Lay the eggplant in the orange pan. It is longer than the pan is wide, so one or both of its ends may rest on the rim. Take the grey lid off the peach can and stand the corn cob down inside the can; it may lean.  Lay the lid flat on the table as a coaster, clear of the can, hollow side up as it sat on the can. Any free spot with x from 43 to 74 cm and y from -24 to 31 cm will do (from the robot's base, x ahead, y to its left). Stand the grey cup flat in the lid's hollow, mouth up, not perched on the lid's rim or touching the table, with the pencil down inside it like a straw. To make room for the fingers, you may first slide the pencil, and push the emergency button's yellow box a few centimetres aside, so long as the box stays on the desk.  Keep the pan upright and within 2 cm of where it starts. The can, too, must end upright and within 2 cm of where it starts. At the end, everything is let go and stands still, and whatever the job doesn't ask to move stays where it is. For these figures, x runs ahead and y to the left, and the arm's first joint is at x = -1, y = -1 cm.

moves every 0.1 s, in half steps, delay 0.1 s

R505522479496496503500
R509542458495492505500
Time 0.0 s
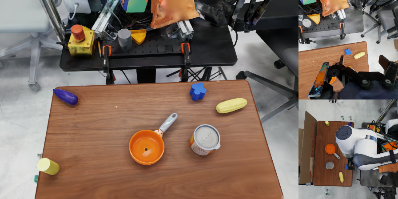C563 R524567336527595517596474495088e490470438

R512562439491488509500
R515572427492486511500
R516570424492486511500
R516568421492486511500
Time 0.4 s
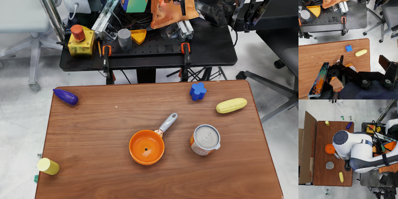C563 R526575330523596515597477499088e491471431

R515566419490484512500
R514562421489484510500
R516564421489484510500
R515564419491484509500
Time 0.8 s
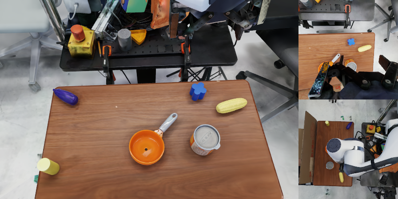C563 R528585321517598512598482506088e494473420

R516562421491486509500
R516566421489486510500
R515570419489486510500
R516568422489486510500
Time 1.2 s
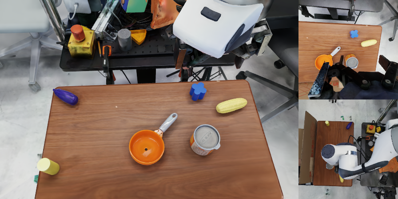C563 R530595311512599509598487512088e496477409

R516572424489484510500
R516572426489486510500
R515568431491486509500
R511550445493490507500
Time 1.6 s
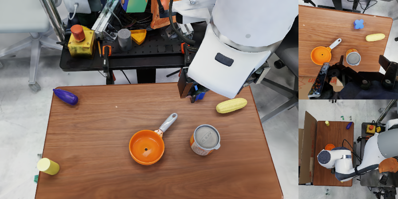C563 R532606302507600506598492520088e499482399

R508542452493492507500
R505536459493492507500
R504532463493494507500
R502528465493494505500
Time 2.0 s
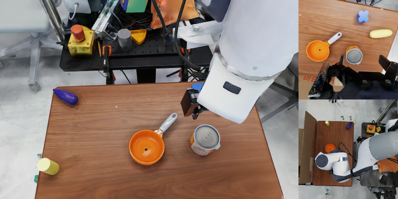C563 R533613297504600504597496524088e501487392

R501524467493496505500
R499520470495498505500
R498518474495498505500
R498516474495498505500
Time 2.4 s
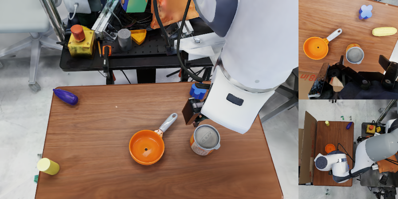C563 R534617295502600503596497526088e502489389

R498516474495498505500
R498514476495498505500
R498510478494498503500
R497504482494500503500
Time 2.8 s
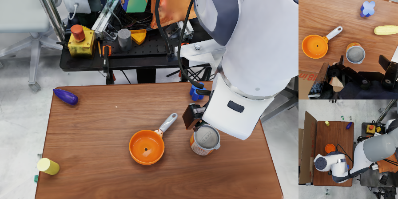C563 R534620294501600502596498528088e503491388

R497500484
R496498486
R496498486
R498498488
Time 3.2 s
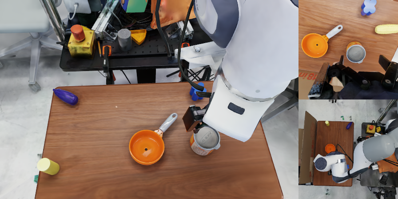C563 R534620293501600501596499528088e503491387

R499500492
R499502496
hold
hold
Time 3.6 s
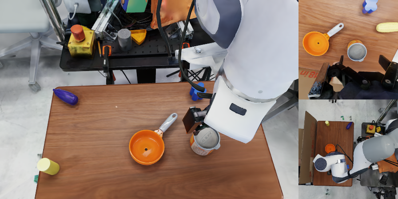C563 R534620291500600500596500528088e504491387

hold
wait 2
R499520496500500500491
R497536492500500500491
R496548490500500500494
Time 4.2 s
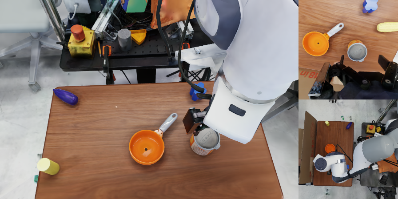C563 R534621291500600500596500528082e504492386

R497550492
R499544494
R499534496
R499526496
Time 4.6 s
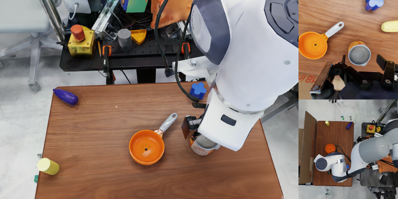C563 R533628291500600500596500527079e504495383

R499520496
R500518498
R500518498
R500516498
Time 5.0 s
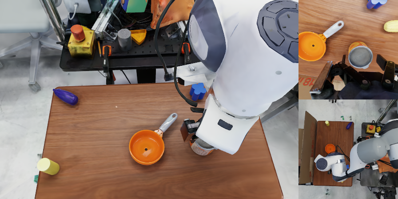C563 R533632290500600500596500527079e505497382

R500512498
R500506498
hold
hold
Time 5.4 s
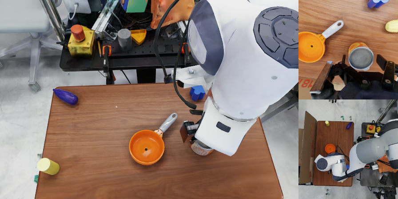C563 R533633290500600500596500527079e505498381

hold
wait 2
R500500502500500500460
R500500502500500500460
R500500502500500500460
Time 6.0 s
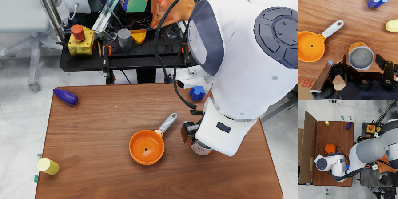C563 R533633290500600500596500527071e505498381

R500500502500500500460
R500502502500500500460
R500502502500500500460
hold
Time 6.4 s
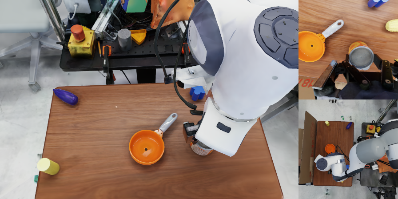C563 R533633290500600500596500528065e505498381

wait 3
R500498502
R500496502
R500490502
R500484502
R500476502
R500466502
R498454502
R497444505
R489436510
R482432513
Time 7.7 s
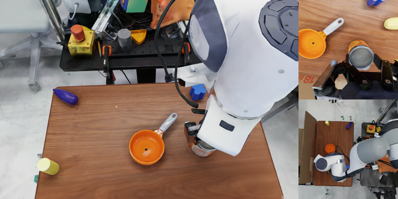C563 R534630289500600498596500528065e505497382

R480446515
R483462519
R487476520
R489484522506498501490
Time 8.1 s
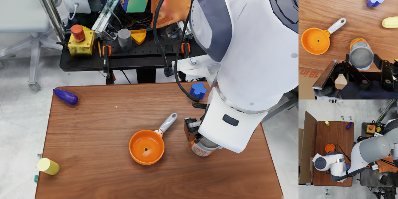C563 R533624288500600498596501527065e504494384

R491486520
R491484518
R492484513
R493488509
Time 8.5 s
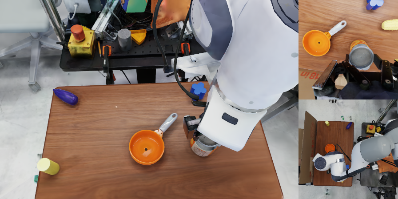C563 R532623289499600499596501527065e504493385

R497492507
R499498504
hold
R504504499
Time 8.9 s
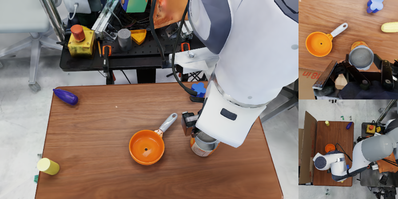C563 R531622291499600500596501528065e503492386

R506504499
R506502497
R506502497
R504502497
R504502497
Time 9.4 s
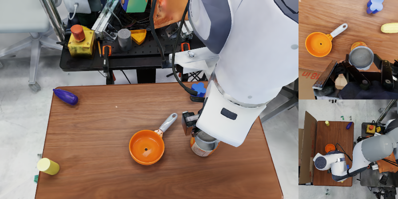C563 R531622291499600500596501528065e503492386

R501502496
R501502496
R472504501500492498490
R444508505500484498490
R440508508500484498490
R429506511498480498490
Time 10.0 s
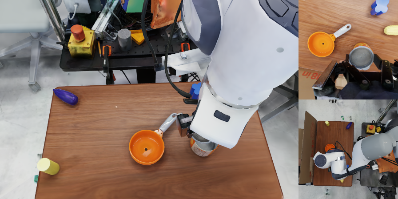C563 R527623291499600501595500532065e502492386

R423504514498476498490
R418502519496472499490
R440498516496480499490
R436496516496478499490
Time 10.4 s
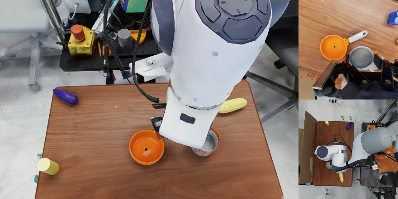C563 R515625292500600502590500543065e497491386

R432496517496476499490
R420498519496472501490
R438498516496480501490
R434498515496478501490
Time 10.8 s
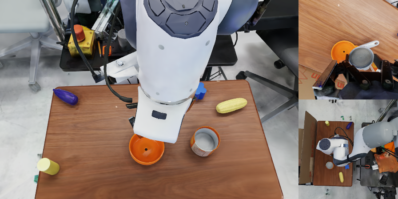C563 R503625294500600501585499553065e493490387

R432500515496474501490
R420500517496472501490
R437498512496478501490
R433500513496478501490
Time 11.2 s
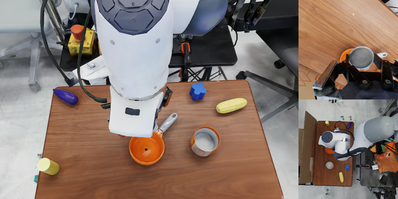C563 R492627296500600501578499563065e488489388

R429504513496474501490
R419508515496470501490
R437504512496478501490
R441520510496476501490
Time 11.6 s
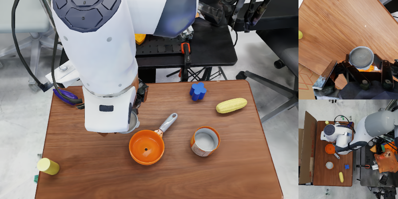C563 R481628298501600502570498572065e484489388

R444534507496472501490
R442546507496468503490
R454544501496476503490
R467550497496482503490
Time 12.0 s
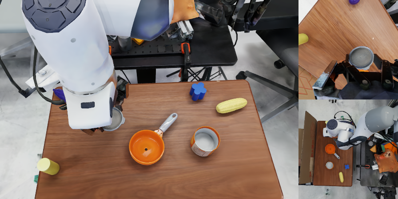C563 R472632300501600501560498580065e480490388

R483550495496486503490
R491548491496486503490
R492544491496488501490
R490538489496490501490
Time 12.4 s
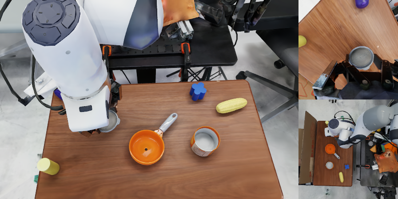C563 R469638301501600501554498584065e478493385

R488532488496492503490
R488528486496494503490
R490526485496494503490
R491526483496494503490
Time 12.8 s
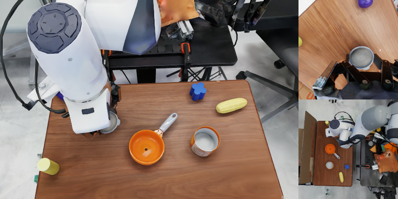C563 R469642302501600501552498586065e477495383

R489526484496494503490
R489522484496494503490
R491516483496496503490
R491510481
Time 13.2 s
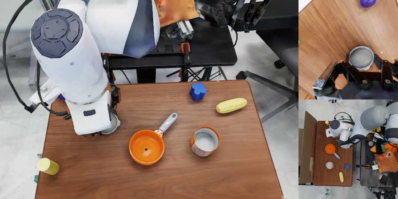C563 R468644302501600501550498586065e476496382

R493508481
R493506483
R493508483
R494508487
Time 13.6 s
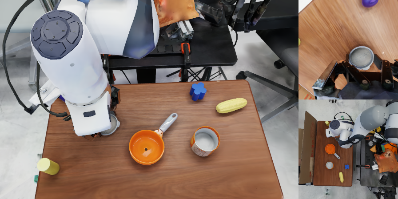C563 R468645301501600501550499587065e476497382

R494506491
R495504495
hold
hold
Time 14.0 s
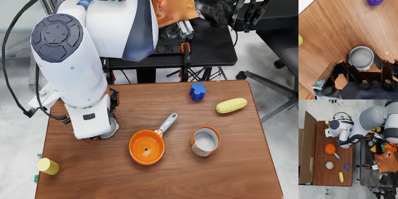C563 R468645299500600500549500587065e476498381

hold
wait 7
R500500502500500500515
R500500502500500500515
R500500502500500500515
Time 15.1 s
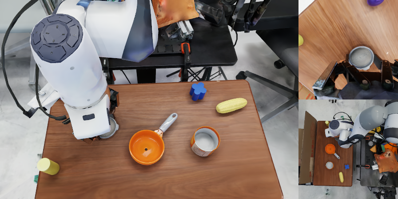C563 R467646299500600500549500587068e476498381

R500498502500500500508
R500468500
R498438500
R481412517
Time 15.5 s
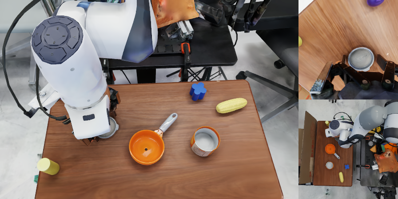C563 R467646299500600500549500587079e476497381

R464394540
R448410565
R438434583
R447458586504496497500
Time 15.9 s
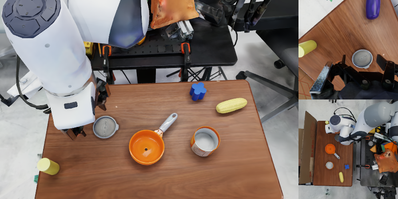C563 R460635301499600498551502586079e475492387

R449474585503496495500
R452482581503496495500
R455482572501496496500
R472482553
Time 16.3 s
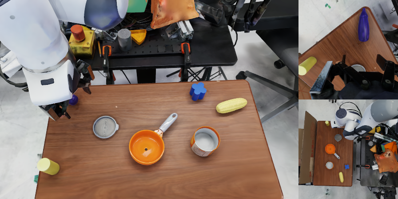C563 R450633311499600500551500586079e472488393

R479482544
R484482537497496496500
R485482535497496496500
R485482533
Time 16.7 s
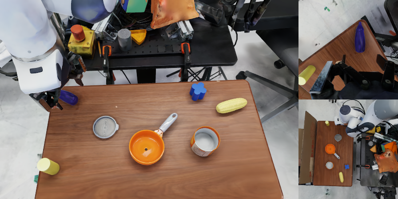C563 R444633317499600501550500586079e470486395

R487482531
R490482528
R494482525
R494482525
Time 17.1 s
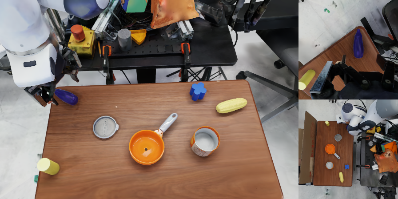C563 R441633320499600501550500586079e469486397

R494482523
R497482521
R501482516
R506484513
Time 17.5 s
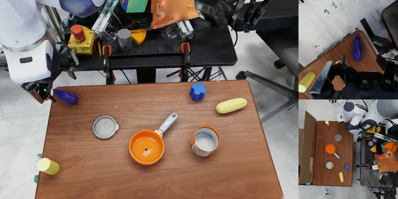C563 R439633322499600501550500586079e469485398

R508484511
R508484511
R508484511
R506484509
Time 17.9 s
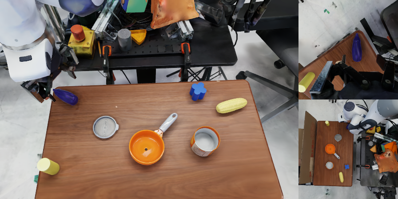C563 R439633322500600500550500587079e469485398

R505488507
R503494506
hold
hold
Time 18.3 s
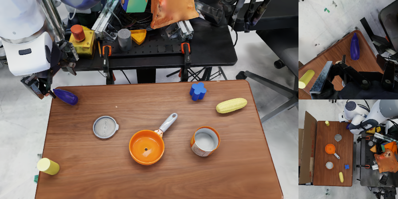C563 R440631323500600500549500587079e470483400

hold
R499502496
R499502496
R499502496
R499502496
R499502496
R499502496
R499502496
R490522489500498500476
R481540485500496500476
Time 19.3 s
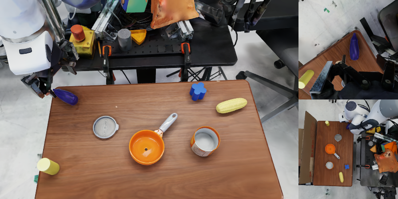C563 R440631324500600500549500587077e470484400

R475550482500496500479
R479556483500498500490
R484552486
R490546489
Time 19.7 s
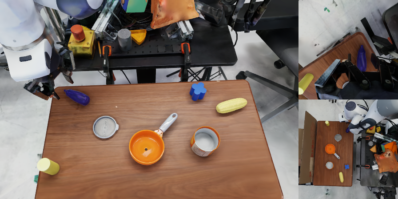C563 R438636323501600499548500587054e468486397

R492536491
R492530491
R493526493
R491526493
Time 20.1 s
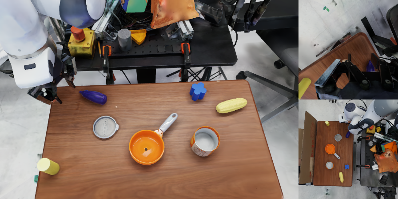C563 R438641322501600499549500587054e466489394

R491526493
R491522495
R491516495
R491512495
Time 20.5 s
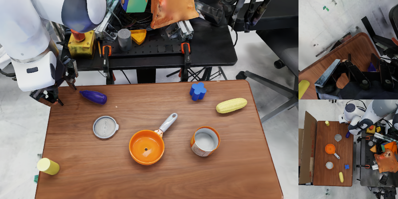C563 R438644322501600499549500587054e465491392

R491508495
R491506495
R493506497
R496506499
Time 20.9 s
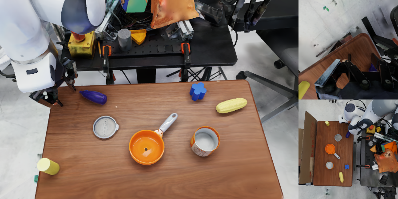C563 R437644322501600499548500587054e465491391

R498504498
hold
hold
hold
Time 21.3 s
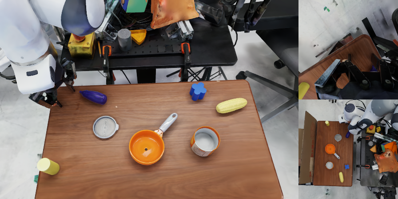C563 R436645322500600499548500588054e464492391

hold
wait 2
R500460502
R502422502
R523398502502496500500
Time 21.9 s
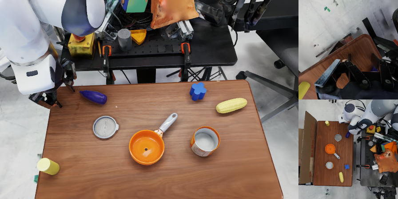C563 R436644321500600499547501588054e465491391

R546386509502492500500
R579414512502486498500
R602448520504480497500
R601478526504480497500
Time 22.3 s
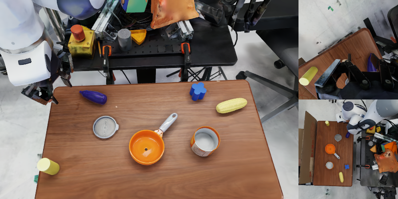C563 R441631318499600498543502590054e470486397

R594510527504482497500
R579528526504484497500
R562532520502488500500
R541540514500494500500
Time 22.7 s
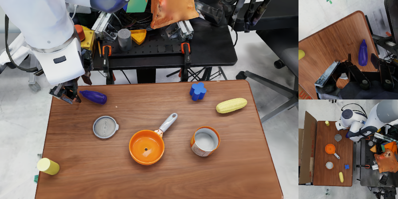C563 R454632320500600500534500594054e474484398

R524542510
R511542508
R505538507
R501532506
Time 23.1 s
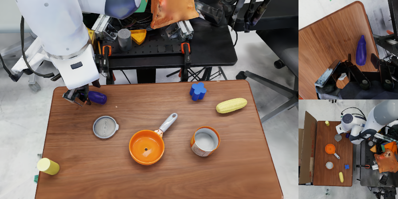C563 R458638320500600500532500595054e474486395

R501526504
R500524502
R500522500
R502522500
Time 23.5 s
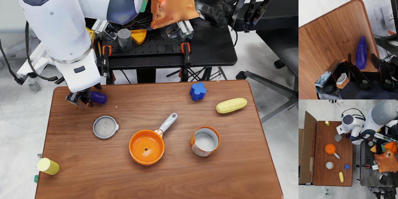C563 R458642321500600500532500595054e472488392

R502518498
R502512498
R500506498
hold
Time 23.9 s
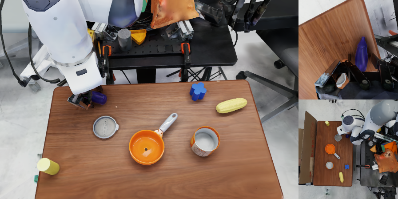C563 R458645321500600500532500595054e472489391

hold
hold
hold
R500502498500500500460
R500502500500500500460
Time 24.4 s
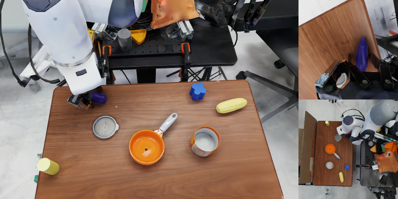C563 R458645321500600500532500595053e472489391

R500500500500500500460
R500500500500500500460
R500500500500500500469
R500500500500500500473
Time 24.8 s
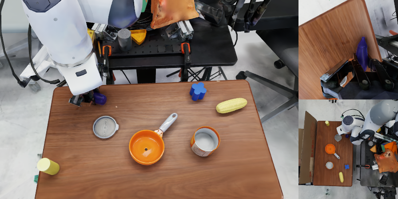C563 R458645321500600500532500595027e472489391

R500500500500500500473
R500500500500500500473
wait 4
R502468500500498502490
R504436497501496504490
R519402483502484512490
R534374474503476520490
R552392461504472524490
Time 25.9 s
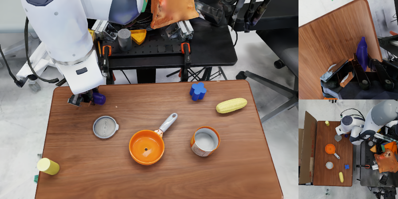C563 R459639318497600499528502596027e474487393

R564420455504474524490
R565452453505476521490
R561476450505478519490
R556488444505480519490
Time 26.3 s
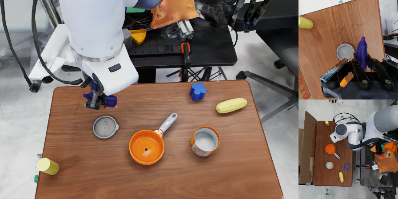C563 R469627310486599497513505599027e482483396

R555498438505482519490
R556502434507482519490
R558504432507480519490
R558502430505480519490
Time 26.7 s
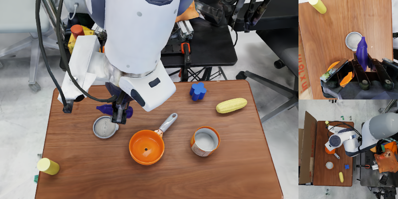C563 R480626301477597496501505600027e487486392

R555508428505480521490
R555512428505480521490
R550516433505482519490
R536514448505486515490
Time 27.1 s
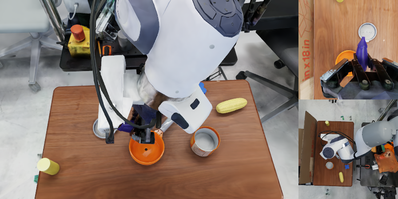C563 R490627291468595493489503599027e493491386

R519526465504492512490
R502532477504494510490
R496536486503496508490
R496534490503498508490
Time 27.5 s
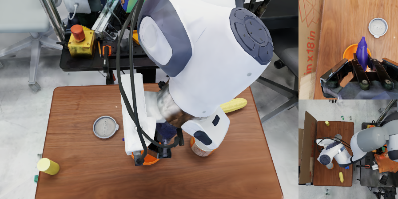C563 R494631286464593492483502598027e497496381

R499528492
R503522491
R503516491501498504490
R501514492
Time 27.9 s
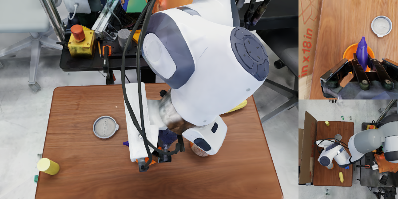C563 R495636285462592492482500598027e498500378

R501514494
R501514494
R501510494
R499504494
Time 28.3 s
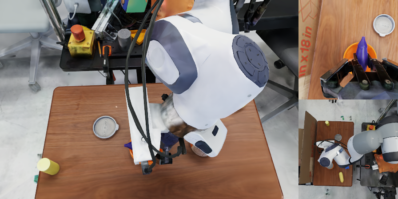C563 R495638285461592492481500598027e498502376

R499500496
R499498496
R499498496
hold
hold
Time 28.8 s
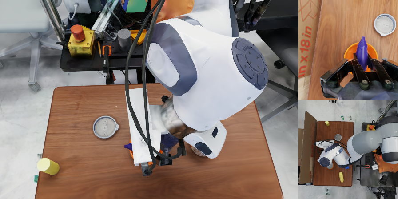C563 R495639284461592492481500598027e499502376

hold
hold
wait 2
R500500502500500500517
R500498502500500500517
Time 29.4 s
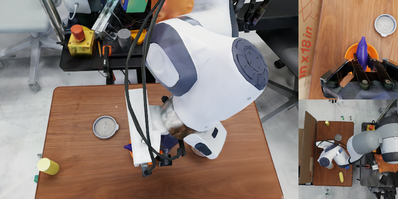C563 R495639284460592492481500598027e499502376

R500498502500500500517
R500496502500500500510
R500464502
R500434502
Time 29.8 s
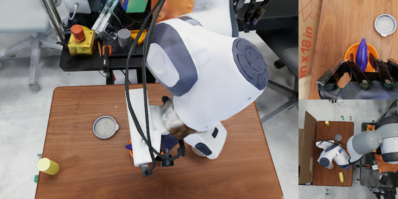C563 R495639284460591492481500598044e499502376

R527410518500498502500
R553396538501498506500
R576418559503496508500
R589446575505496507500
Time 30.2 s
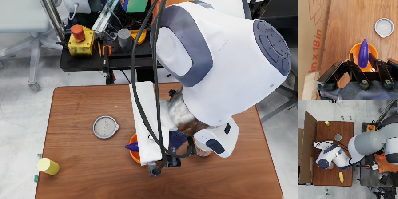C563 R499629282459591489480503598044e500498379

R588472581505498507500
R555486566505500505500
R550488561503500508500
R550486559501500508500
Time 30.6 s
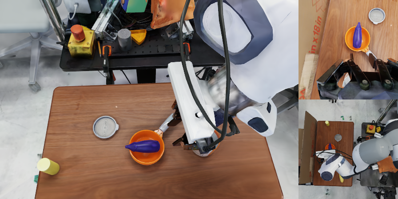C563 R513625289457590488477502597044e506495384

R563484563502498510500
R547482553501498508500
R549482555501498508500
R551480555500498510500
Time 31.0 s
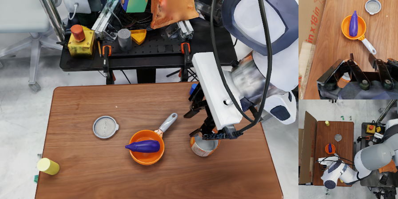C563 R523626294455588488477501597044e510494386

R560480559500498510500
R544482550500498510500
R549482551500496510500
R550482549500496510500
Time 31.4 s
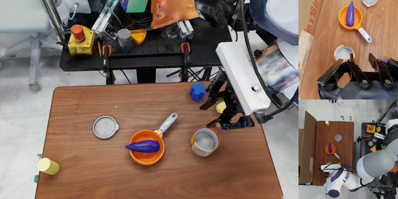C563 R533626300453587487475502597044e514494388

R561482553500496510500
R545482543499498508500
R549486541500498510500
R553488540500498510500
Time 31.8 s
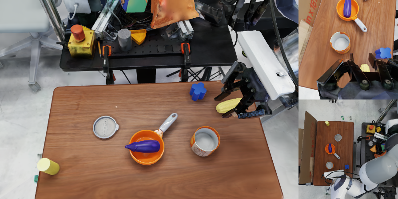C563 R543625306451586485473501596044e518494390

R561492539500498510500
R552496532500498510500
R545504527500498510500
R534512521501500508500
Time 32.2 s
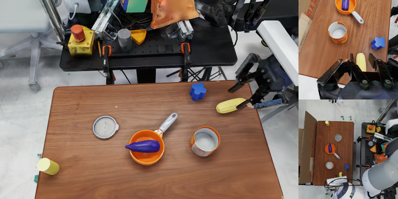C563 R552625312448584483472502596044e522495391

R529514516501500508500
R525512514501500508500
R520508513501500508500
R518506511499500508500
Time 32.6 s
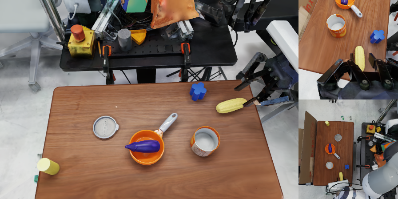C563 R557628315447583483471501596044e526497391

R516502510499500506500
R514502510499500506500
R512500510501500506500
R511500508501500506500
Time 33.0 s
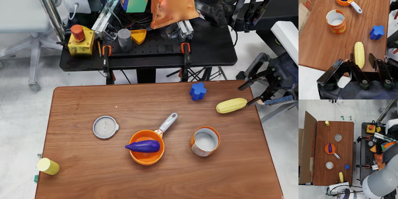C563 R560629316446582482471501596044e528499391

R507498507
R503496506
R499494504
R497494505
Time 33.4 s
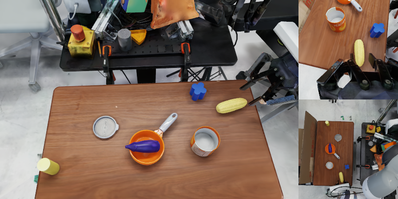C563 R562630316446582482471501596044e529500390

R497492505
R498494502
hold
hold
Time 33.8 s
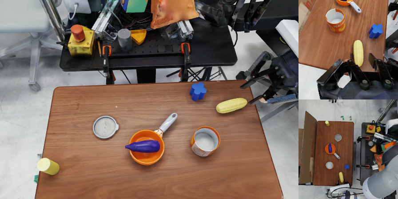C563 R562629317444581482471500596044e529500390

R496502499
hold
hold
hold
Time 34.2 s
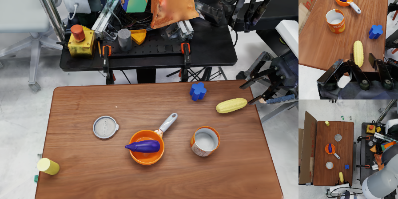C563 R561629317444581483471500596044e528500390

hold
hold
hold
R500522500500500500511
R498540500500500500511
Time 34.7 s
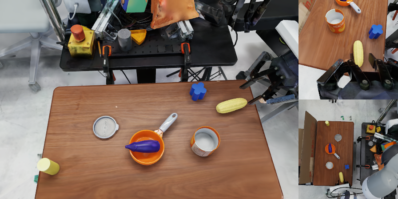C563 R561629317444581483471500596046e528501390

R498552500500500500509
R500554498
R503548493
R503538491
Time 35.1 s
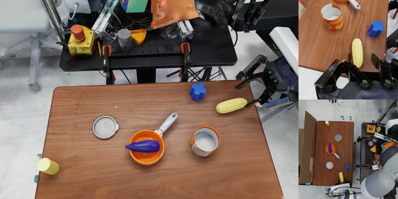C563 R560635318443580484471499596056e530503388

R502530489
R502524489
R500524488
R500524490
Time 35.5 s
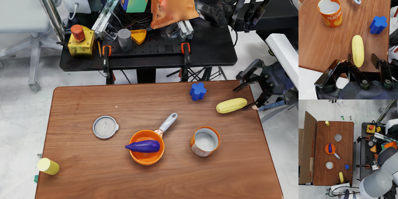C563 R561640318443581484471499596056e531506386

R500524490
R500518490
R500512490
R500506490
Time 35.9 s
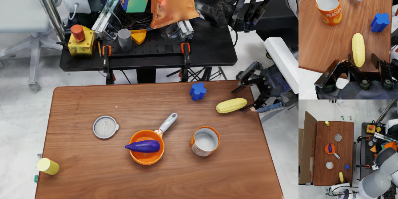C563 R560642318443581484471499596056e531507385

R500504490
R499502492
R499502496
hold
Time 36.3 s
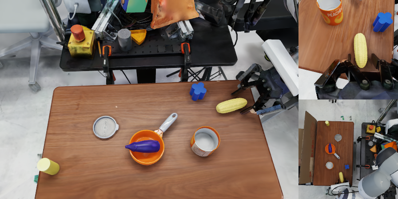C563 R560643317444581484471500596056e531508385

hold
hold
hold
hold
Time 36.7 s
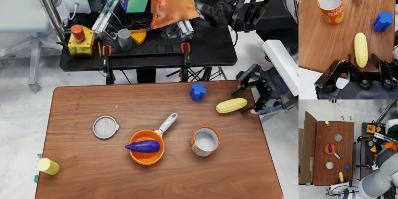C563 R561643317444581483471500596056e532508386

hold
hold
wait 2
R500500502500500500460
R500500502500500500460
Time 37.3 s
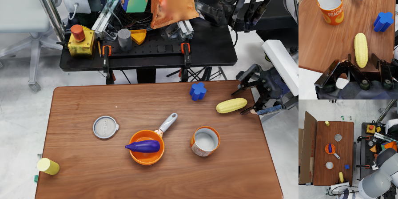C563 R561643317444581483471500596054e532508386

R500500502500500500460
R500500502500500500460
R500500502500500500468
R500500502500500500473
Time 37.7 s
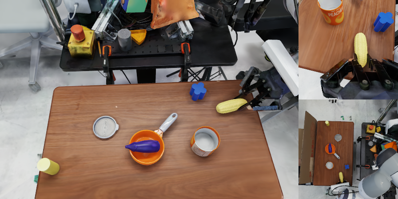C563 R561643317444581483471500596027e532508386

R500500502500500500473
R500500502500500500473
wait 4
R502468502499504494490
R504436501496508490490
R500416498493518479490
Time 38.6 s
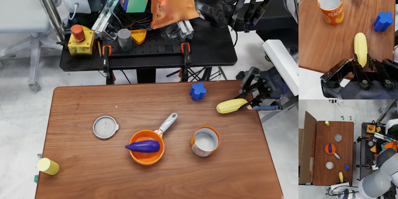C563 R561642317444581482471501596026e531507386

R495406497491528467490
R486408498489532459490
R480414499487534458490
R478420504487536458490
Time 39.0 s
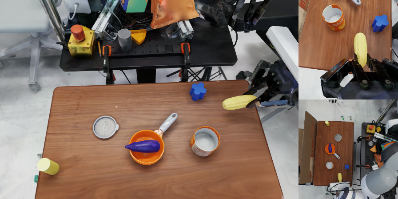C563 R562631314454587483484511598026e526499390

R481426507487536458490
R483430505489536455490
R482434501487534456490
R477440496487534458490
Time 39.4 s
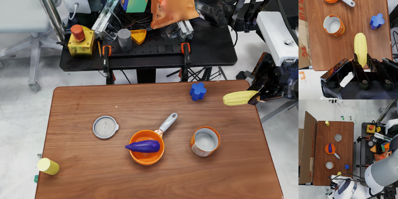C563 R560622311471594483505520598026e516490395

R474444490487534458490
R473452484487534458490
R470458478485534458490
R467464473485534458490
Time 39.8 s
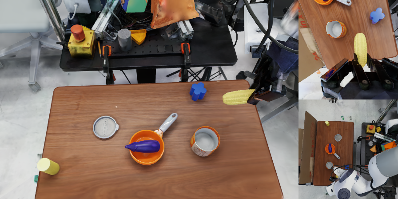C563 R557615308489597479527524593026e509484399

R465470469485536458490
R462476464485536458490
R459482460485534458490
R458486456485534460490
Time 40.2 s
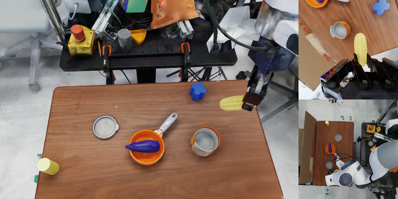C563 R553613302505596471548523585026e504482400

R458488452485534460490
R461490449485532460490
R463496445485530460490
R465500445486528462490
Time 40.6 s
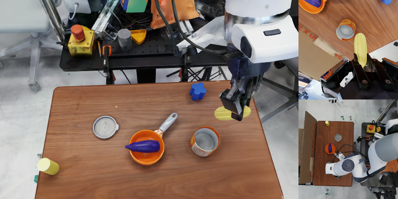C563 R546611295519590462568516571026e499483398

R467502449487524468490
R474502454487520472490
R486500466491510481490
R491500471492508485490
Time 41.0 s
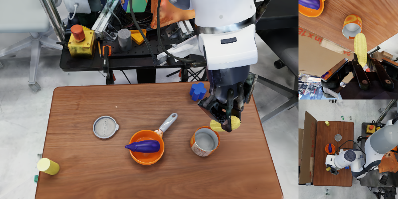C563 R541611289527584453579508560026e491485393

R492498473494508487490
R491496471494508487490
R489496471494508487490
R487496470494510487490
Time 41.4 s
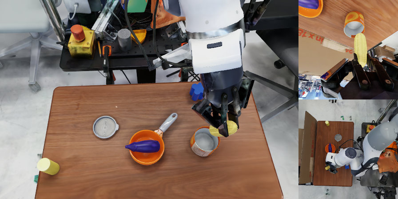C563 R540612287530581449582505557026e488488390

R489496469494510487490
R491496471494510487490
R496496476496506490490
R497494480497504492490
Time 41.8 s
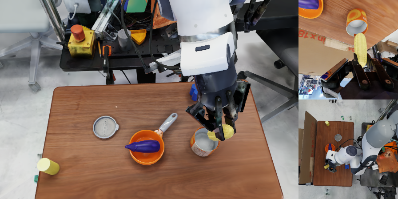C563 R538612284532578446585502553026e485489388

R499492482
R499492482
R499492484
R499492484
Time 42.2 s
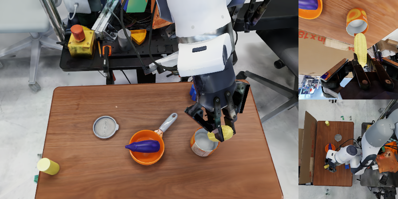C563 R538612284533577445585500552026e484490387

R499494484
R498498488
R499500492
R499502496
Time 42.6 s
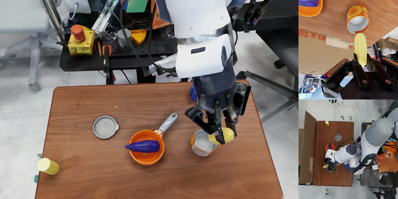C563 R538611282534576445586499551026e483491387

hold
hold
hold
hold
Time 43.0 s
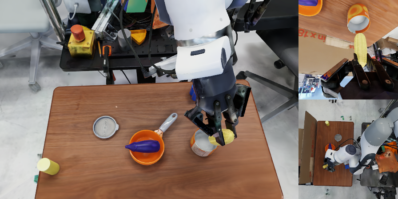C563 R538611282534576445586499551026e482491386

hold
R497526507
R494548511
R492562513
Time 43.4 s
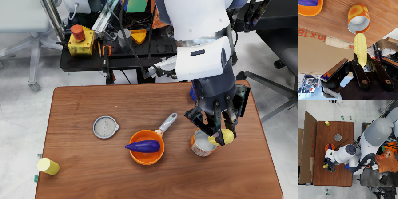C563 R538612282534576445586500552026e482492385

R492550511
R492546511
R493538509
R495534509
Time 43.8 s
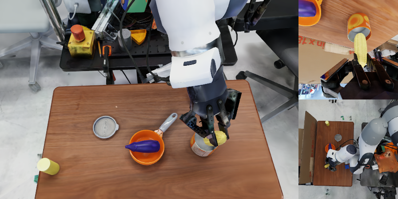C563 R537620284534576445586498552026e481496381

R495532507
R495528507
R495524505
R495522505
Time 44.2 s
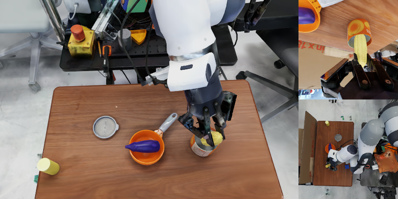C563 R536624285534576445586498552026e481498379

R497522505
R497520505
R498516502
R498510500
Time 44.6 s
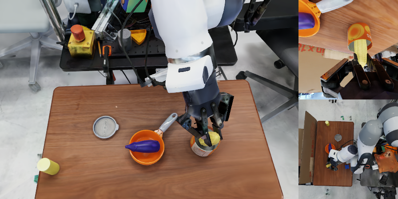C563 R536627286534576445586498551026e481500378

R498506498
hold
hold
hold
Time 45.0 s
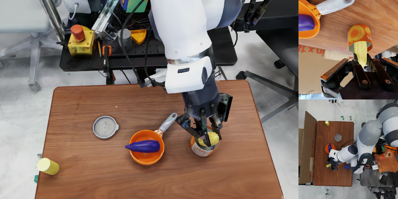C563 R536628286534576445586499551026e481500377

hold
hold
hold
hold
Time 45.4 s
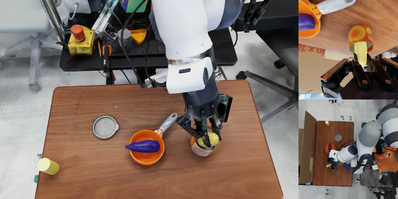C563 R536628285533576445585500552026e482501377

hold
hold
hold
hold
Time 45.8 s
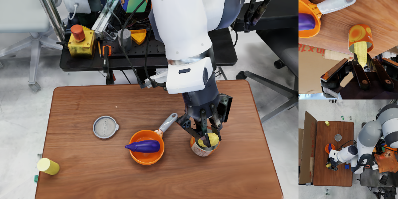C563 R536628285533576445586500552026e482501377

hold
hold
R500498502500500502533
R500498502500500502533
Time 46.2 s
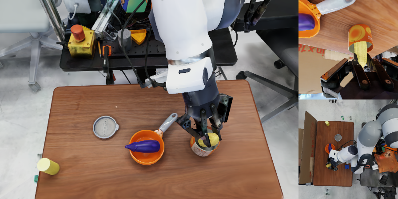C563 R536628285534576445586500552027e482501377

R500496502500500502533
R500496502500500502524
R493464507500500502514
R490434514500500502505
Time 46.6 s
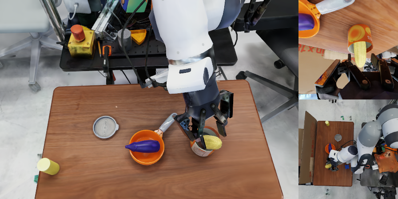C563 R536628285534576445586500552057e482500378

R477410534511502504500
R465400560523502506500
R449422585536504512500
R434448604543506515500
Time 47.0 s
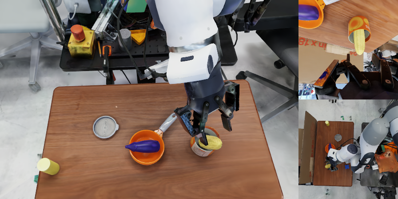C563 R535617286533578447586498551060e481493385

R442476592535506515500
R444492594537506514500
R445502598541508514500
R458500580534506511500
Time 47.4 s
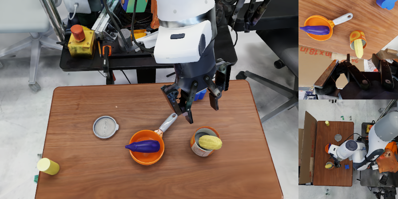C563 R526612297526589462588494547060e480482398

R454496580534508513500
R453496587538508512500
R463494573532508509500
R460492575534508511500
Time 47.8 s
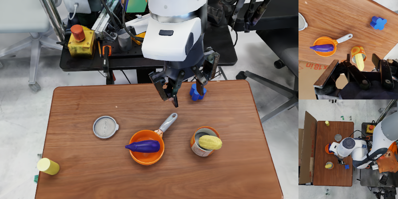C563 R519613307520595478590491542060e481479405

R455492582538508512500
R468492564532506509500
R466488564534506509500
R461488569538508510500
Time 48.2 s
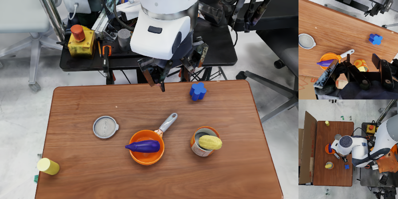C563 R512613316513599493592490537060e483476410

R452490581544510511500
R444490582547510513500
R442490582549510512500
R442490582549510512500
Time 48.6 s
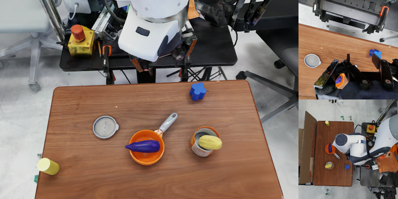C563 R505613328507599515595488530060e484476411

R446490582551510512500
R450494581550510510500
R472498555537506506500
R474502553537506504500
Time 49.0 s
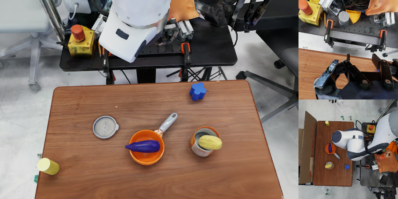C563 R495611341501593537597491522060e482476410

R473500561539506506500
R481500548533506503500
R478504550535506504500
R471506557541506505500
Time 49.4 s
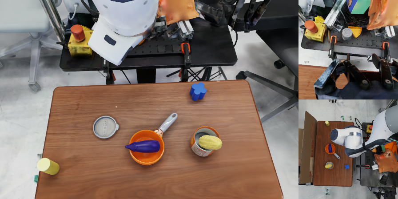C563 R488611350498585552598492516060e479478407

R468518564548508508500
R469532562552510508500
R478548550550510506500
R486556539547510505500
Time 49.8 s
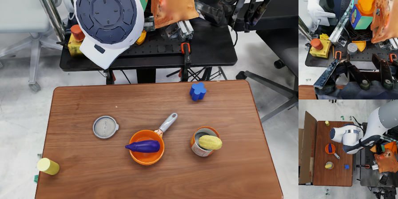C563 R481613360496572569599496510060e474483400

R494552527541508503500
R501546518535506502500
R504536510529504501500
R507528505522504500500
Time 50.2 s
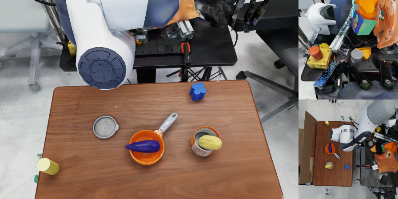C563 R478621365496558581600499505060e467492389

R507520503520502499500
R507516503518502499500
R507514503516502499500
R509514503516502497500
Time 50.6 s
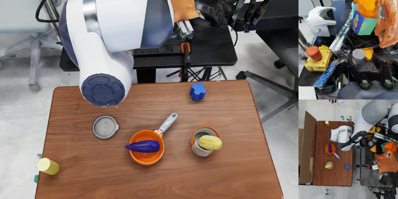C563 R477625366497552585600501503060e465499383

R509514505516502497500
R509510503514500498500
R510504500510500496500
R512500500508500497500
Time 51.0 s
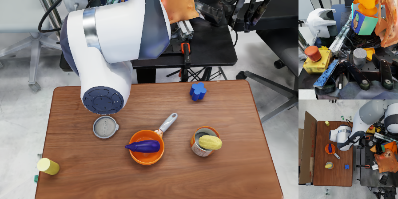C563 R476628367497548588600502502060e464502381

R512494500505500495500
R510494500505500495500
R510494500505500495500
R512496500505500495500
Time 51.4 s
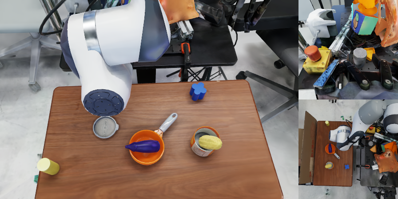C563 R476628367497547588600502502060e464503380

R510498500503500495500
R510498500
R508498501
R506498499
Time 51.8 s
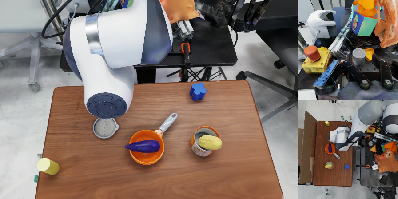C563 R477628367497546589600502503060e464504379

R504498499
hold
hold
hold
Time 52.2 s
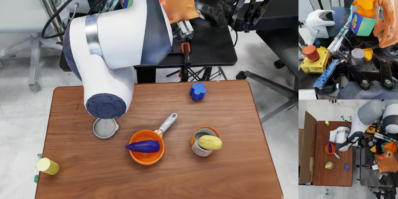C563 R478628367498546589600500502060e464504379

hold
R499516518
R497530531
R497540541
R493546544
R490544540
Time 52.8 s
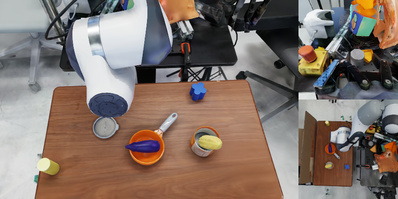C563 R479630370498544590600499502060e464505379

R489538534
R486534529
R486530525
R485528523494498503500
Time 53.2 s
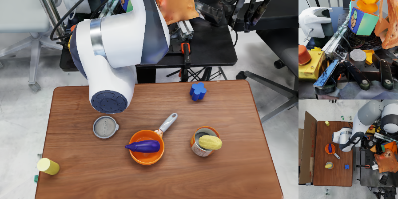C563 R479634374499544590600498501060e463506378

R487528520494498503500
R487528520494498503500
R487524518497498505500
R486520514497498505500
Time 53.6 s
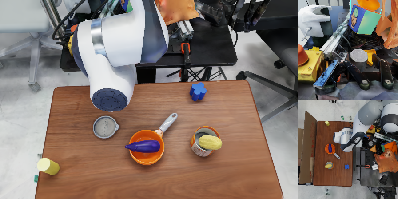C563 R479636376500544590600498501060e462507378

R487516510495498505500
R487516508495498505500
R487514508495498505500
R487514508495498505500
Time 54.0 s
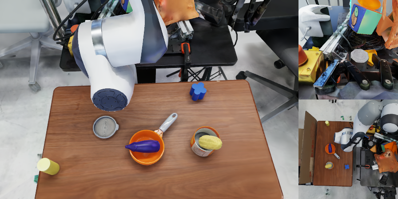C563 R479637376499544590600498502060e462507378

R491510508
R495506507
R496500503
hold
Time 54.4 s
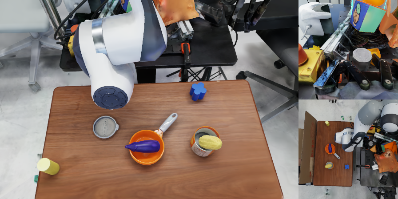C563 R477639377498545589600499502060e462507378

R498496498
R500496498
R500496500
R500496500
hold
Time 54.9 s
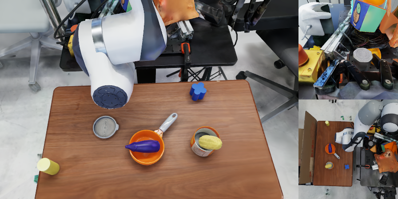C563 R477638377498545589600500502060e462507378

hold
hold
hold
hold
R502500500500500498460
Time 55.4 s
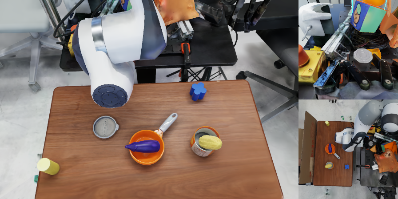C563 R477638378498545589600500502060e462506378

R502500500500500498460
R502500500500500498460
R502500500500500500460
R502500500500500500460
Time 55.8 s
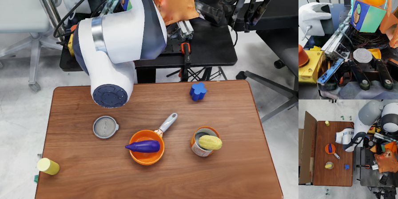C563 R477638377498546589600500502043e462506378

R502500500500500500460
R502500500500500500460
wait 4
R502468498494500499490
R501438494488500498490
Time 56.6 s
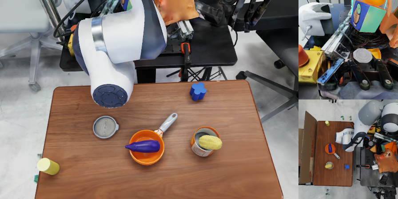C563 R477638377498546589600500502043e462505379

R500418486473500498490
R499408480459500498490
R495420470449500498490
R493434467447500498490
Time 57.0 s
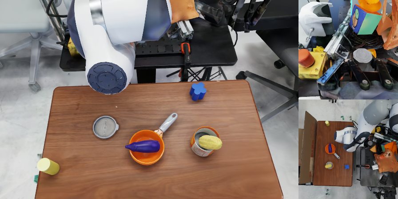C563 R478630373498557582600501502043e466495387

R491452457445500499490
R494468448447500496490
R494480438447500496490
R495488432447498496490
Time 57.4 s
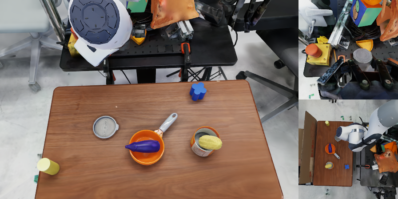C563 R477624365498578562600501501043e474482402

R494492428447498496490
R496494426449498496490
R496494426449498498490
R496494424449498498490
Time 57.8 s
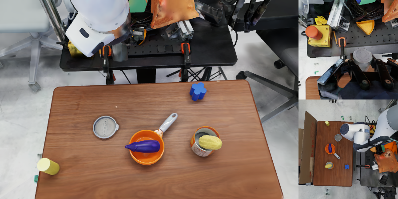C563 R477624352499593538600501501043e479477410

R496494424449498498490
R496496424449498498490
R496502428449498498490
R495510430449498498490
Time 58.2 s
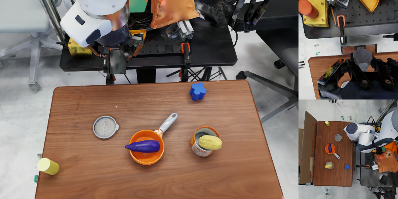C563 R477624340499599510600501501043e482475414

R494524440449498498490
R491536447449498498490
R495558458451500496490
R505574469454500493490
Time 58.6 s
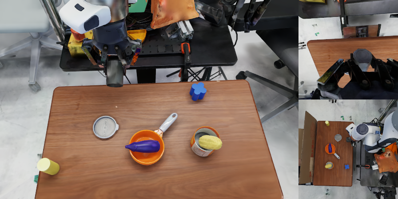C563 R475625330498598481600503502043e481476413

R508570476466500493490e529556378
R505570479473500498490e543562376
R499570482480500501490e544564382
R492566487486500504490
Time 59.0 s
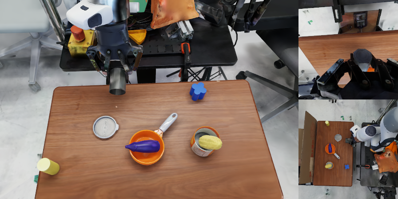C563 R477631328502593463600498501043e481480402

R486560488491500506490
R482550489495498505490
R480544489495498505490
R480540487497496507490
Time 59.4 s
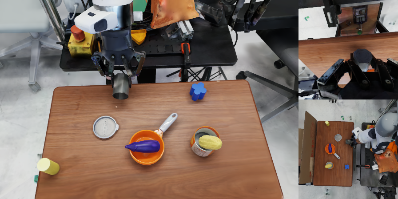C563 R479637328502590457600497500043e485487391

R479540485497496507490
R481542485497496507490
R483538484497496507490
R487530484499496506490
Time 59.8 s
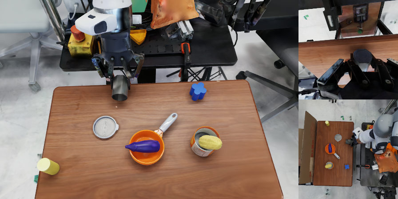C563 R477640328502589455600498499043e485490388

R489522482
R487518482
R487516484
R489516484
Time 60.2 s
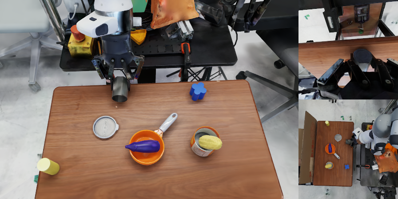C563 R477641327501589455600499500043e483491386

R492516485
R494512489
R497508492
R499502496
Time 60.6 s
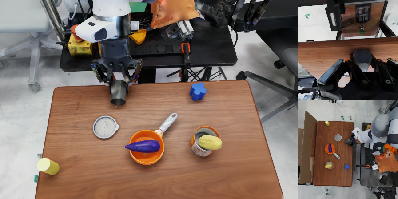C563 R476644326500589455600500501043e482493384

hold
hold
hold
hold
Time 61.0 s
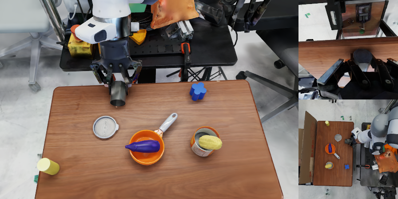C563 R476644325500589455600500501043e482493384

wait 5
R500496502498500500532
R500496502498500500532
R500496502500500500532
R500494502500500500523
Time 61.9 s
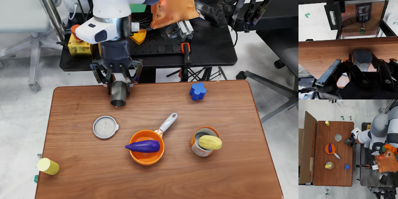C563 R476644325500589455600500501056e481493384

R498474502508500499514
R500456502516500499500
R501458504535500501500
R499462508549500500500
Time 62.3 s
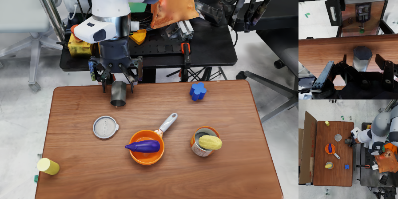C563 R476642325500590457600500501075e480491387

R499470506555502501500
R493476507557504501500
R489486508559504503500
R491492509559504503500
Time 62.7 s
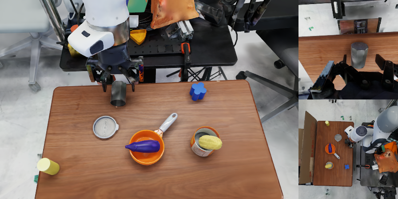C563 R477638324501598480600500503075e478483397

R495498507561504502500
R499500506561502502500
R500504502561502500500
R500510500561502500500
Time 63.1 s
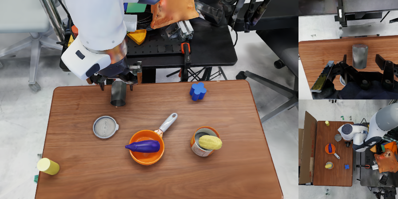C563 R476635325499600507600501502075e477484397

R502512500563502500500
R504514499563502500500
R506514497563502500500
R503512495563502500500
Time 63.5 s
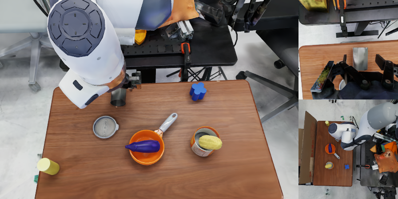C563 R476635325499594534600500502075e476490389

R499514494565502502500
R497514494565500502500
R495520495553500504500
R495524495541502505500
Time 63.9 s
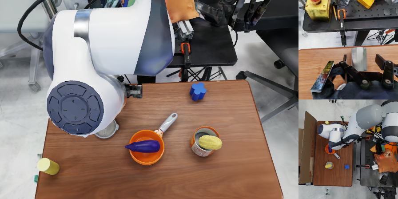C563 R477637325501582558600498502075e474503377

R493522497532502507500
R492514501528502508500
R490508504526500508500
R490506504526500508500
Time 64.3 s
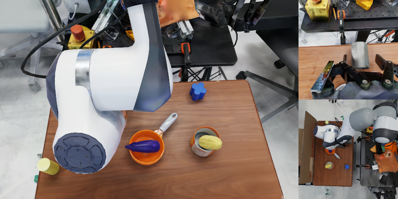C563 R477642324501574567600497501075e474514370

R491502506521500507500
R491498506517500507500
R491492508515500508500
R491486509513500508500
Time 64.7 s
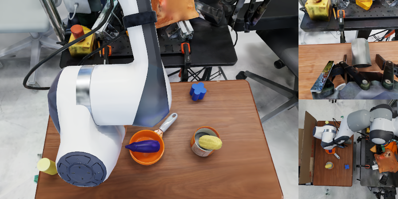C563 R477644323502571570600496501075e474519367

R492484511513500508500
R492484511511500508500
R496486511511500506500
R498492511507500505500
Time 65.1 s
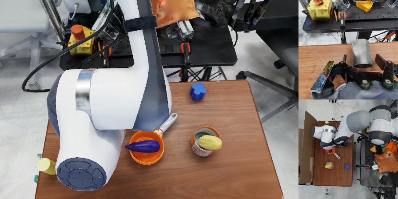C563 R476643323501569572600498501075e475521366

R499496506505500503500
R499500504
hold
hold
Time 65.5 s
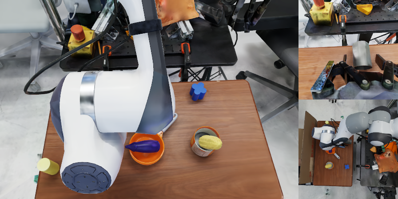C563 R476642324499567574600499502075e477521366

hold
R500498502500502502460
R500498502500502502460
R500498502500500500460
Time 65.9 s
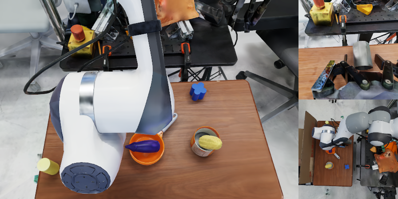C563 R476642324499567574600500501066e476522366

R500500500500500500460
R500500500500500500460
R500500500500500500460
R500500500500500500460
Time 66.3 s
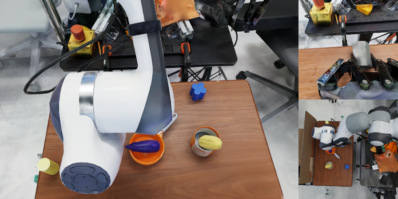C563 R476642324499567575600500501043e476521366

R500500500500500500460
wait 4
R500474498492504503490
R499450496487506506490
R499442492474512512490
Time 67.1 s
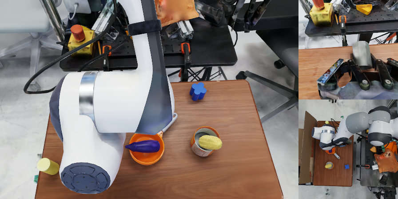C563 R476642324499567574600501500043e477520366

R499442492462518516490
R498450498455522519490
R497456507453522520490
R496462513453522522490
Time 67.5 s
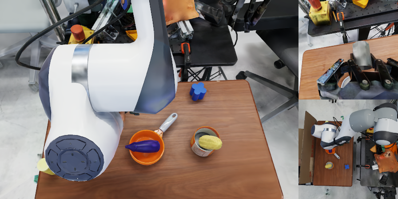C563 R475635318498579562599509491043e477510372

R494466513453522522490
R492472511453522522490
R489474508453522524490
R486478504453522524490
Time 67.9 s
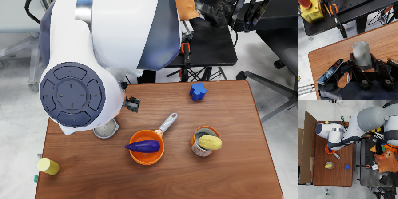C563 R475632316496590543596516476043e479497381

R486480502454520526490
R486482498454518526490
R487484496454518526490
R487486494454518526490
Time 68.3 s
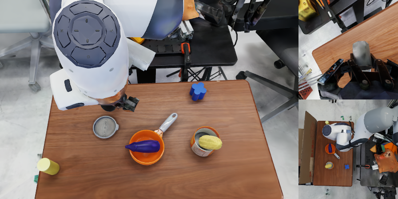C563 R473631312489597522589519460043e481490388

R489486492454520526490
R491488491453520524490
R492488489453518522490
R494488489453518522490
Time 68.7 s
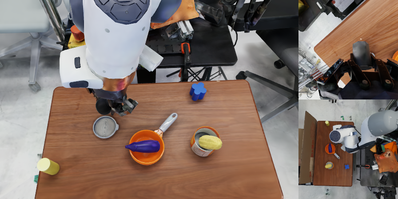C563 R470631308476597502581521445043e485487391

R496490486453518522490
R498490486455518519490
R501492484454518518490
R501496482458518515490
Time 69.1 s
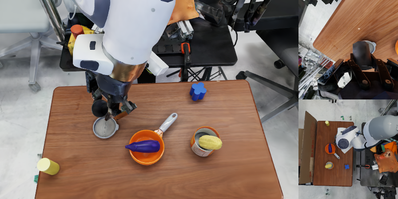C563 R468630304462591482571516432043e491486392

R503502483464516514490
R504506485469512511490
R503506481473510510490
R498506478473508510490
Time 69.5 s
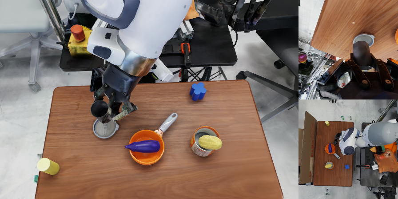C563 R467629302453583470563508423043e498487391

R496506476476508512490
R495504481480506511490
R498504486487502508490
R499502492495500505490
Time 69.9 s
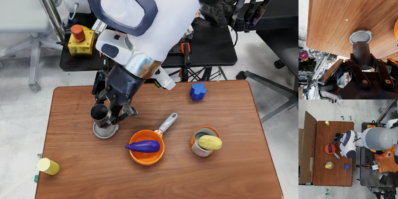C563 R467630299447576463558501418043e502489390

R499502496
hold
hold
R501502504
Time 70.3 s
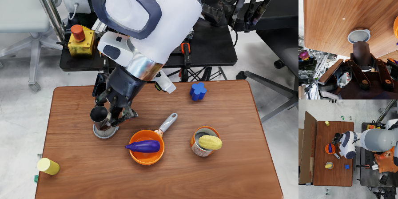C563 R467630298445575462557499418043e504490389

R503502504
R503502504
R503502504
hold
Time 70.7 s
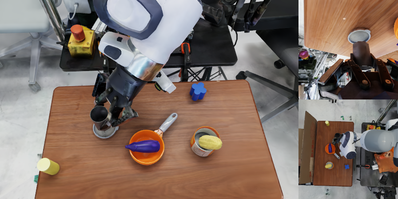C563 R467630298445574462558500418043e504490389

hold
hold
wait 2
R503514504
R503524504
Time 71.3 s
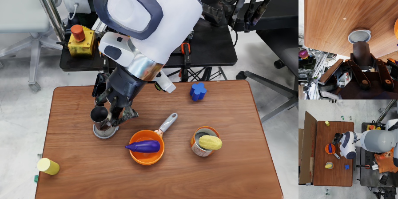C563 R467630298445574461558501419043e504490389

R501530504
R500530500
R501528496
R503524491
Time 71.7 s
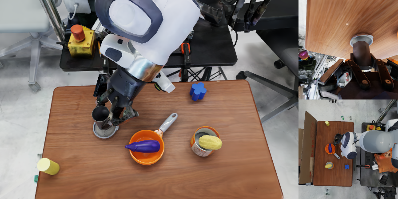C563 R467634300445575462558501419043e505492387

R502522488
R504522487
R504518485
R504514485
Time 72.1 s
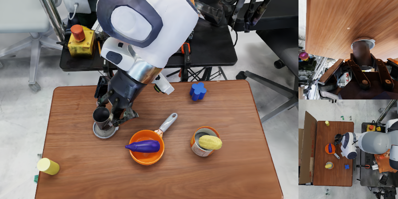C563 R466636300445575462558501419043e506493386

R504512489
R504512489
R505512491
R505512491
R505512493
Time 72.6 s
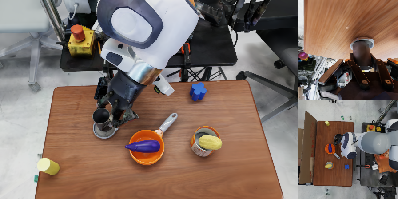C563 R466636299445574462558501419043e506494385

R503508493
R503502493
R502498498
hold
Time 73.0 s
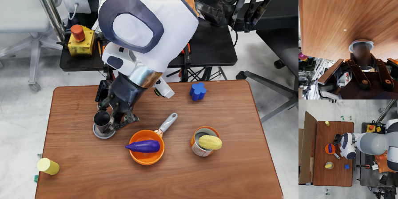C563 R467638298445574461558501419043e507495384

hold
hold
R500498502500500500540
R500496502500500500540
R500496502500500500540
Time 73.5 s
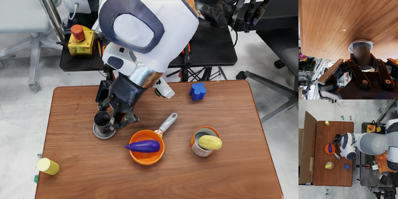C563 R467638298445574461558500419044e507495384

R498494502500500500540
R506462509500500500534
R512430514500500500524
R517416540509492494515
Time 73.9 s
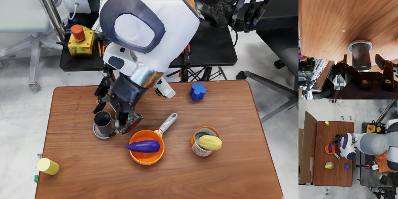C563 R468637298446575461559500419078e506494385

R515414568521486491505
R509436592532478485500
R501458605539474479500
R495474606543472477500
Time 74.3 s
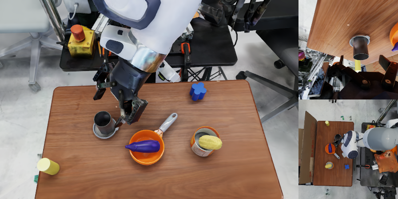C563 R470629303452580464564504424088e501487393

R495484604543470477500
R500488599543468477500
R506490598541466475500
R507488596541466475500
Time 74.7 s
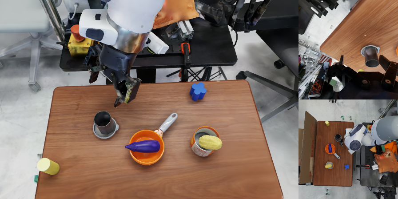C563 R468627316465591477575512435088e492481400

R505488596541466475500
R501488597541466475500
R500488599541466475500
R502490599541466475500
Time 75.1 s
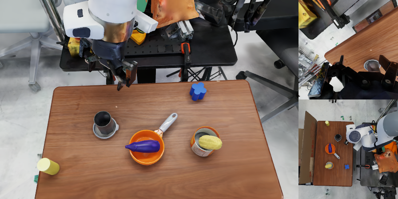C563 R468627327479597492585514450088e487478406

R502490599541466475500
R503494597541466475500
R505496594541468475500
R504500590540468473500
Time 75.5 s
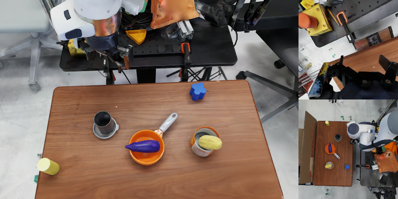C563 R467627340490599510594513467088e485476410

R505502584540468473500
R505506580540468473500
R504510576540470473500
R505518568538472474500
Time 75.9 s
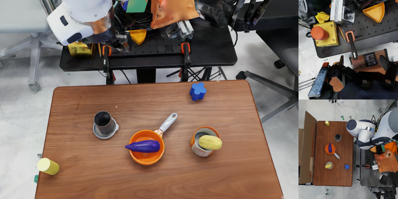C563 R467628353497596529599508485088e484476410

R505522558537476476500
R506522548531480479500
R507516529521486482500
R508514523518488485500
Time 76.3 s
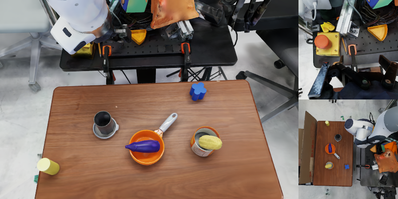C563 R466630362500589545600501498088e484478406

R509510521516490485500
R509508521516492485500
R507508521516492487500
R507508519514494488500
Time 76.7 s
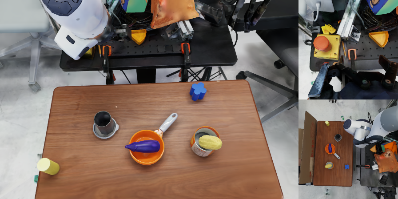C563 R466631365501586551600497504088e483480402

R507510519514494488500
R507508519514494488500
R506506513510496488500
R507504507507498491500
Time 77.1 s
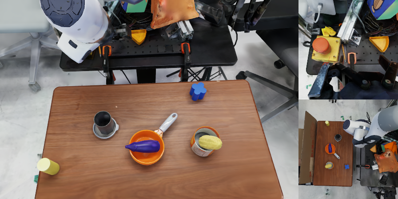C563 R466633368501583556600493507088e483481400

R509502505505500493500
R509498503505500493500
R509498503503500493500
R509498503503502493500
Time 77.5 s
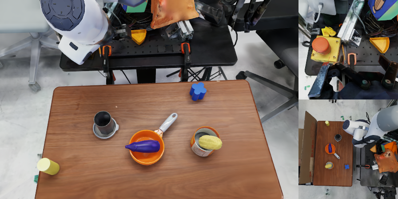C563 R466633368502582557599492508088e483482399

R509500503503502493500
R505500503
hold
hold
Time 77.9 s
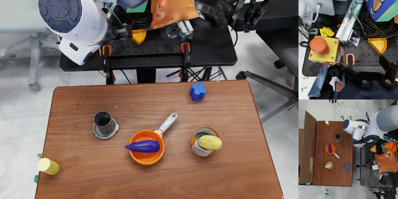C563 R467633369504582558599490508088e483482398

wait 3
R500514510
R501530520
R499544529
R499554533
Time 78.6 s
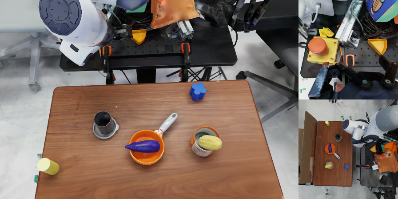C563 R467634370505581559599489507088e482483397

R497552531
R490542524
R484532517
R484522511
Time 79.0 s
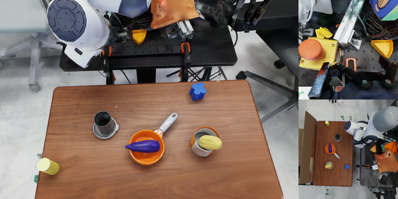C563 R467641374505580560599489507088e481485393

R481516507
R479512505494498503500
R477510506494498503500
R479510505494498503500
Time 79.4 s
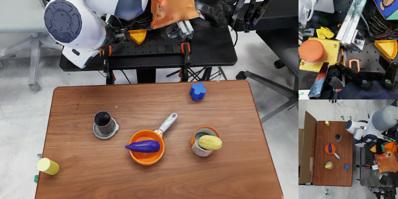C563 R465643375506580559599488506088e480486392

R478508504
R478508504
R480508503
R482506503496496503500
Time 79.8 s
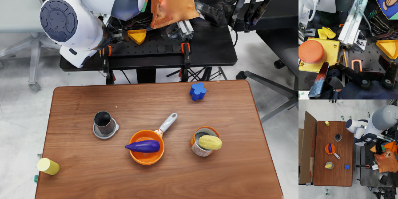C563 R463643375506581559599488506088e480487392

R484506503496496503500
R486506502497496505500
R486506502497496505500
R486506502497496505500
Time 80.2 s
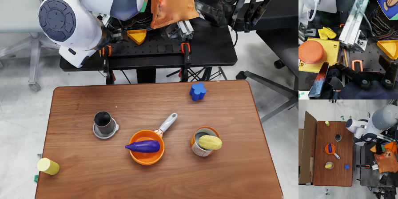C563 R463643375506581559599488506088e480487392

R488506504
R493504505
R499502504
hold
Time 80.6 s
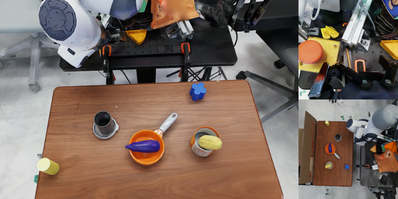C563 R461644375505581558599489508088e480487392

hold
hold
hold
R518496501
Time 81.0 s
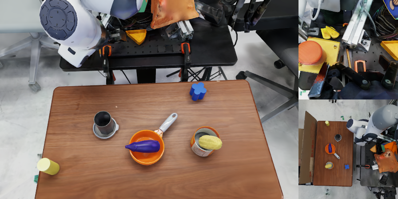C563 R461644375504582558599489508088e480487392

R533496503
R533496503
R533502501
R530508497
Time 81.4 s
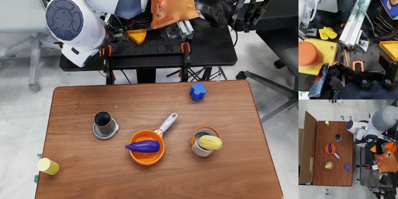C563 R463644376503581558599490508088e481487392

R524514496
R520518497
R518520497
R518522497
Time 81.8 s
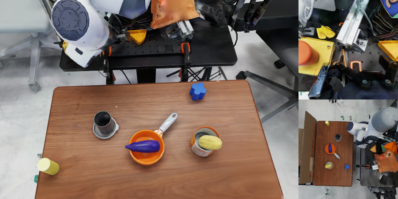C563 R464646376502582558599491509088e481487391

R516526497
R516522497
R515522495
R515522494
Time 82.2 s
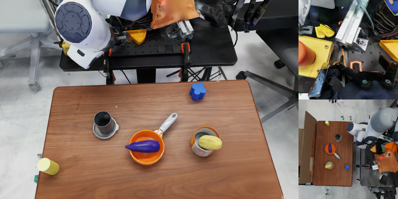C563 R465648377502582558599491509088e481488390

R515518492
R513514492
R513510490
R513508490
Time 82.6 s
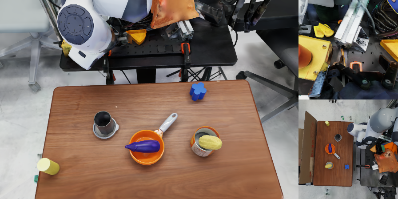C563 R465649377502582558599491509088e481489389

R513506490
R509504492
R507504495
R504504497
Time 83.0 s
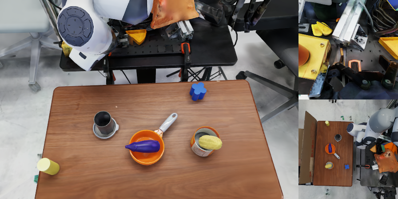C563 R466650376503582557599491508088e481490388

R502504500
R502504500
R502504500
R502504500
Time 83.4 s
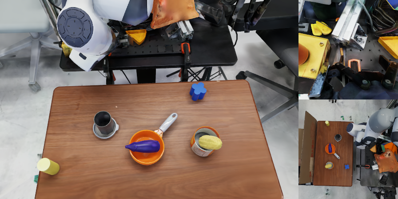C563 R466650376504582558599490507088e481490388

R502504500
R502504500
R502504502
R502504502
R502504502
R503506493
R502506488
R500506474
R496506464
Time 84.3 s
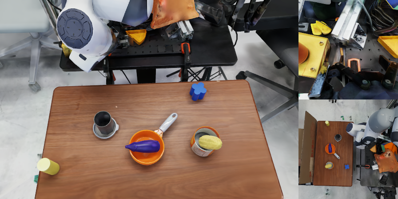C563 R466650375504581558599490507088e481490388

R490506453
R487508445
R483508442
R483508442
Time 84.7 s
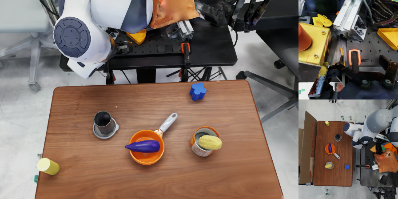C563 R466650369504582558599490507088e481492386

R482508450
R485508456
R487508468
R488508476
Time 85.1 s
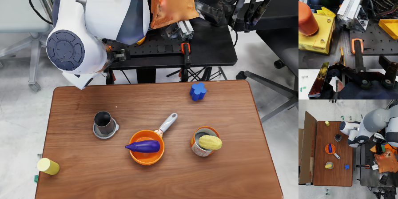C563 R465650361504582558599491507088e480494383

R490506485
R490506489
R492498491
R493490493
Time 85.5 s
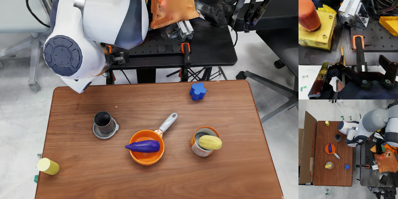C563 R464650360504581558599491506088e480495382

R493458495
R493426495
R475406474501498492500
R458392452500500488500
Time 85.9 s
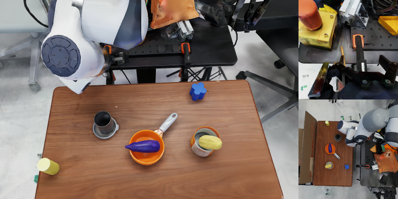C563 R464647358504581558599490506088e480494383

R447412448498500486500
R446440456498500488500
R453464473501500492500
R465480483503498493500
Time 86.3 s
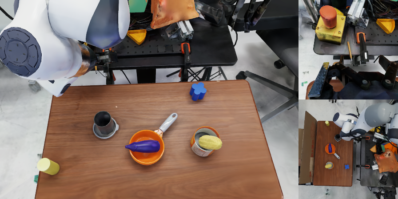C563 R458637350509582557599485506088e478492386

R471486486503498495500
R476490488503498495500
R476488490
R476486492
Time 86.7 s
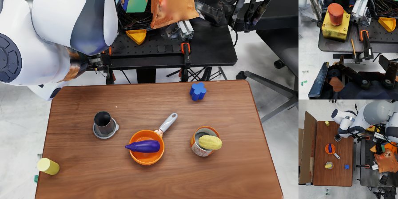C563 R454637347511581557598483505088e476494384

R474484492503498495500
R475484494
R479484497
R484484501
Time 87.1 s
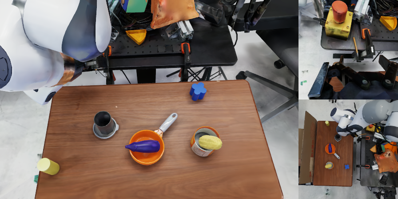C563 R452637345512581557598482505088e475496383

R488484504
R491482506
R490484504
R492488503
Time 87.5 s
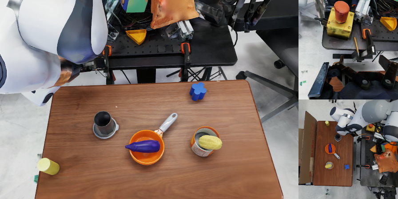C563 R451636344513580558598481505088e474496383

R496490503
R501492504
R503494504
R502494502
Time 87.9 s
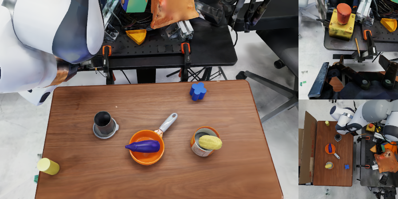C563 R450635345513580559598480505088e474496383

R503496504
R503498504
R501500506
R501500506
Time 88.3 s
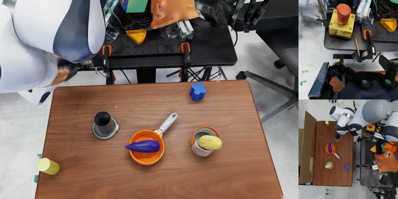C563 R450635344512580558598481506088e474496383

R501500504
hold
hold
hold
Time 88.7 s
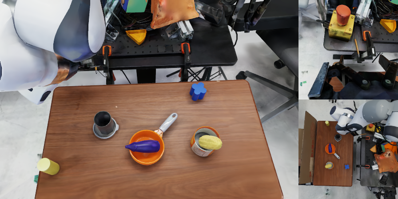C563 R451635345512580559598481506088e475495383

hold
R502506500500502500460
R502508500502504500460
R506514501504506501460
R509520503506508501460
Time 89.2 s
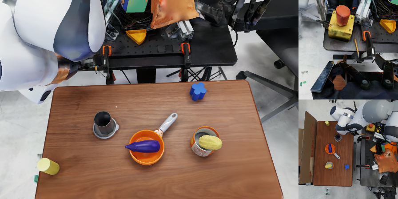C563 R451635345513580559598480505069e475495383

R509530509508510501460
R510538513509510503462
R509548521509508503472
R508552525507506503482
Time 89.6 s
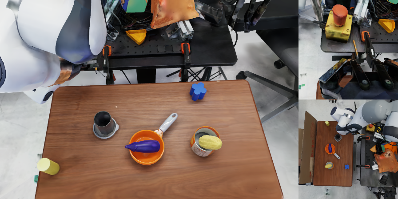C563 R452637347515579560598480502028e474496382

R507546517502504502493
R504544514
R504540512
R504536510
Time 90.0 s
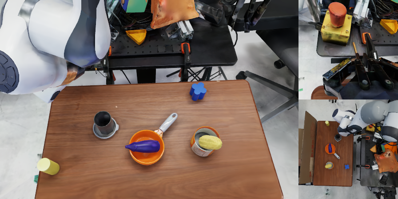C563 R453642351515577562598480501015e474498381

R503534508
R503534506
R503534504
R502534500
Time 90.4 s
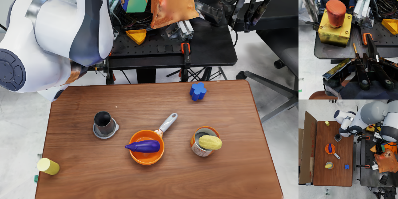C563 R454644353515577562598480501015e474499380

R502534498
R499530496
R499528494
R499524492
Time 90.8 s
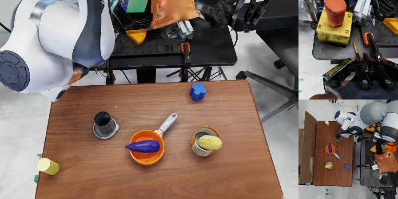C563 R454646354515577562598480501015e474500380

R501522492
R501520492
R501520492
R499518492
R499518492
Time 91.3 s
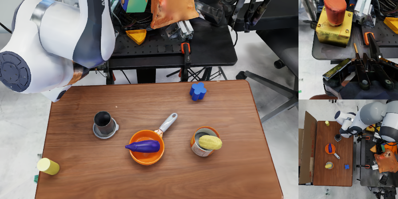C563 R454647354515577561598480501015e474500379

R499516492
R499512492
R499508492
R501504492
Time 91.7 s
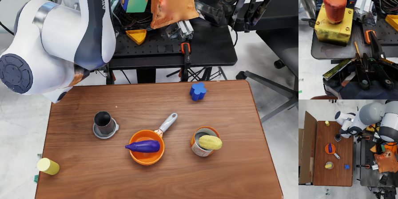C563 R454649354515578561598481501015e474501378

R501500496
hold
hold
hold
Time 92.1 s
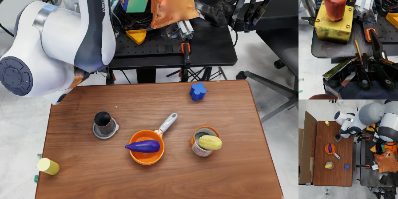C563 R454650353515578561598481500015e473502378

hold
hold
hold
hold
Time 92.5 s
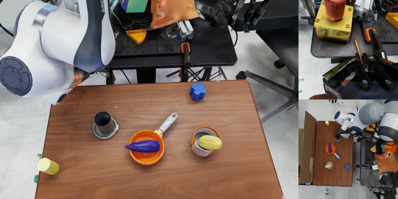C563 R454650353515578561598481500015e473502378

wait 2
R500496502502500500484
R500496502502500500484
R500496500502500500487
R498498500500500500495
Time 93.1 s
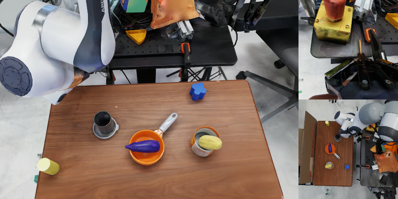C563 R454650353515578561598481500005e473502378

R498498500500500500495
R498500500500500500495
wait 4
R498466490498500502495
R498434478494500503495
R504414461479504505495
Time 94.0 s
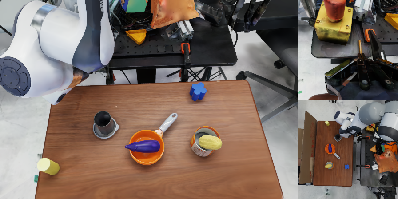C563 R454648353516578561598481500005e473501379

R510406448465506510495
R518406446455510511495
R526414449447510511495
R531422452445510511495
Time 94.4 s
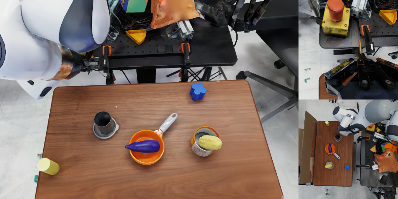C563 R453636342514587548599485499005e475492387

R533430454445512511495
R534438450445512511495
R534444446445512513495
R535452440445512513495
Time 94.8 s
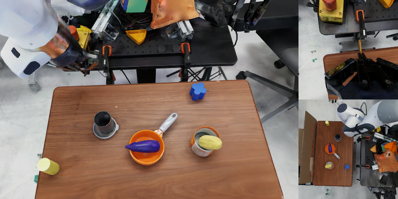C563 R456625332511597522599490497005e478482400

R534458436445510513495
R535466429445510511495
R533472428447510511495
R532478424447510511495
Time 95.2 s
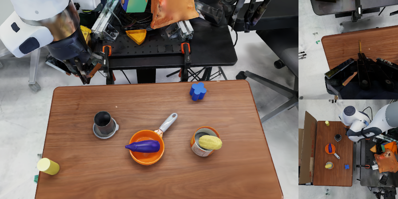C563 R459619320505600494600495494005e482478407

R530482420447512513495
R528486425451510512495
R526492433457508511495
R519500442465508510495
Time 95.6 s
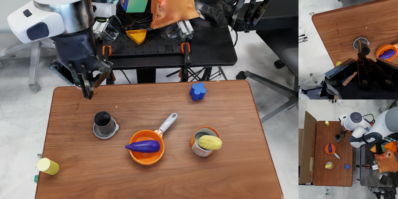C563 R464615307499595468599497489005e483477407

R508506464477504508495
R499508472481502507495
R496506474481502507495
R496504474481502507495
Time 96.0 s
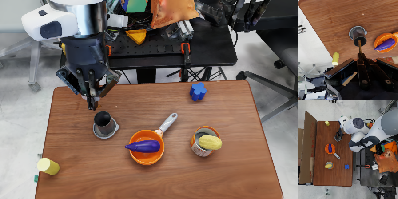C563 R467614300496590456599498486005e484479404

R498506476485502506495
R499508480487502506495
R501506480487502506495
R501506480487502506495
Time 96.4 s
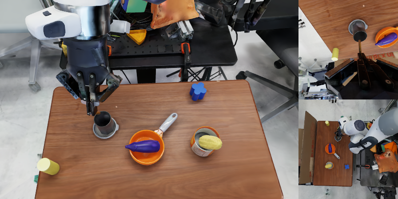C563 R467613296493586450599499485005e482481401

R500506478486502504495
R499506482490502504495
R496506488492502503495
R494506491
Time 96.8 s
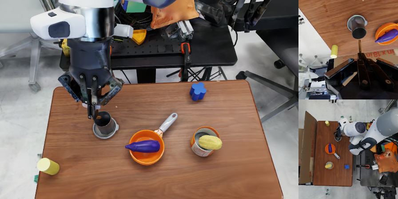C563 R468613294492584446599499484005e482482399

R497506492
R497506494
R497506494
R497506496
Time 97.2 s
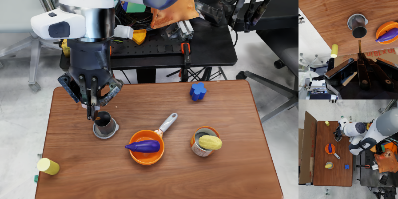C563 R467613294491583445599499483005e482482398

R497506496
R498502498
R500500498
hold
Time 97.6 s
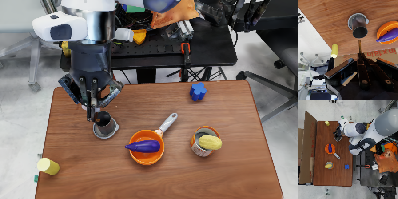C563 R467614293491583444599500483005e482483397

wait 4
R504522510
R506538513
R507552519
R505554521
R503548520
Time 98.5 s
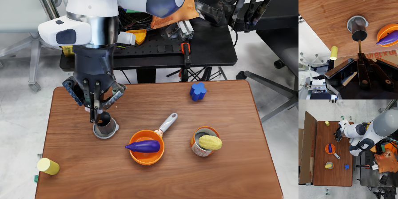C563 R468618294490582444599500483005e481485394

R503538516
R502528514
R502524512
R502520512
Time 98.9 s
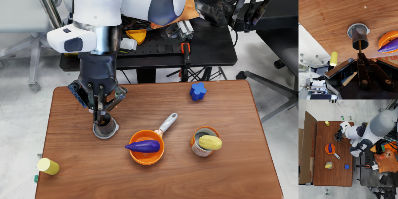C563 R468624295490583445599501483005e479488390

R504520512
R504520512
R504516512
R504510510
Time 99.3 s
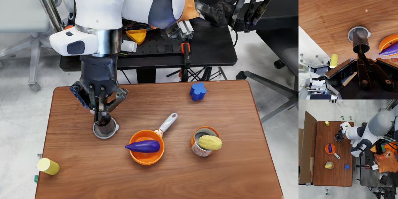C563 R468627296490583445599501483005e478490388

R503506508
R505502507
R505500505
R503500508
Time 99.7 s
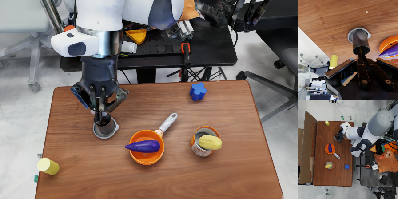C563 R468628296490583444599501484005e478490388

R503500508
R501500506
hold
hold
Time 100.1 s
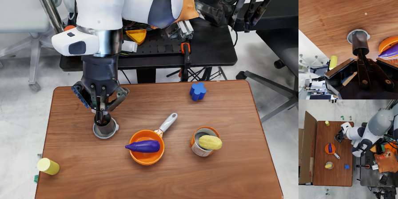C563 R469628297491583444599500483005e477490388

hold
hold
R500496500502498500540
R500496500502498500540
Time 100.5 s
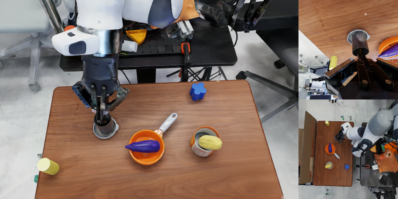C563 R469628297491583444599500483006e477490388

R500466502504500499540
R501436504508500499540
R502412514524500496540
R502414522530500497533
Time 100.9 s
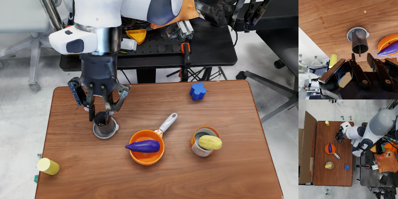C563 R468625297491584446599500484041e479488391

R511414518528498496523
R523422515527496494514
R518446513525498494500
R511446516531500493500
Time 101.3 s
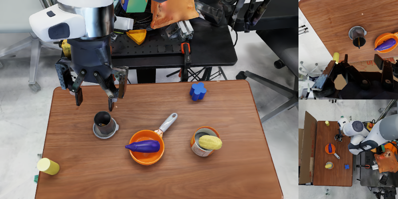C563 R468613300493591459599501484070e489479404

R507440517539500494500
R505426517543502493500
R503436506532502495500
R504456497516502497500
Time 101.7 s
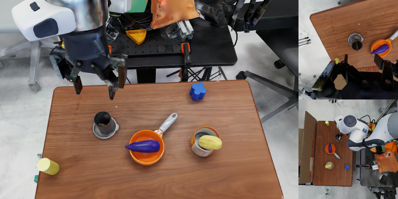C563 R469606304496597478599500484070e490476411

R503480495508500499500
R505494495
R505496493
R505494491
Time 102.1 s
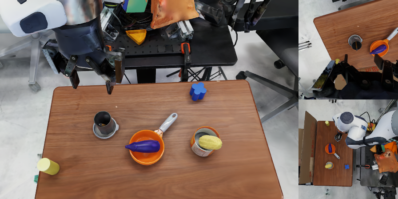C563 R469603305498598482599499484070e489475413

R504494489
R501498492
R499500494
R497504496
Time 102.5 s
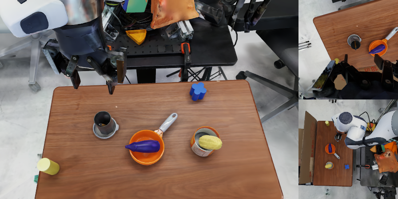C563 R470601304498598483599500484070e490475413

R498504498
hold
hold
hold
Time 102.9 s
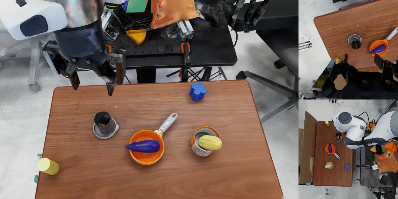C563 R470602304497599483599500484070e490475412

hold
hold
hold
hold
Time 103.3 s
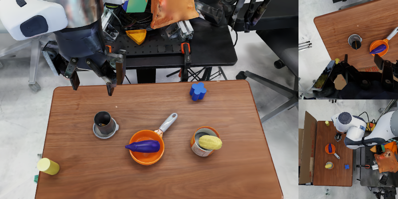C563 R470602304497599483599500484070e490475412

hold
hold
hold
hold
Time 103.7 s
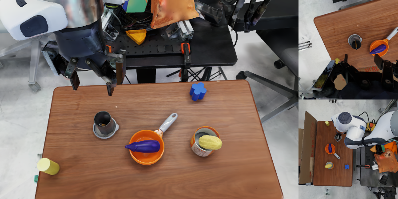C563 R470602304497599483599500484070e490475412

hold
hold
hold
hold
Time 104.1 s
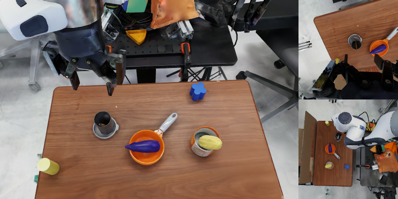C563 R470602304497599483599500484070e490475412

done
